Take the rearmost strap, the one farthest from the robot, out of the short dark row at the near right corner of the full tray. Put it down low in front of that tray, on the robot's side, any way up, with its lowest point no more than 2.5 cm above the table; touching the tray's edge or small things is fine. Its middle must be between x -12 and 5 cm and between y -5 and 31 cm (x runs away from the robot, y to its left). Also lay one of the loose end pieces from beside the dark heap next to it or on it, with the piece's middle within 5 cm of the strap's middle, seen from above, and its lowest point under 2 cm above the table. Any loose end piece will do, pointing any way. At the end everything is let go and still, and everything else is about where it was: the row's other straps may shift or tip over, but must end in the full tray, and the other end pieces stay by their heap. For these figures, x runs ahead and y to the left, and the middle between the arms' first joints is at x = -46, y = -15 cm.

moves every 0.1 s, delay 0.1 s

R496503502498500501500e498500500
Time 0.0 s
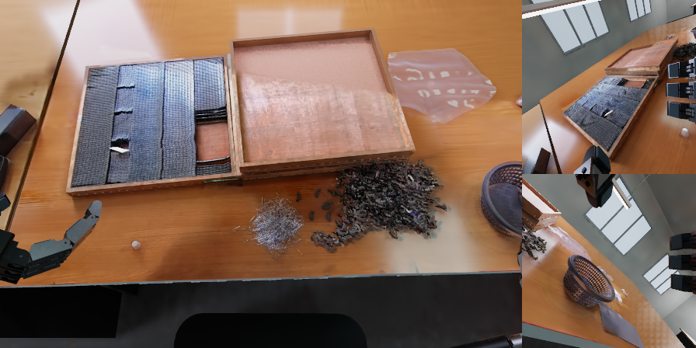C565 R620644281503535594400500503114e613644196 L392645303500536593600499500114e358629237

R485510506493499503500e491501500 L502500501
R471519512488498504500e482501502 L502500501
R455525517483496505500e474501503
R440527519479494505500e468500504
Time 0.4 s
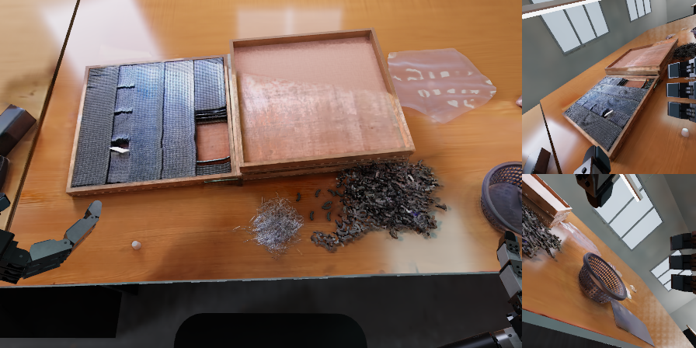C565 R612650285501547588400498502114e608644197 L392645303500536593600499500114e358629237

R428525518477492504500e464499504
R420520515477490503500e461497505
R415514511478488501500e462495505
R416506507480487499500e463494504
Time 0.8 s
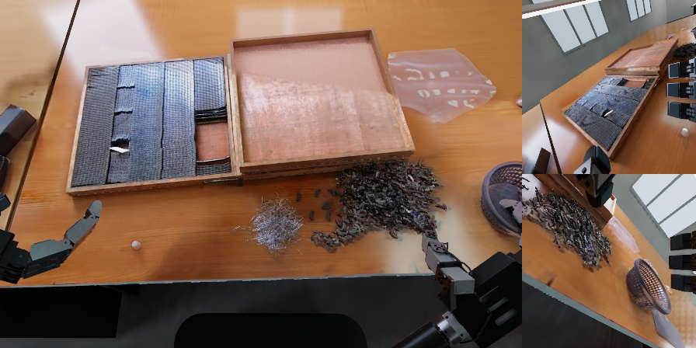C565 R582660292490574566401493492114e594643199 L392645303500536593600499500114e358629237

R423499504484487498500e467493503
R434495501487488497500e472493503
R449493498491491497500e479494502
R469495498495494499500e487496501
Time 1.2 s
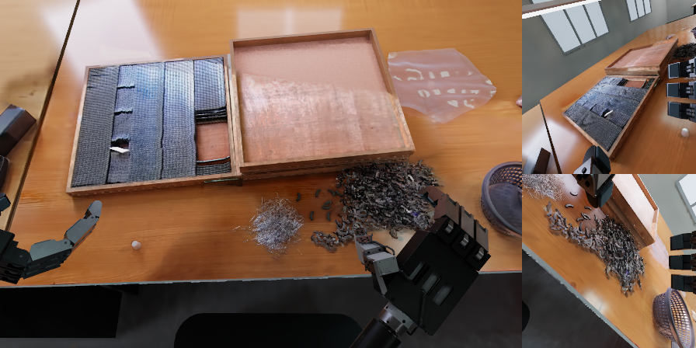C565 R553660294485588545403495477114e582641201 L392645303500536593600499500114e358629237

R488498499e495498499
R497500499
hold
hold
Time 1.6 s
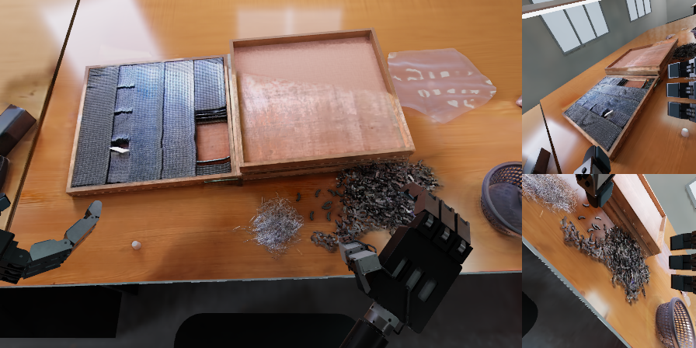C565 R547659294484589542404495473114e579640201 L392645303500536593600499500114e358629237

hold
R494504502497499500500e496499501
R480514507490496497500e488496505
R460525511481491495500e478491509
R442530512475485494500e471487512
R431529508473481494500e467484513
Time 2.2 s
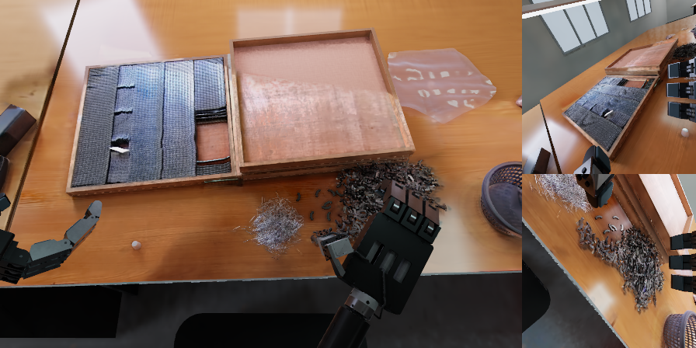C565 R540665297486595527405495468114e575638203 L392645303500536593600499500114e358629237

R427523502475479494500e467481512
R430514497479478494500e470481510
R443507494485481496500e477484507
R463502495492488499500e486490504
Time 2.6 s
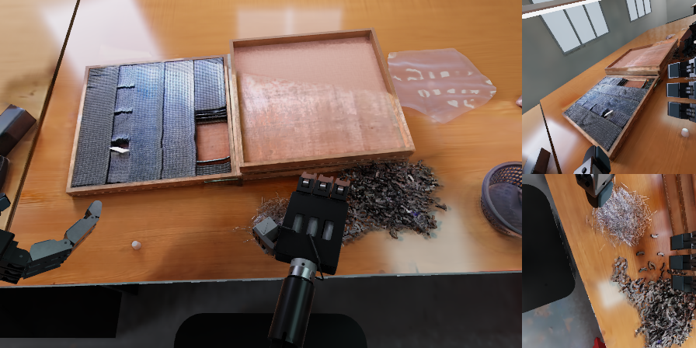C565 R509676298497599485419489442114e561631208 L392645303500536593600499500114e358629237

R485500497497496500500e494496502
R497500499
hold
hold
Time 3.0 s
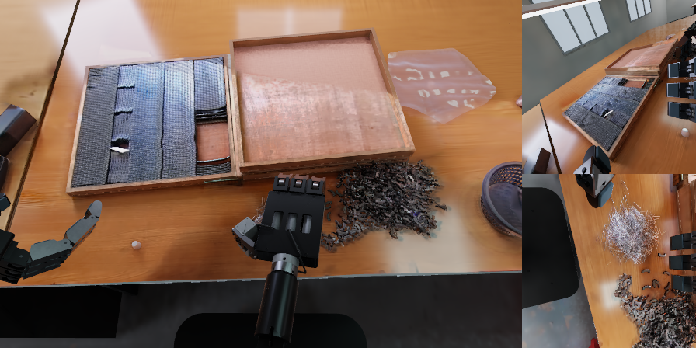C565 R503676297499598480423486437114e558628209 L392645303500536593600499500114e358629237

hold
R500504502
R500508505
R500510506
R501510506
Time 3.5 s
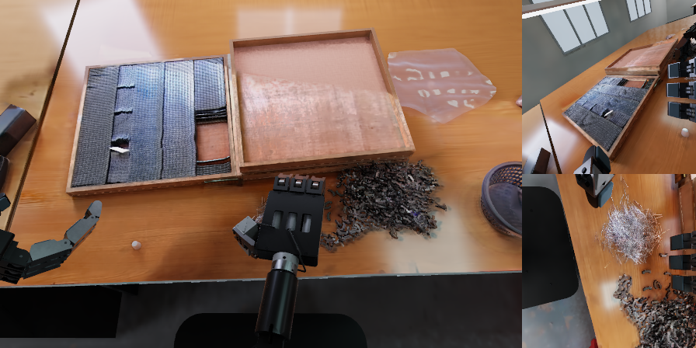C565 R503679298499598480423486438114e558628210 L392645303500536593600499500114e358629237

R501511506
R500511506
R500511504
R500511503
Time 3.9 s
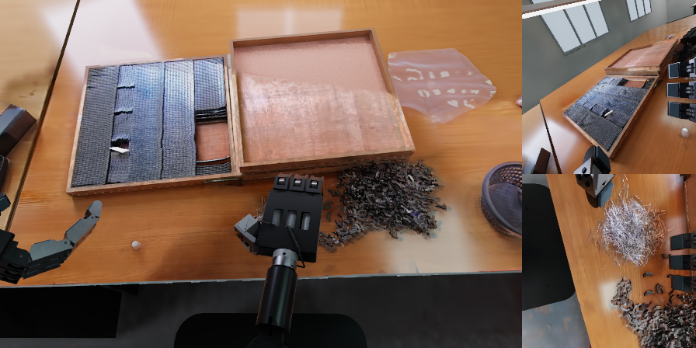C565 R503683301499598480423486438114e557628212 L392645303500536593600499500114e358629237

R500512501e501500506
R500511500e501500506
R500507502
R498502503
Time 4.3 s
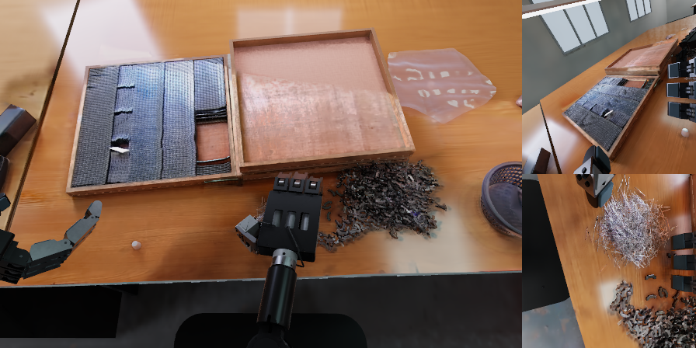C565 R503687302499598481423487437114e557627215 L392645303500536593600499500114e358629237

R499501503499498500500
R499500503500496500500
R504501502500490500500
R509501501500485500500
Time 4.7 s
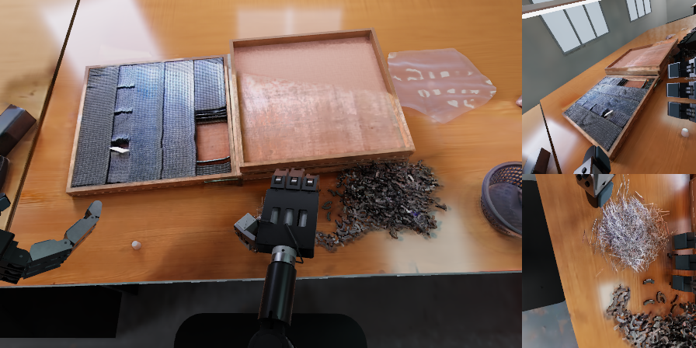C565 R502687303500598480427486433114e560629215 L392645303500536593600499500114e358629237

R509503503500488501500
R506503505500491500500
R503502505500492502500
R504501505501491504500
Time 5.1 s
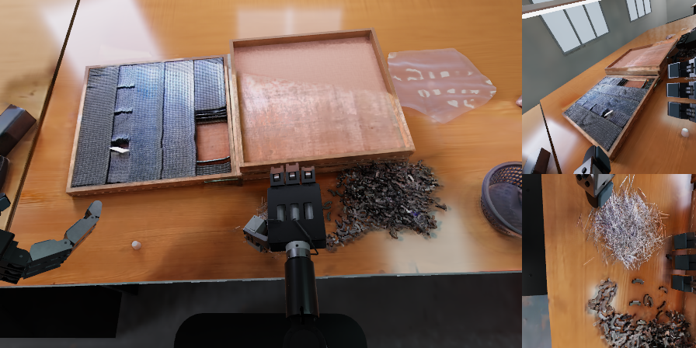C565 R504687304503598481438487423114e571636215 L392645303500536593600499500114e358629237

R500501504502495506500
R496502503502499507500
R496495501501499504500
R499488500
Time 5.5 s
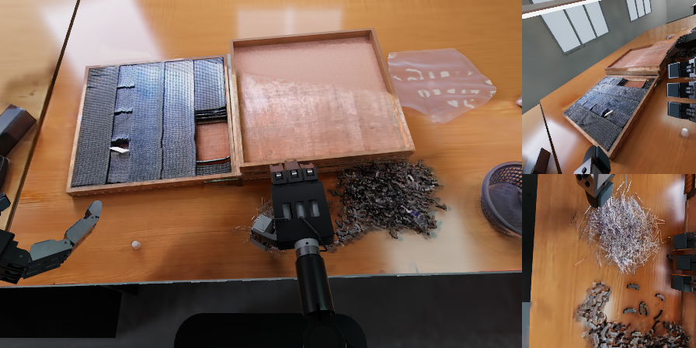C565 R504687306496598483445483418114e579639216 L392645303500536593600499500114e358629237

R500492499
R502493497
R505491496
R506489496
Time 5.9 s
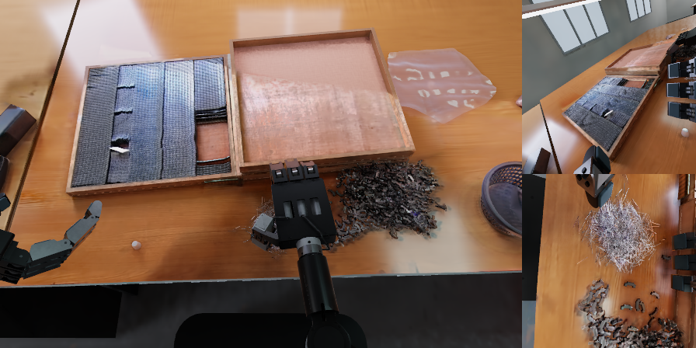C565 R504683305496598483446483417114e580639215 L392645303500536593600499500114e358629237

R507489495
R505492496
R502497498
hold
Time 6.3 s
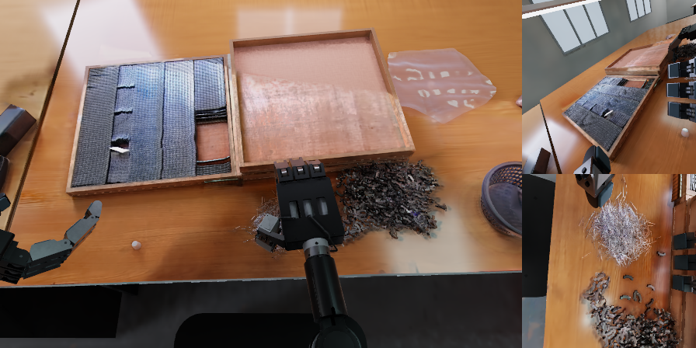C565 R506679304495598483446483417114e582640213 L392645303500536593600499500114e358629237

hold
hold
R496504501501502501500
R492507502501504503500
R492509502501505503500 Le484494493
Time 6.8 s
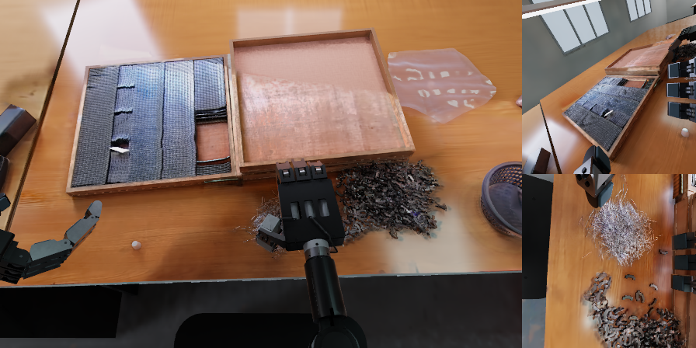C565 R506681304494598483444482419114e581640213 L392645303500536593600499500114e357629237

R491508502502505502500 Le479492491
R493509502502505502500
R493508502501504503500
R497510501
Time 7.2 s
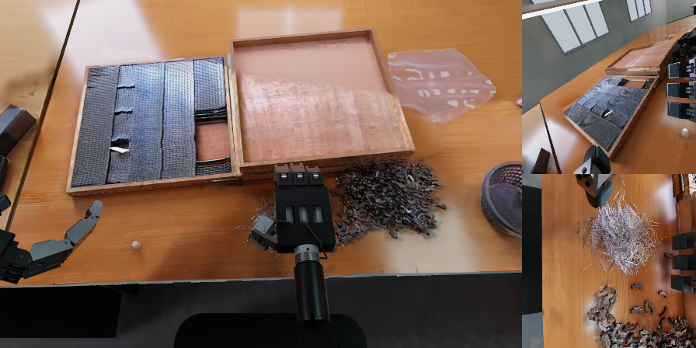C565 R503685305488598486439481423114e576638214 L392645303500536593600499500114e353627235

R499510501 Le480491492
R498506500 Le479490492
R497502500
R495500500
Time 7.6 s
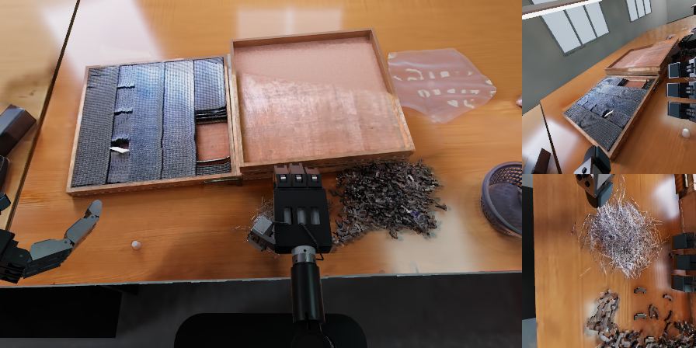C565 R502688306488598487438482423114e574637215 L392645303500536593600499500114e350626234

R493500500500499500500
R492500499500496500500
R492500499500494500500 Le488494496
R492500498500494500500 Le489494496
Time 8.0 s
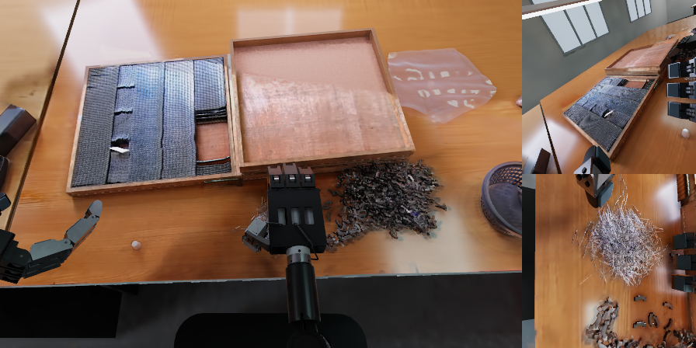C565 R499687305488598486441482421114e573637216 L392645303500536593600499500114e349625233

R494500498500494500500
R491500499500496500500
R489501499
R488500499
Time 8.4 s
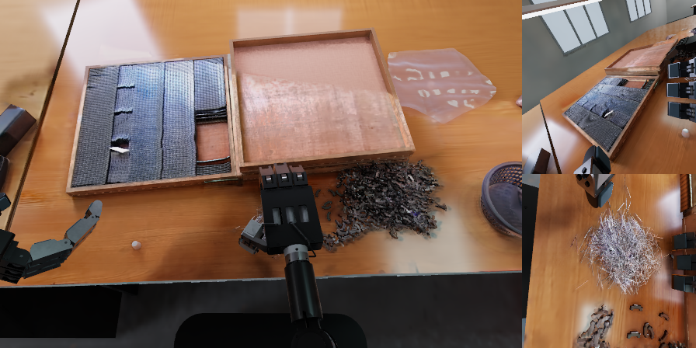C565 R496688305489598486446482417114e574637216 L392645303500536593600499500114e347624233

R486500499
R487500499
R487499498
R487499498 Le495497498
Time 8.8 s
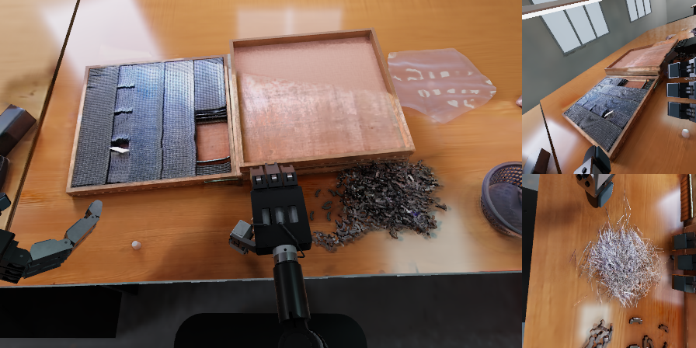C565 R491688305490598486446482417114e569634217 L392645303500536593600499500114e346624232

R486500498 Le495497498
R487500498
R487499497
R491499495500496501500
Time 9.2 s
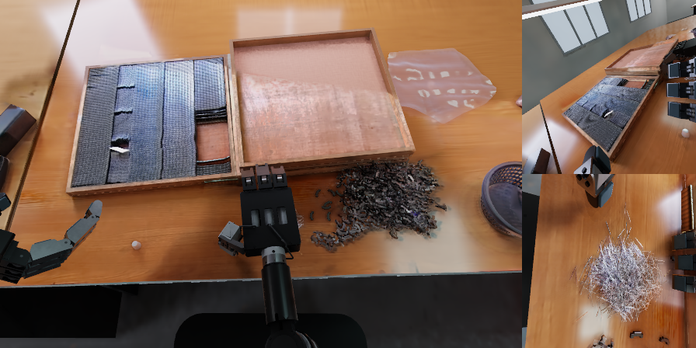C565 R486688304490598486446482417114e565632218 L392645303500536593600499500114e345623232

R494499494500491501500
R500502494500489500500
R502502494500488500500
R500502494500490500500
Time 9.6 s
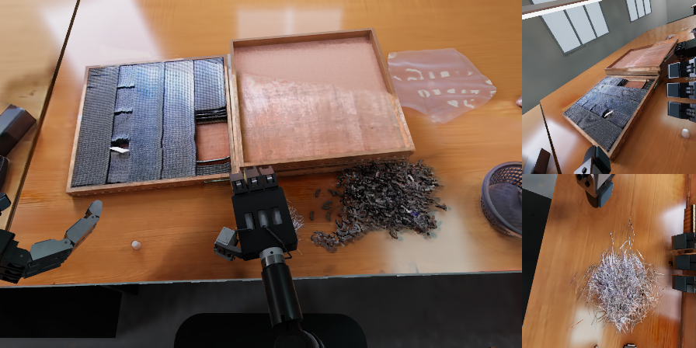C565 R483687301491598485458482411114e570634218 L392645303500536593600499500114e345623232

R499502494500492500500e513506497
R500501493500490500500e517507497
R502501492500487500500
R505502493500485500500 L500500500500500500460
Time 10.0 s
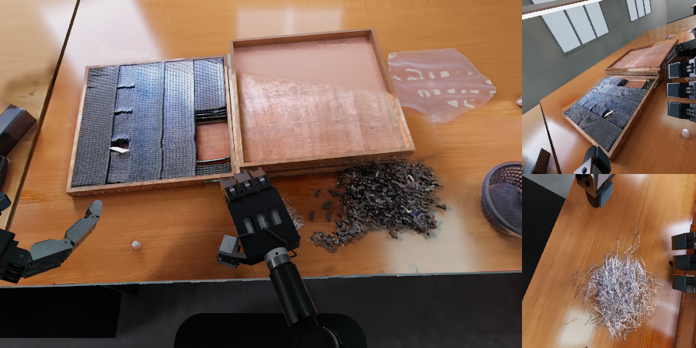C565 R483687298493598484472482406114e578638218 L392645303500536593600499500114e345623232

R507502494499485499500 L500500500500500500460
R508502494499485499500 L500500500500500500460
R506501493500485501500 L500500500500500500460
R506502494500487500500 L500500500500500500505
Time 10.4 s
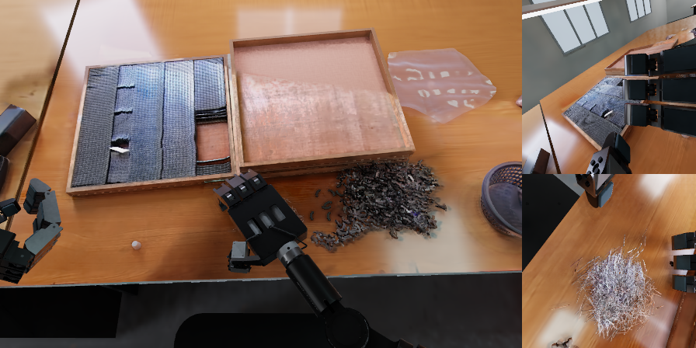C565 R485687295497598482493482402114e589641222 L392645303500536593600499500024e345623232

R505501495500488499500e517500509 L500500500500500500489
R501500494500490500500
R501501494500491500500
R499501493500493500500
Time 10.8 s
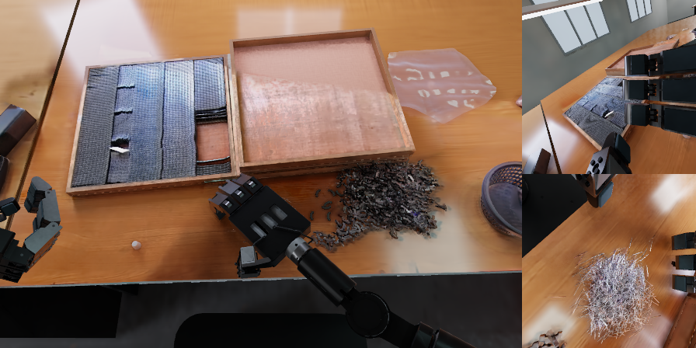C565 R486688293500598482509482402114e597641226 L392644303500536593600499500020e345623232

R498501494500494499500
R496501492500495500500
R495500491500497500500
R495500492e494503490
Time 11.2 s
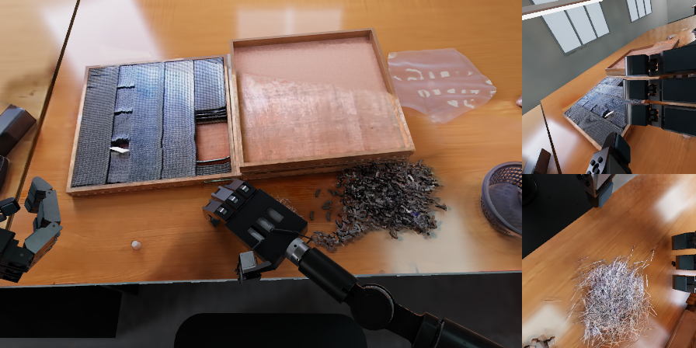C565 R485688290502598482517482403114e599640229 L392644303500536593600499500021e345623232

R493501490499499500500e493503488
R495496493
R498491498
R499491497
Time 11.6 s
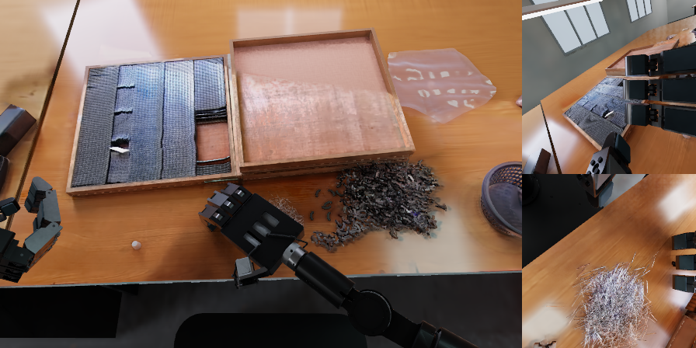C565 R484687288504598482518482403114e596641224 L392644303500536593600499500021e345623232

R499492497
R500492497
R501492498
R501492498e479497473
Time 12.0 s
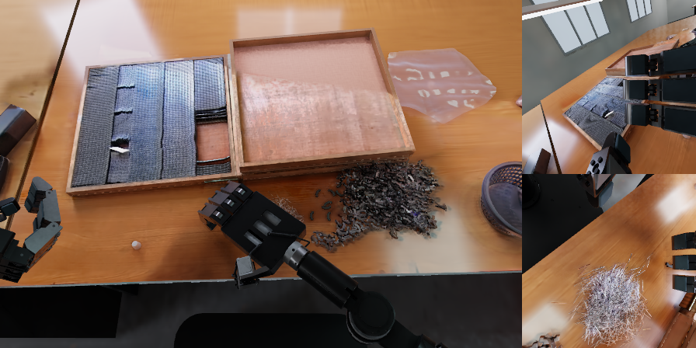C565 R484684288502598482518482403114e592642215 L392644303500536593600499500021e345623232

R501493499e481497478
R503498497e492498489
R503497500
R501496499
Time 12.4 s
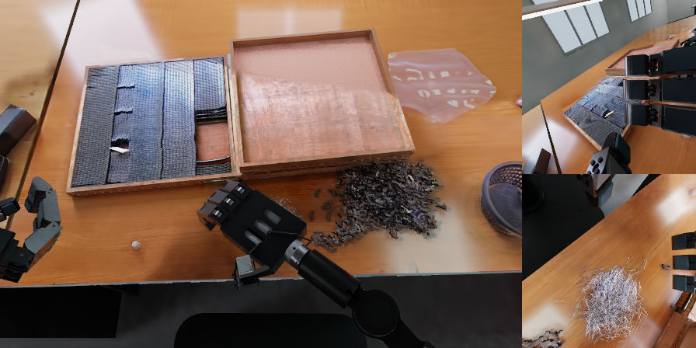C565 R484681287503598481518481404114e586641208 L392644303500536593600499500021e345623232

R501496499
R501496500
R501496500
R500497499
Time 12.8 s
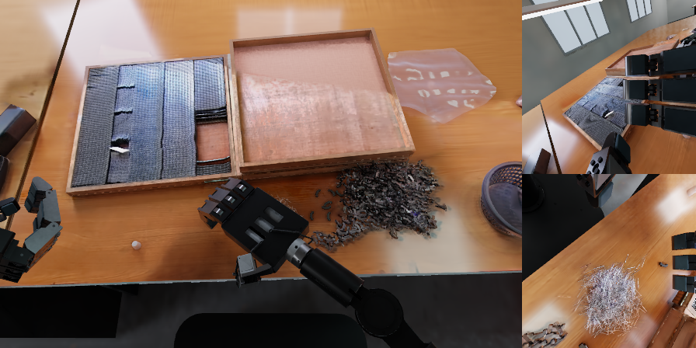C565 R485679287503598481518481404114e584641206 L392644303500536593600499500021e345623232

R500498499
R500498500
R501498500
R500497500
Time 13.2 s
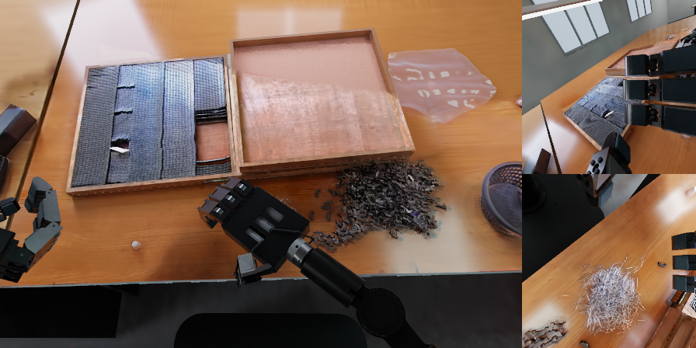C565 R485678287503598481518481404114e583640205 L392644303500536593600499500021e345623232

R500497500
R500498499
R501498499
R500498500
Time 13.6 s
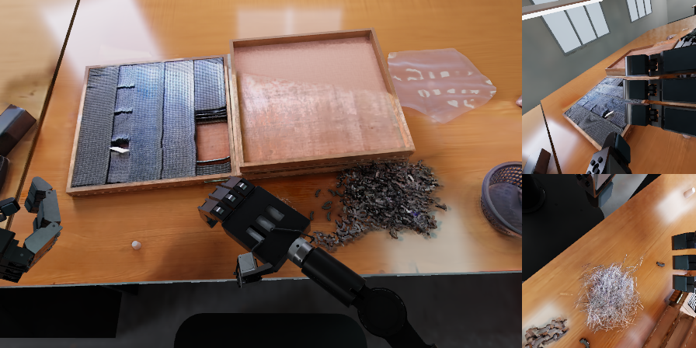C565 R485677287503598481518481404114e583640204 L392644303500536593600499500021e345623232

R500497500
R500497499
R500498500
R500499500
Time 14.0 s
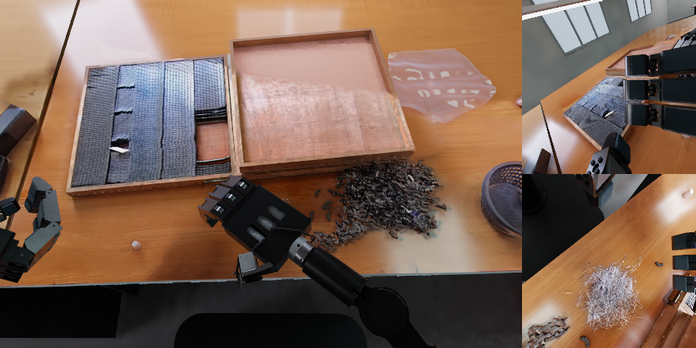C565 R486676287503598481518481404114e582640203 L392644303500536593600499500021e345623232

hold
hold
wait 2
R514500505500501501500e511503500
R551499517498505503500e531508497
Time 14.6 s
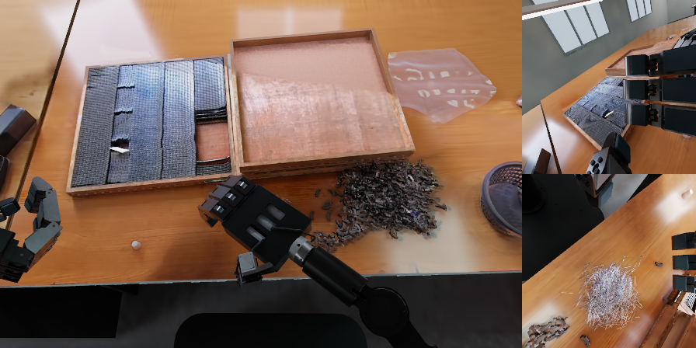C565 R486676287502598481519481404114e584640203 L392644303500536593600499500021e345623232

R595495528498509504500e554510492
R622484529500509502500e570508488
R622472519503507500500e573502488
R600468508506503497500e565496489
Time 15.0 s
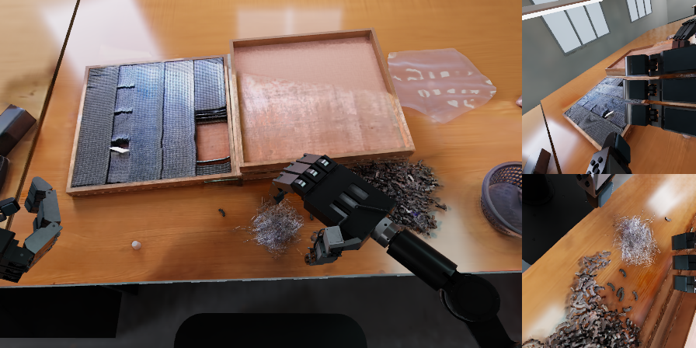C565 R525670297495598480508481402114e603643200 L392644303500536593600499500021e345623232

R560476500504500498500e542495493
R523490499e517497498
R504499499
hold
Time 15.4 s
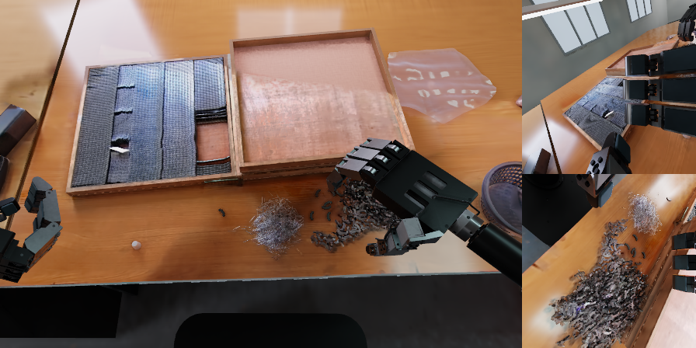C565 R547662299497599485507485401114e619642197 L392644303500536593600499500021e345623232

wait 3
L501500502500499499500e501501500
L506500507500496496500e505504499
L511501514500493492500e510509497
L516501521501489487500e516513496
L520502528500485484500e522517494
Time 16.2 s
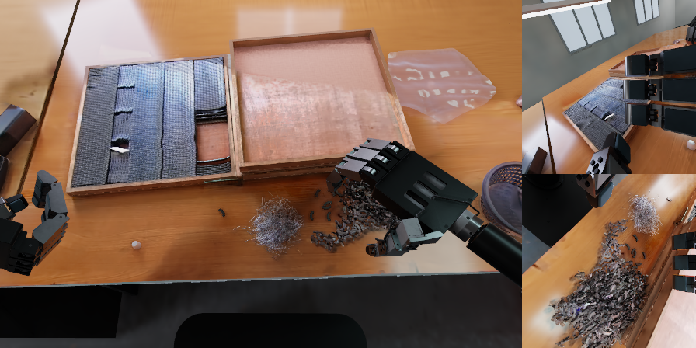C565 R547662298497599485507485401114e619642197 L395645307496536593599491507021e348626231

L522503533499482481500e527519494
L523503538499480479500e533520494
L523506541497478477500e538520494
L523509542495476476500e543519495
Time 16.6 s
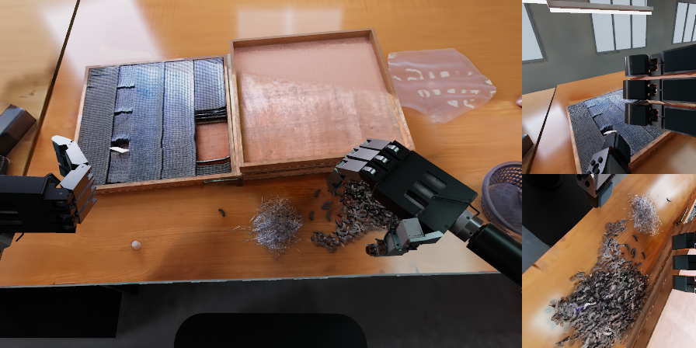C565 R547662298497599485507485401114e619642197 L404647321482541589587464534021e360633228

L524513542493475476500e548517495
L525517541491475475500e551514496
L527522538489476476500e554510497
L531527533487477477500e556506498
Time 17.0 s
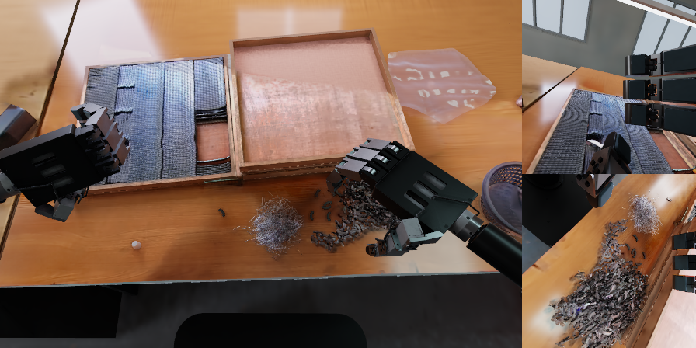C565 R547662298497599485507485401114e619642197 L414653339469559575552445565021e380640226

L537530528485478478500e556502498
L543533521484480479500e555498498
L548533514483483481500e554494499
L553531508482486483500e551491499
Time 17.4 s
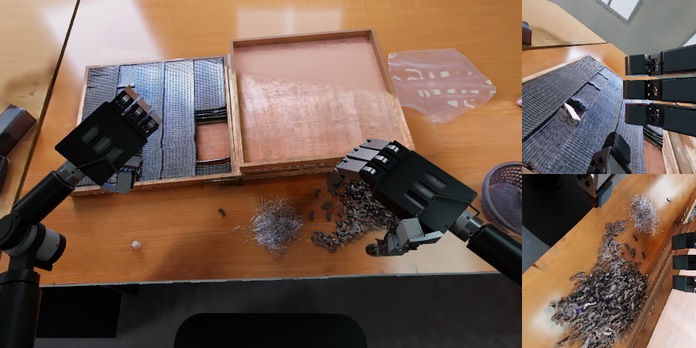C565 R547662298497599485507485401114e619642197 L430666349471582549512452587021e403640225

L556527503483488486500e547488499
L556524497484490488500e543487498
L554519493485492489500e537486498
L549514492487495491500e531487499
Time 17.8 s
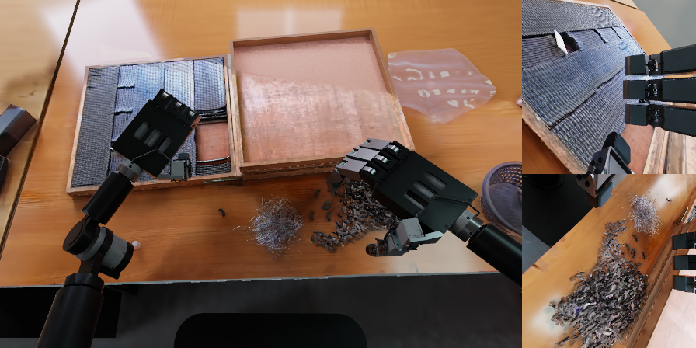C565 R547662298497599485507485401114e619642197 L452678350483596523488475596021e421636225

L541510491489496493500e525488499
L530506493492497496500e518491499
L518503496496499498500e510495500
L507501498e504498500
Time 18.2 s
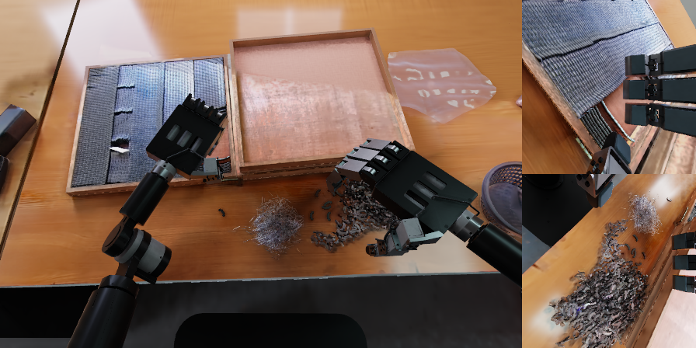C565 R547662298497599485507485401114e619642197 L467681347490599508482490598021e431632224

hold
hold
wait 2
L500500503
L499501505
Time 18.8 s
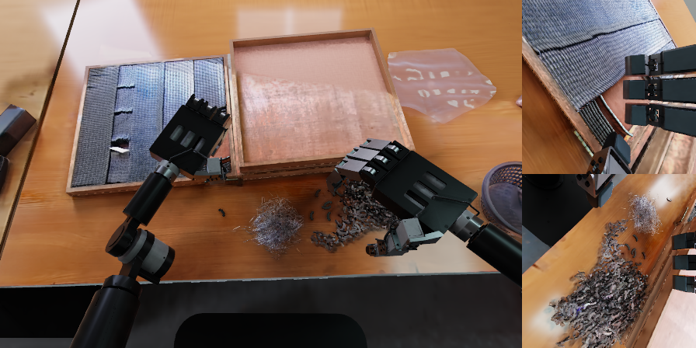C565 R547662298497599485507485401114e619642197 L469682346491599508482491598021e432631224

L499501506
L499501505
L499501504
L499501504
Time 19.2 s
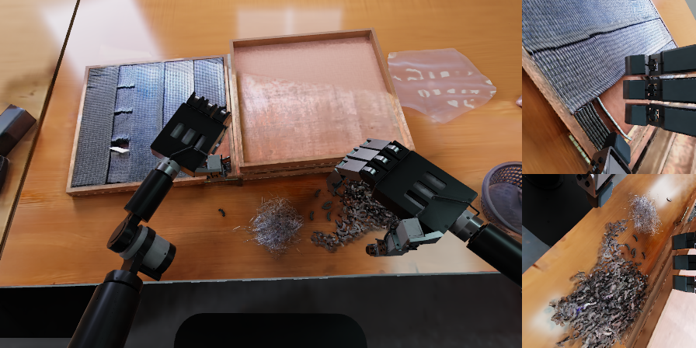C565 R547662298497599485507485401114e619642197 L468682348491599507482491598021e432631226

L499500504
L500500504500499499500
L500501503
L499501503e492503502
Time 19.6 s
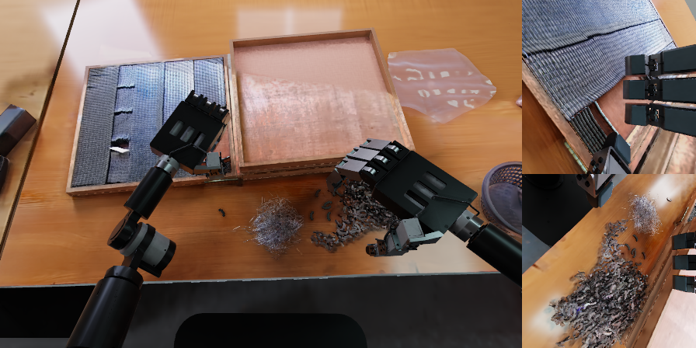C565 R547662298497599485507485401114e619642197 L468683350491599507481491598021e431630228

L500500502e492504501
L499501502
L499501501
L499501502
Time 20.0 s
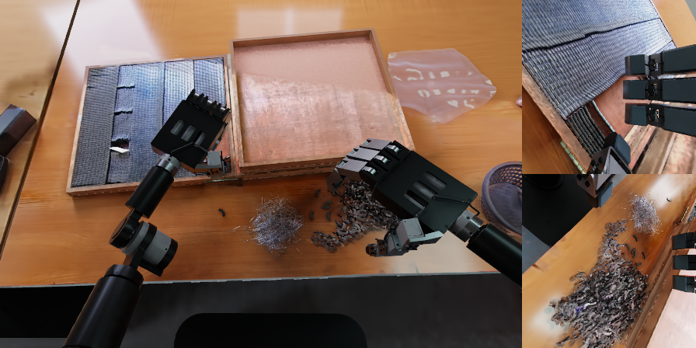C565 R547662298497599485507485401114e619642197 L468683351492599508481491598021e430631229

L499501502
L498501502
L499501502
L499502502
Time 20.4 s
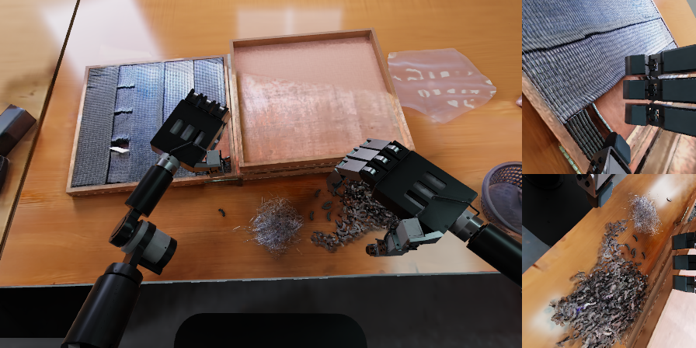C565 R547662298497599485507485401114e619642197 L468683351492599507481491598021e430631230

L499501501
L499501501
hold
hold
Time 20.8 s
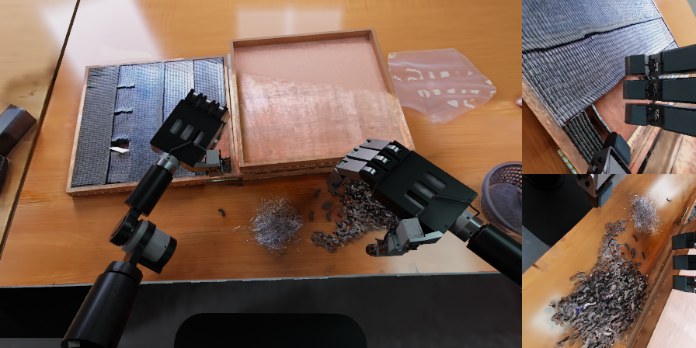C565 R547662298497599485507485401114e619642197 L467684352492599507481491598021e430630231

hold
hold
L500502501
L500503502
L500503502
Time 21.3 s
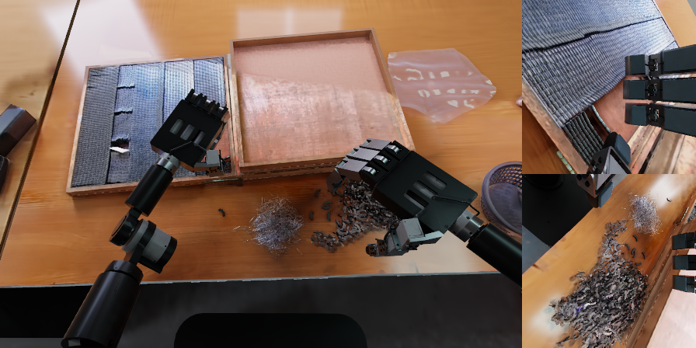C565 R547662298497599485507485401114e619642197 L467685352492599507481491598021e430630231

L500502502
L500502501
L500502501
L499502500
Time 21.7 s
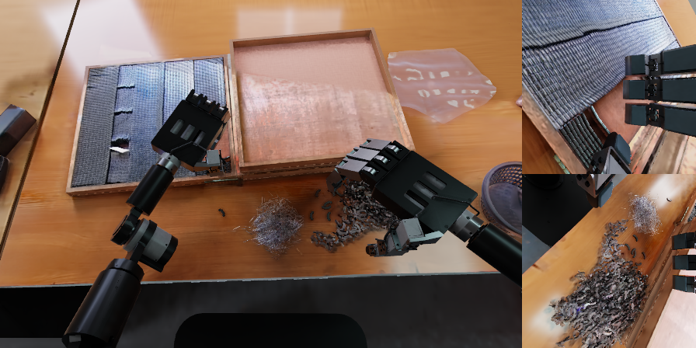C565 R547662298497599485507485401114e619642197 L467685353492599507481491598021e430630232

L499502500
L499503500
L500502500
L500502500
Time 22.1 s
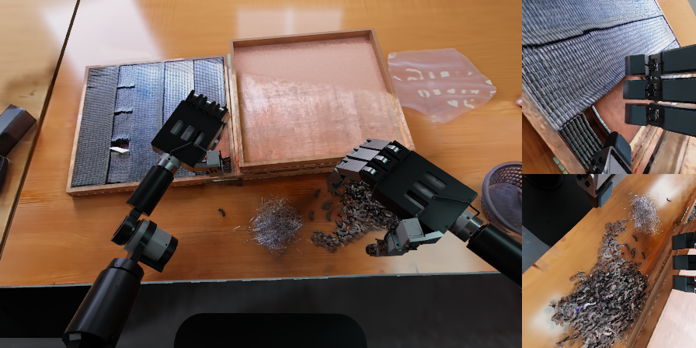C565 R547662298497599485507485401114e619642197 L467686353492599508481491598021e430629233

L499502500
L499502500
L499501501
L498500501
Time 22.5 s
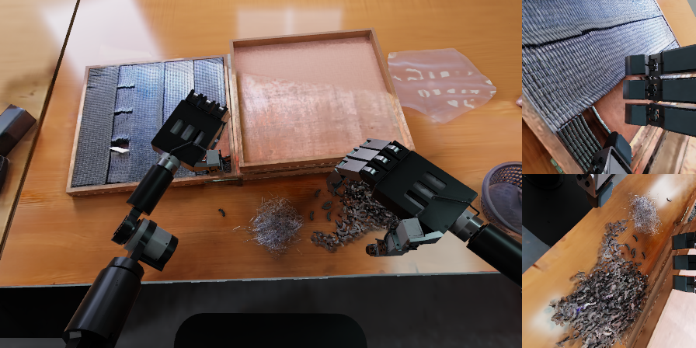C565 R547662298497599485507485401114e619642197 L467686353492599508481491598021e430629233

L498500501
L498501501
hold
hold
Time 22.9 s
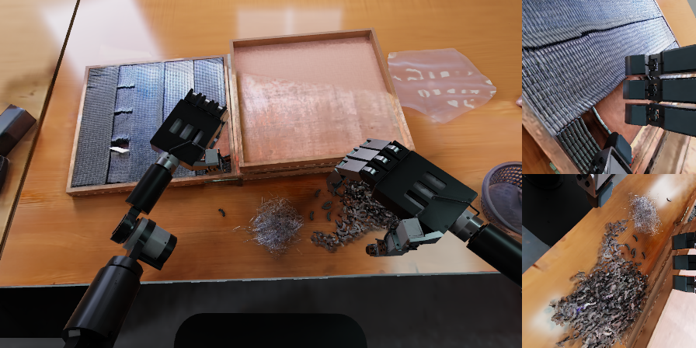C565 R547662298497599485507485401114e619642197 L467686354493599508481491598021e429629234

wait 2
L499500502
L499500503
L500500502
L500500502
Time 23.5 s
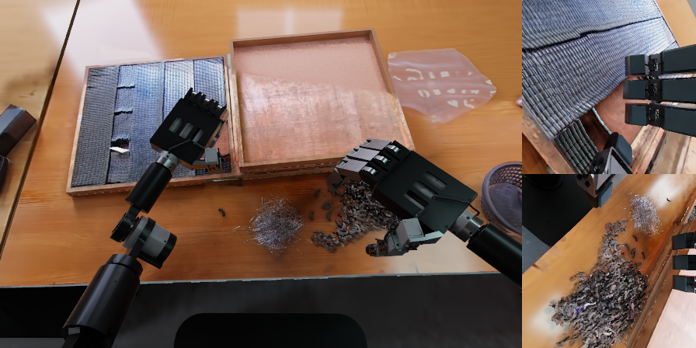C565 R547662298497599485507485401114e619642197 L466686354492599508481490598021e429629235

L500500502
L500499503
L500500502
L499500502
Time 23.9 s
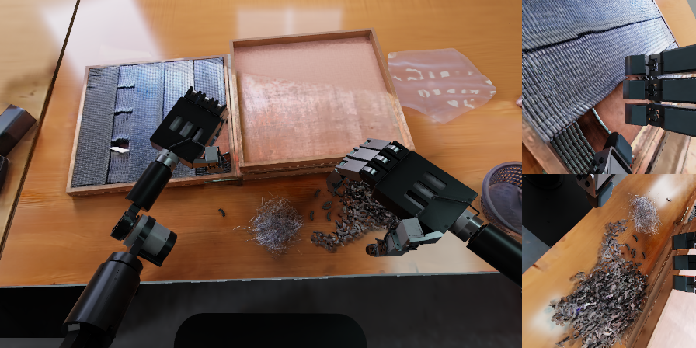C565 R547662298497599485507485401114e619642197 L466686355492599508481490598021e429628236

L500500503
L500500503
L499500502
L500500501
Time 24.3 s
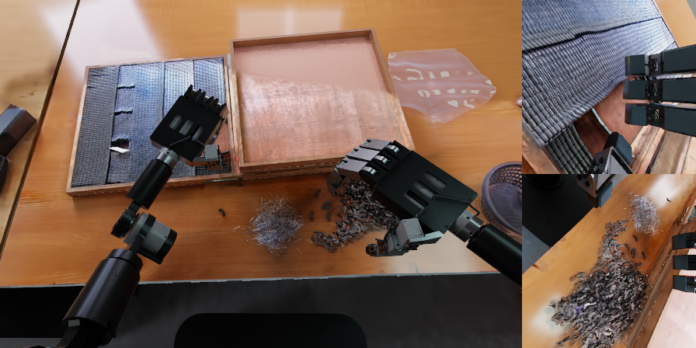C565 R547662298497599485507485401114e619642197 L466686356492599508481490598021e429628237

hold
hold
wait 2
L500500501
L499500502
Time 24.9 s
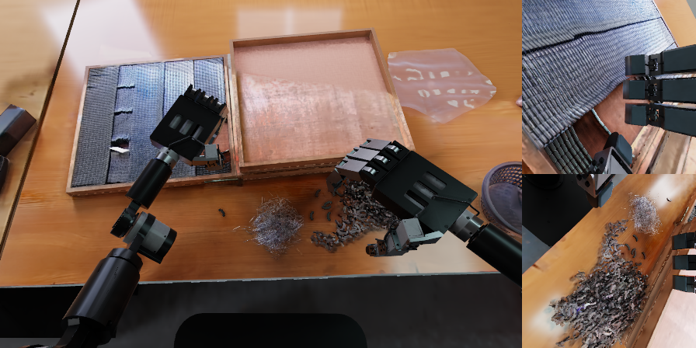C565 R547662298497599485507485401114e619642197 L466686357492599508481490598021e429628238

L499500502
L499500503
L500500502
L500500502
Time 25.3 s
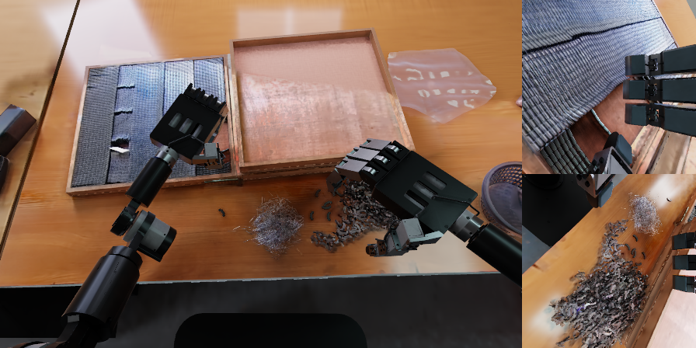C565 R547662298497599485507485401114e619642197 L466686358492599508481490598021e428627239

L499500503
L499500503
L499499503
L500500503
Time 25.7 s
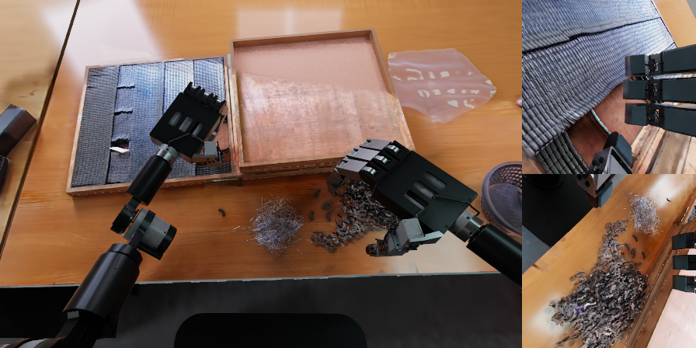C565 R547662298497599485507485401114e619642197 L466686358492599508481490598021e428627240

L500500502
hold
hold
hold
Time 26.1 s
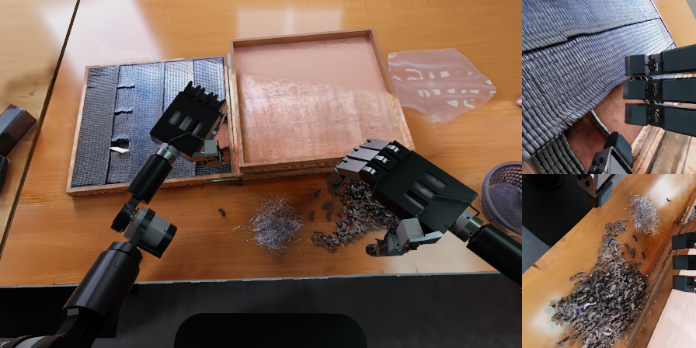C565 R547662298497599485507485401114e619642197 L466686359492599508481490598021e428626241

hold
L500500502
L499500502
L499499503
L500500502
L500500502
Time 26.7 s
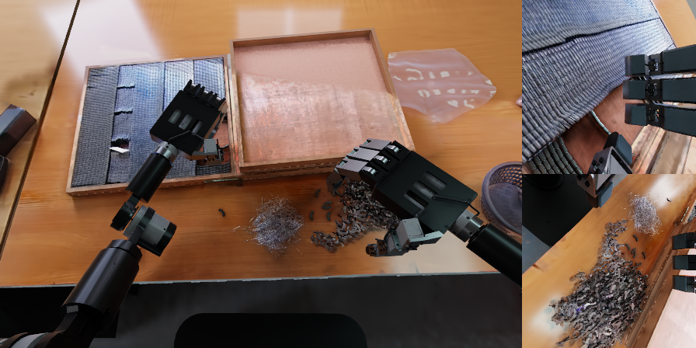C565 R547662298497599485507485401114e619642197 L466686360492599508481491598021e428626241

L500500502
L500500503
L499499503
L499500502
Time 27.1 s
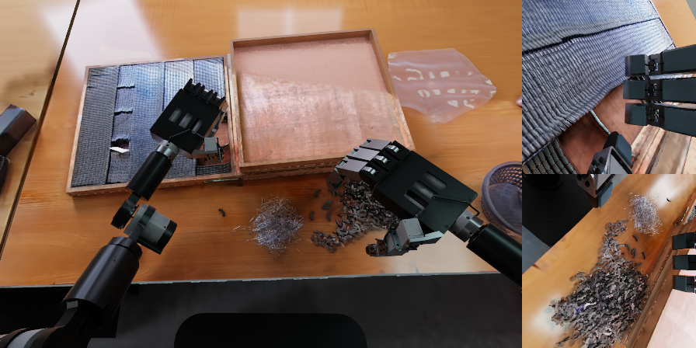C565 R547662298497599485507485401114e619642197 L466686361492599508481490598021e428625243

hold
hold
L501500499
hold
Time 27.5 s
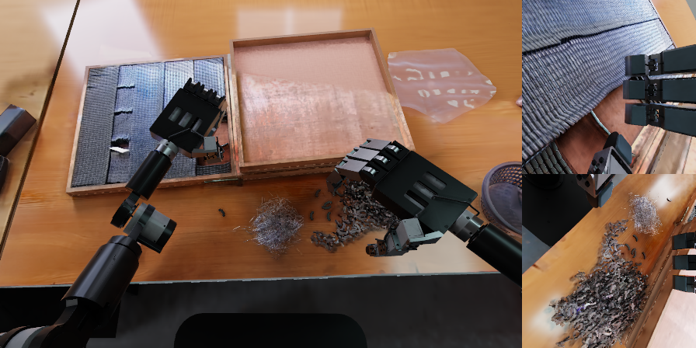C565 R547662298497599485507485401114e619642197 L465686361492599508481490598021e428625243

L501500498
L501500498
hold
hold
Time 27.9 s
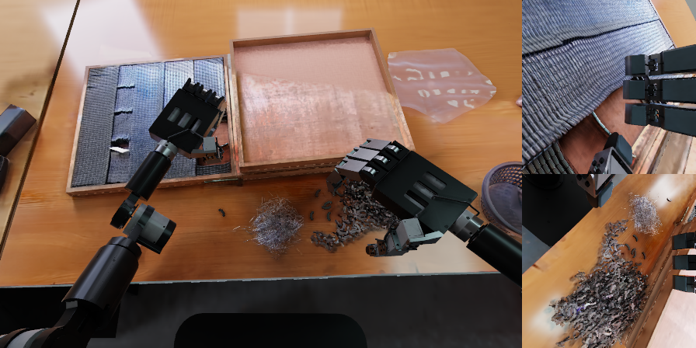C565 R547662298497599485507485401114e619642197 L465686361492599508481490598021e428625243

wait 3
L501500500
L501500499
L501497499
L501495500
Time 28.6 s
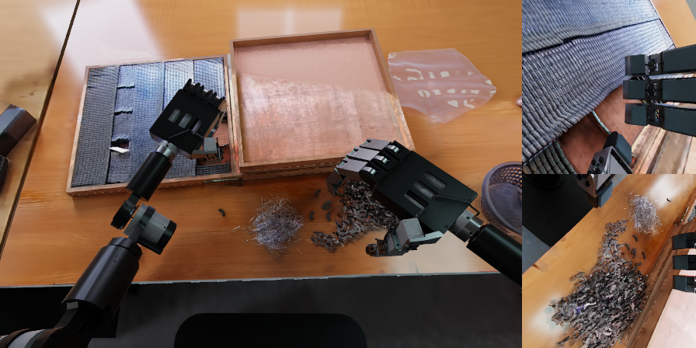C565 R547662298497599485507485401114e619642197 L465686361492599508481491598021e428626242

L501494500
L501493500
L502496499499501500500
L503500498499502500500
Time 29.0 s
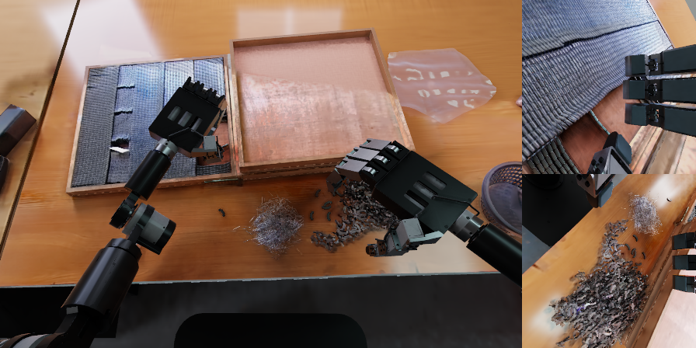C565 R547662298497599485507485401114e619642197 L466684360492599507481491598021e428626241

L503501497499502500500
L502501498499502500500
L502501498
L501500499499502500500
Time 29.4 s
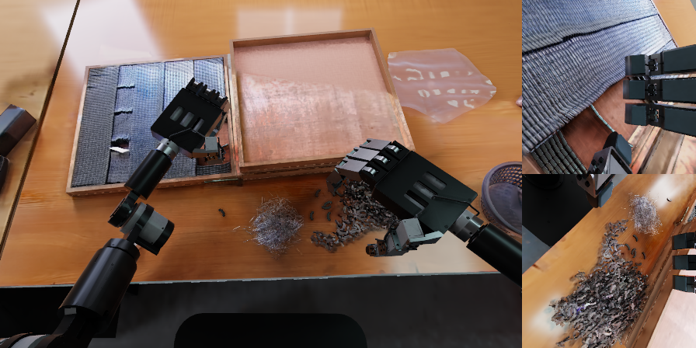C565 R547662298497599485507485401114e619642197 L467685359493600506483493598021e427627241

L502500498
L501501499500502500500
L502500499499502499500
L501500499
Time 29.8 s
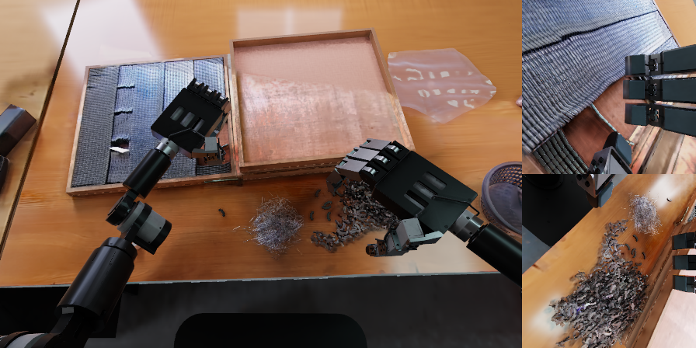C565 R547662298497599485507485401114e619642197 L467685358493600505486494599021e426627241

L502500499500502500500
L502501498499502499500
L501501499
L501500499500502500500
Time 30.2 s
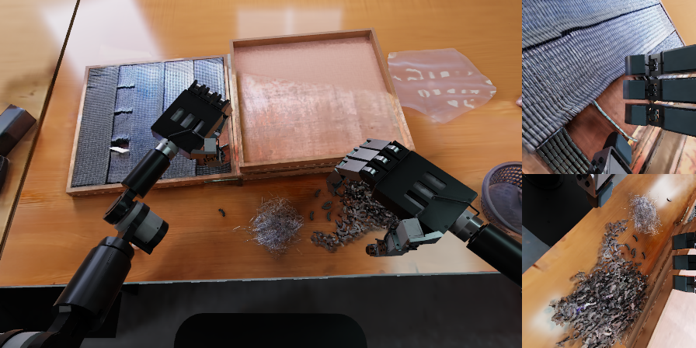C565 R547662298497599485507485401114e619642197 L468686358494600503488496599021e424628242

hold
hold
hold
hold
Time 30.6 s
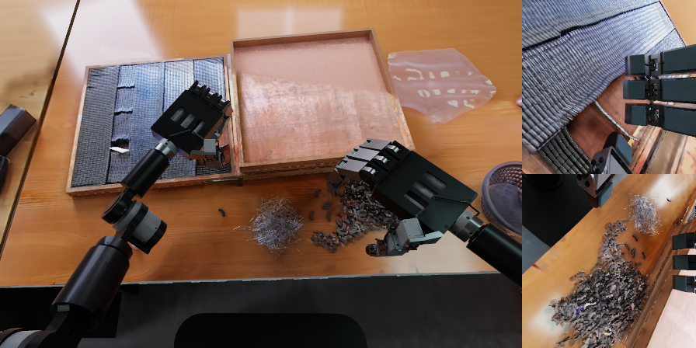C565 R547662298497599485507485401114e619642197 L468686357494600503489496599021e423628242

hold
L500502500
L499505501
L499506501
L499504502
L500502501
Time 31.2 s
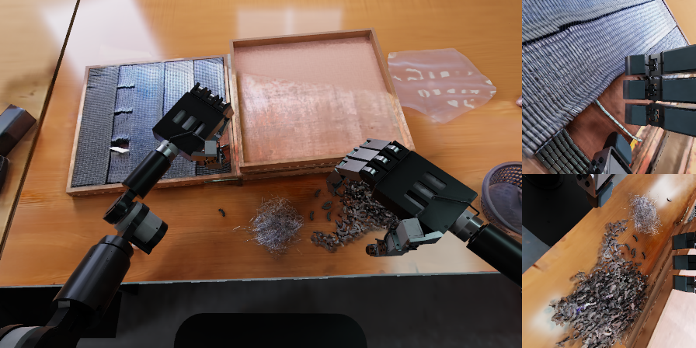C565 R547662298497599485507485401114e619642197 L468688357494600503490496599021e423627243

L500502501
L499504500
L499503501
L499503501
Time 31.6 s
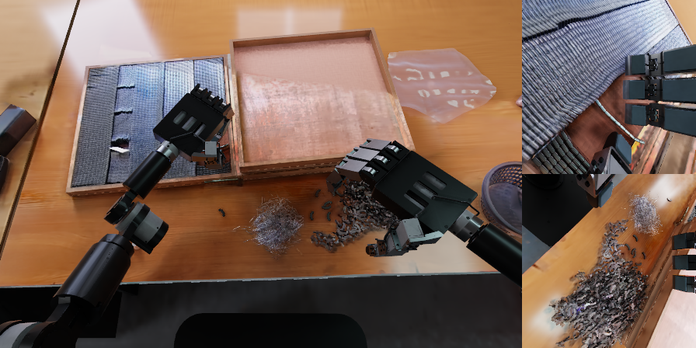C565 R547662298497599485507485401114e619642197 L468689358494600503490496599021e423626245

L500503500
L500503500
L499502501
L500502500
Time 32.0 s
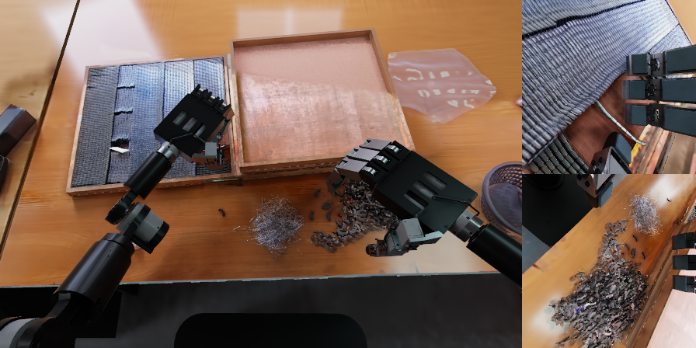C565 R547662298497599485507485401114e619642197 L468690358494600504491496599020e423626246

L500502500
L499503500
L499503501
L499502501
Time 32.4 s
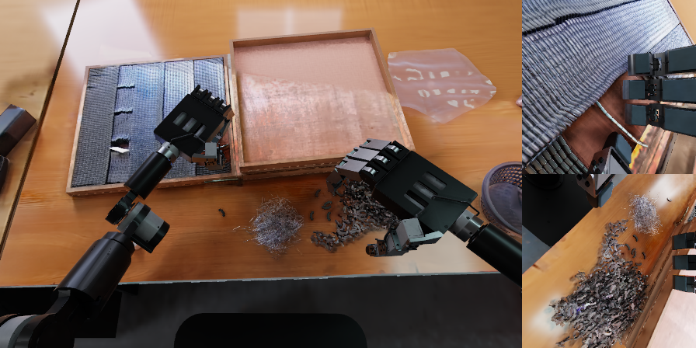C565 R547662298497599485507485401114e619642197 L468690358495600504490496599020e423625247

L500501500
L500502500500500500494
L500503500499500500494
L500502499
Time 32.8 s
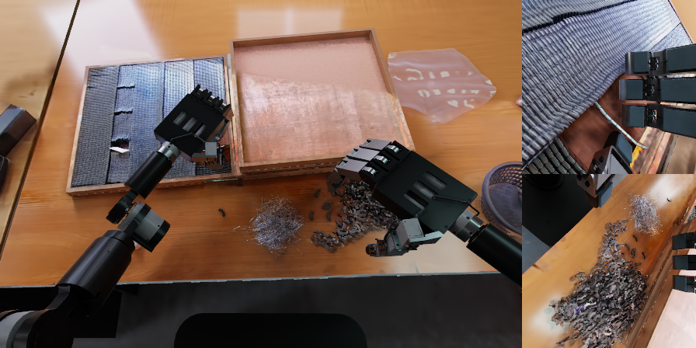C565 R547662298497599485507485401114e619642197 L468691359495600504490496599014e423624248

L500502499
hold
hold
hold
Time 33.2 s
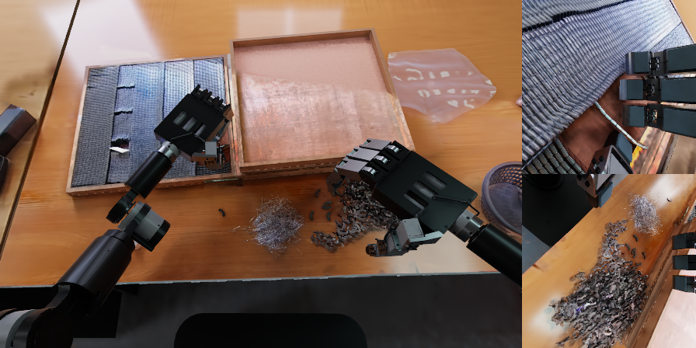C565 R547662298497599485507485401114e619642197 L468691359495600504490496599014e423624248

hold
L499501500500500500487
L499501500500500500487
hold
L501501500
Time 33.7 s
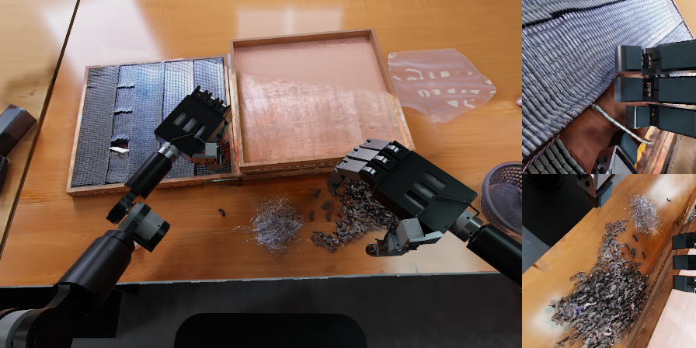C565 R547662298497599485507485401114e619642197 L468691359495600503490496599000e423624249

L501500500
hold
L501494500
L503488499
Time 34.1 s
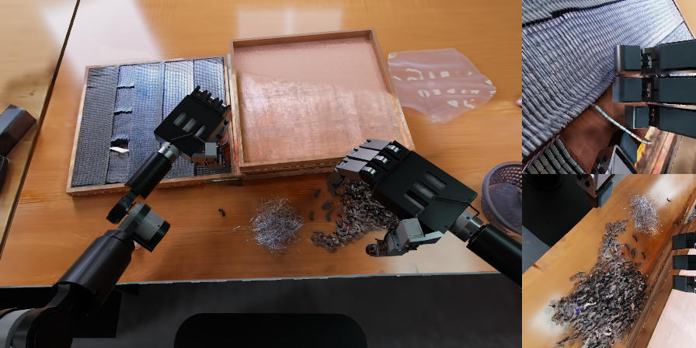C565 R547662298497599485507485401114e619642197 L468691359495600503490497599000e423624248

L503490499
L502491498
L501488499
L502486498
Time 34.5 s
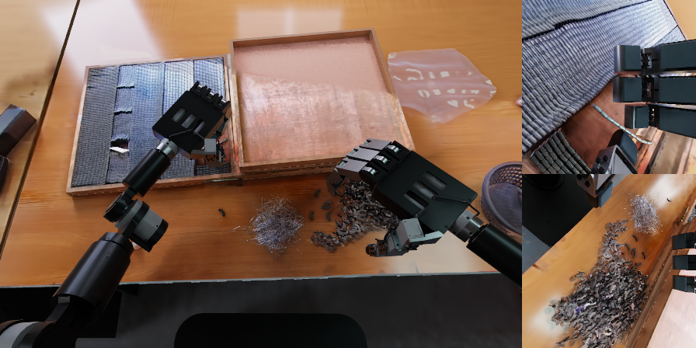C565 R547662298497599485507485401114e619642197 L468687358495600503490497599000e423627244

L502488498
L501489497
L501488496
L501487496
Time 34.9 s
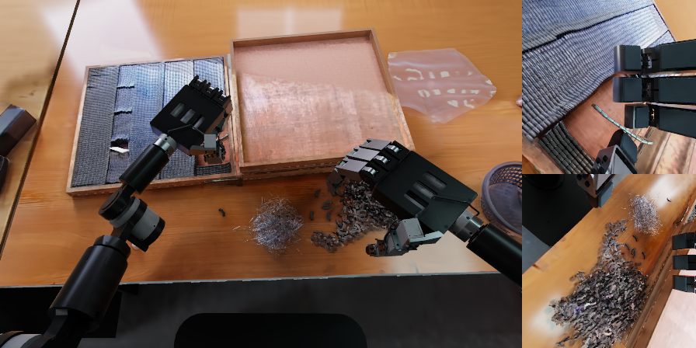C565 R547662298497599485507485401114e619642197 L469681357495600503490497599000e423629240

L500488496
L500490497
L500496499
hold
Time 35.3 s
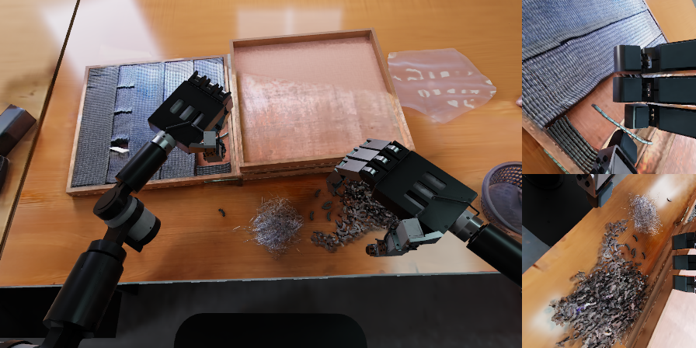C565 R547662298497599485507485401114e619642197 L470676356495600503490497599000e421631237

hold
hold
L500502495501499500500e501503493
L499508480502499502500e498510478
L499515461502500503500e494517460
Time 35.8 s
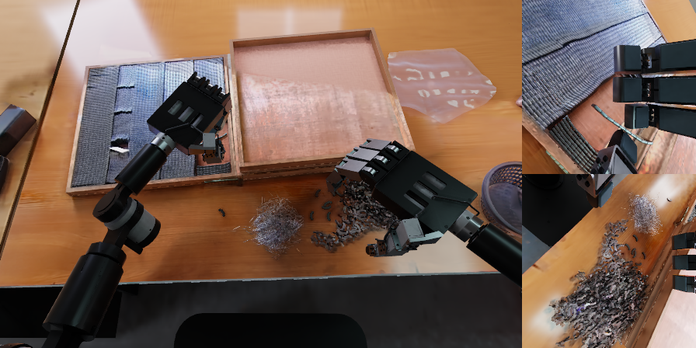C565 R547662298497599485507485401114e619642197 L469677354493600504489495599000e421632234

L501518445503500503500e490520444
L503516434e487518435
L505510428500501499500e486512432
L504504432e486506436
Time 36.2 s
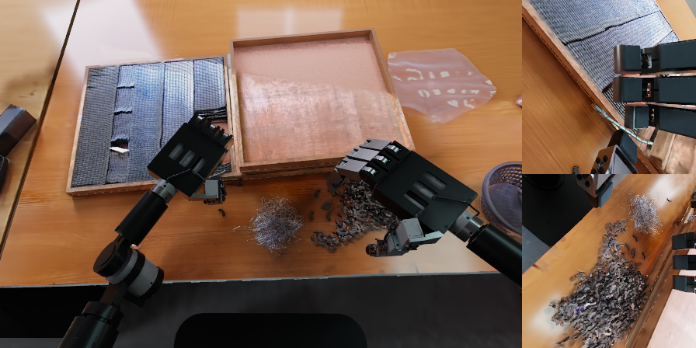C565 R547662298497599485507485401114e619642197 L469682331490599508490491599000e417639212

L503501444500500498500e488501448
L502499465e492499468
L502500485e497499487
L500501497
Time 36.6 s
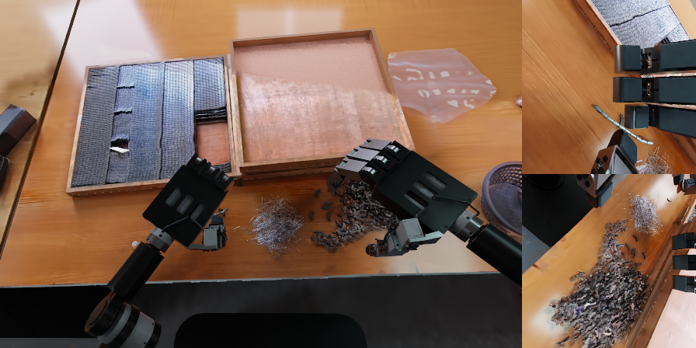C565 R547662298497599485507485401114e619642197 L471683311492599508490491599000e412640194

hold
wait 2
L500505500
L500511500
L501513500
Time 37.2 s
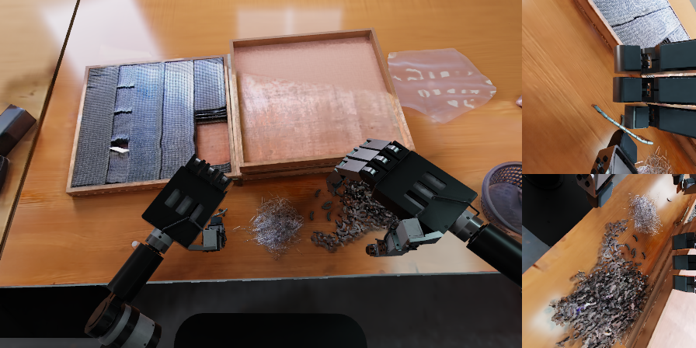C565 R547662298497599485507485401114e619642197 L470683311492599508490491599000e412640193

L501513500
L501512500
L500511500
L500506500
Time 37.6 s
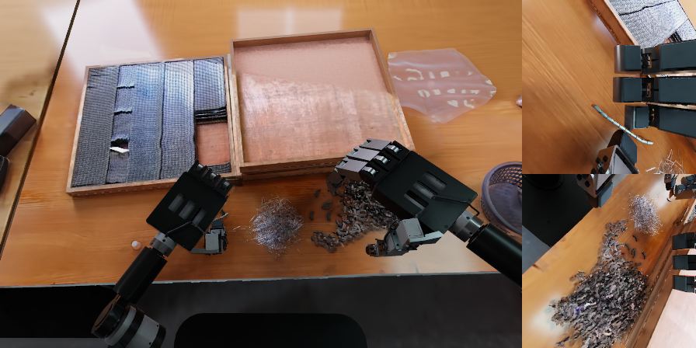C565 R547662298497599485507485401114e619642197 L470690311492599508490491599000e415640194

L500504500
L500505500
L500504500
L501502500
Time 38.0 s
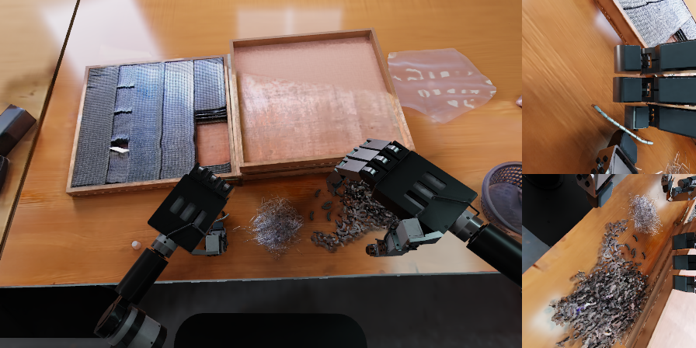C565 R547662298497599485507485401114e619642197 L470692311492599508490491599000e416639194

L501501501500500500514
L500500500500500500514
L500498500500500500507
L500498500
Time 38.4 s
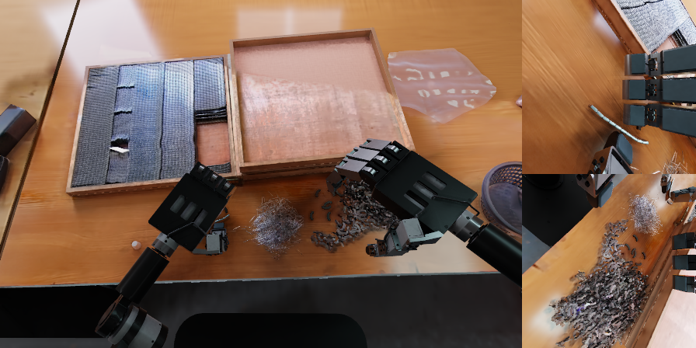C565 R547662298497599485507485401114e619642197 L471692312492599509490490599016e417639195

L500494500
L500489500
L500487500500500500517
L499487500500500500517
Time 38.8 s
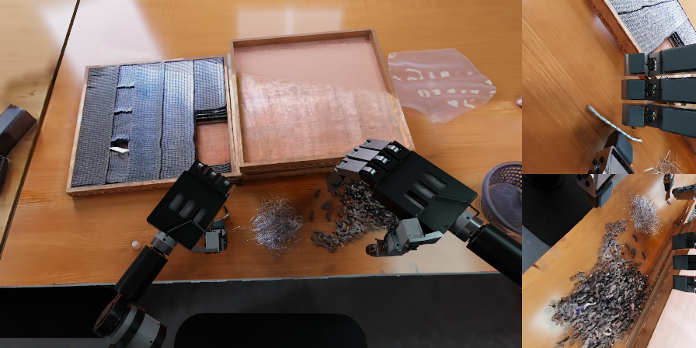C565 R547662298497599485507485401114e619642197 L471689312493599508490491599020e416640194

L500486500500500500505
L500490500
L499496500
hold
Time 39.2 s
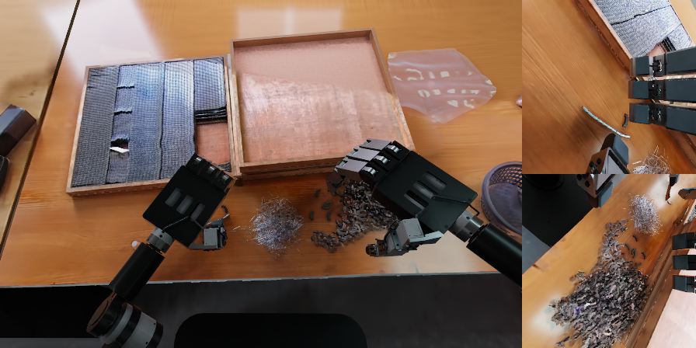C565 R547662298497599485507485401114e619642197 L471684312493599508489491599031e413640193

hold
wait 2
L492498501e492502500
L474491501500499502500e473505497
L456481498501498503500e450507494
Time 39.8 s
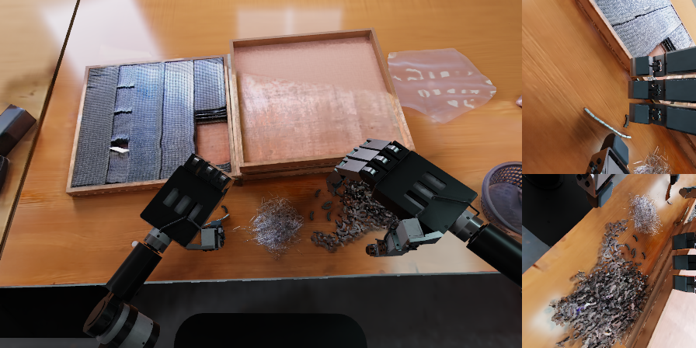C565 R547662298497599485507485401114e619642197 L468683312493599508490491599030e409641193

L452473493e435505494
L462468486e432500496
L475470482500502500500e441495498
L489481485499503498500e462495499
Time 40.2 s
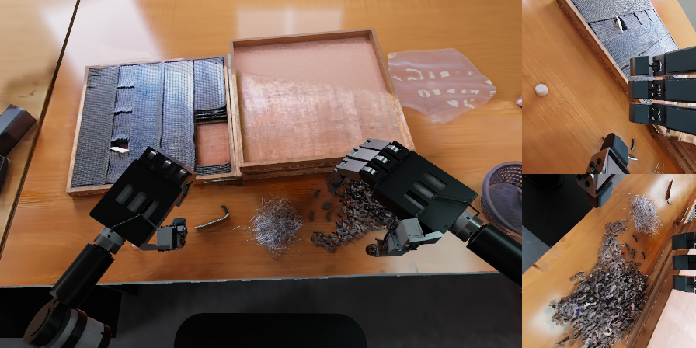C565 R547662298497599485507485401114e619642197 L451670308491599509488490599030e387642192

L496494493e485498500
L498499499
hold
hold
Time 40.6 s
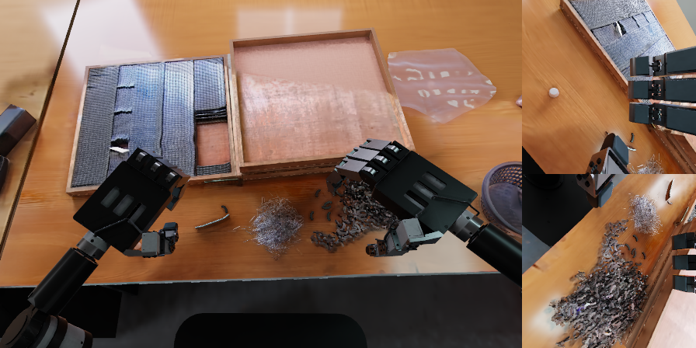C565 R547662298497599485507485401114e619642197 L450667305493599508491491599030e378641192

hold
hold
hold
hold
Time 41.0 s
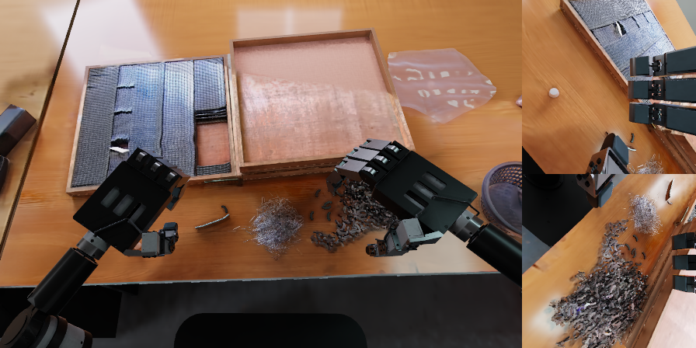C565 R547662298497599485507485401114e619642197 L450667305493599509491491599030e378641192

hold
hold
hold
hold
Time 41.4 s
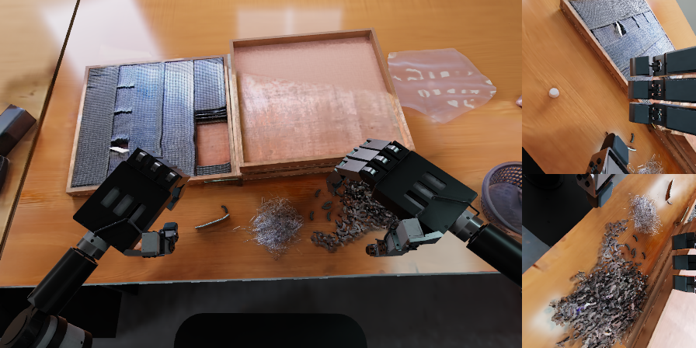C565 R547662298497599485507485401114e619642197 L450667305493599509491491599030e378641192

hold
hold
hold
hold
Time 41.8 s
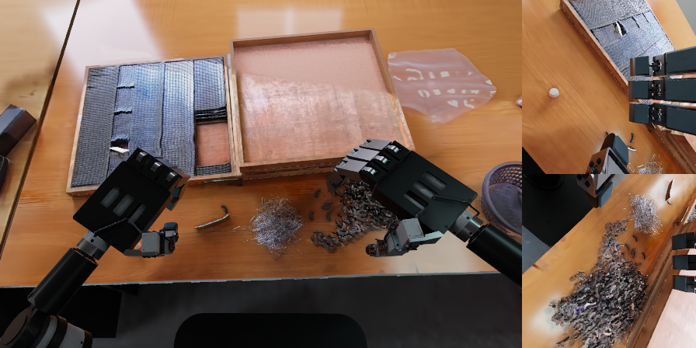C565 R547662298497599485507485401114e619642197 L450667305493599509491491599030e378641192

done
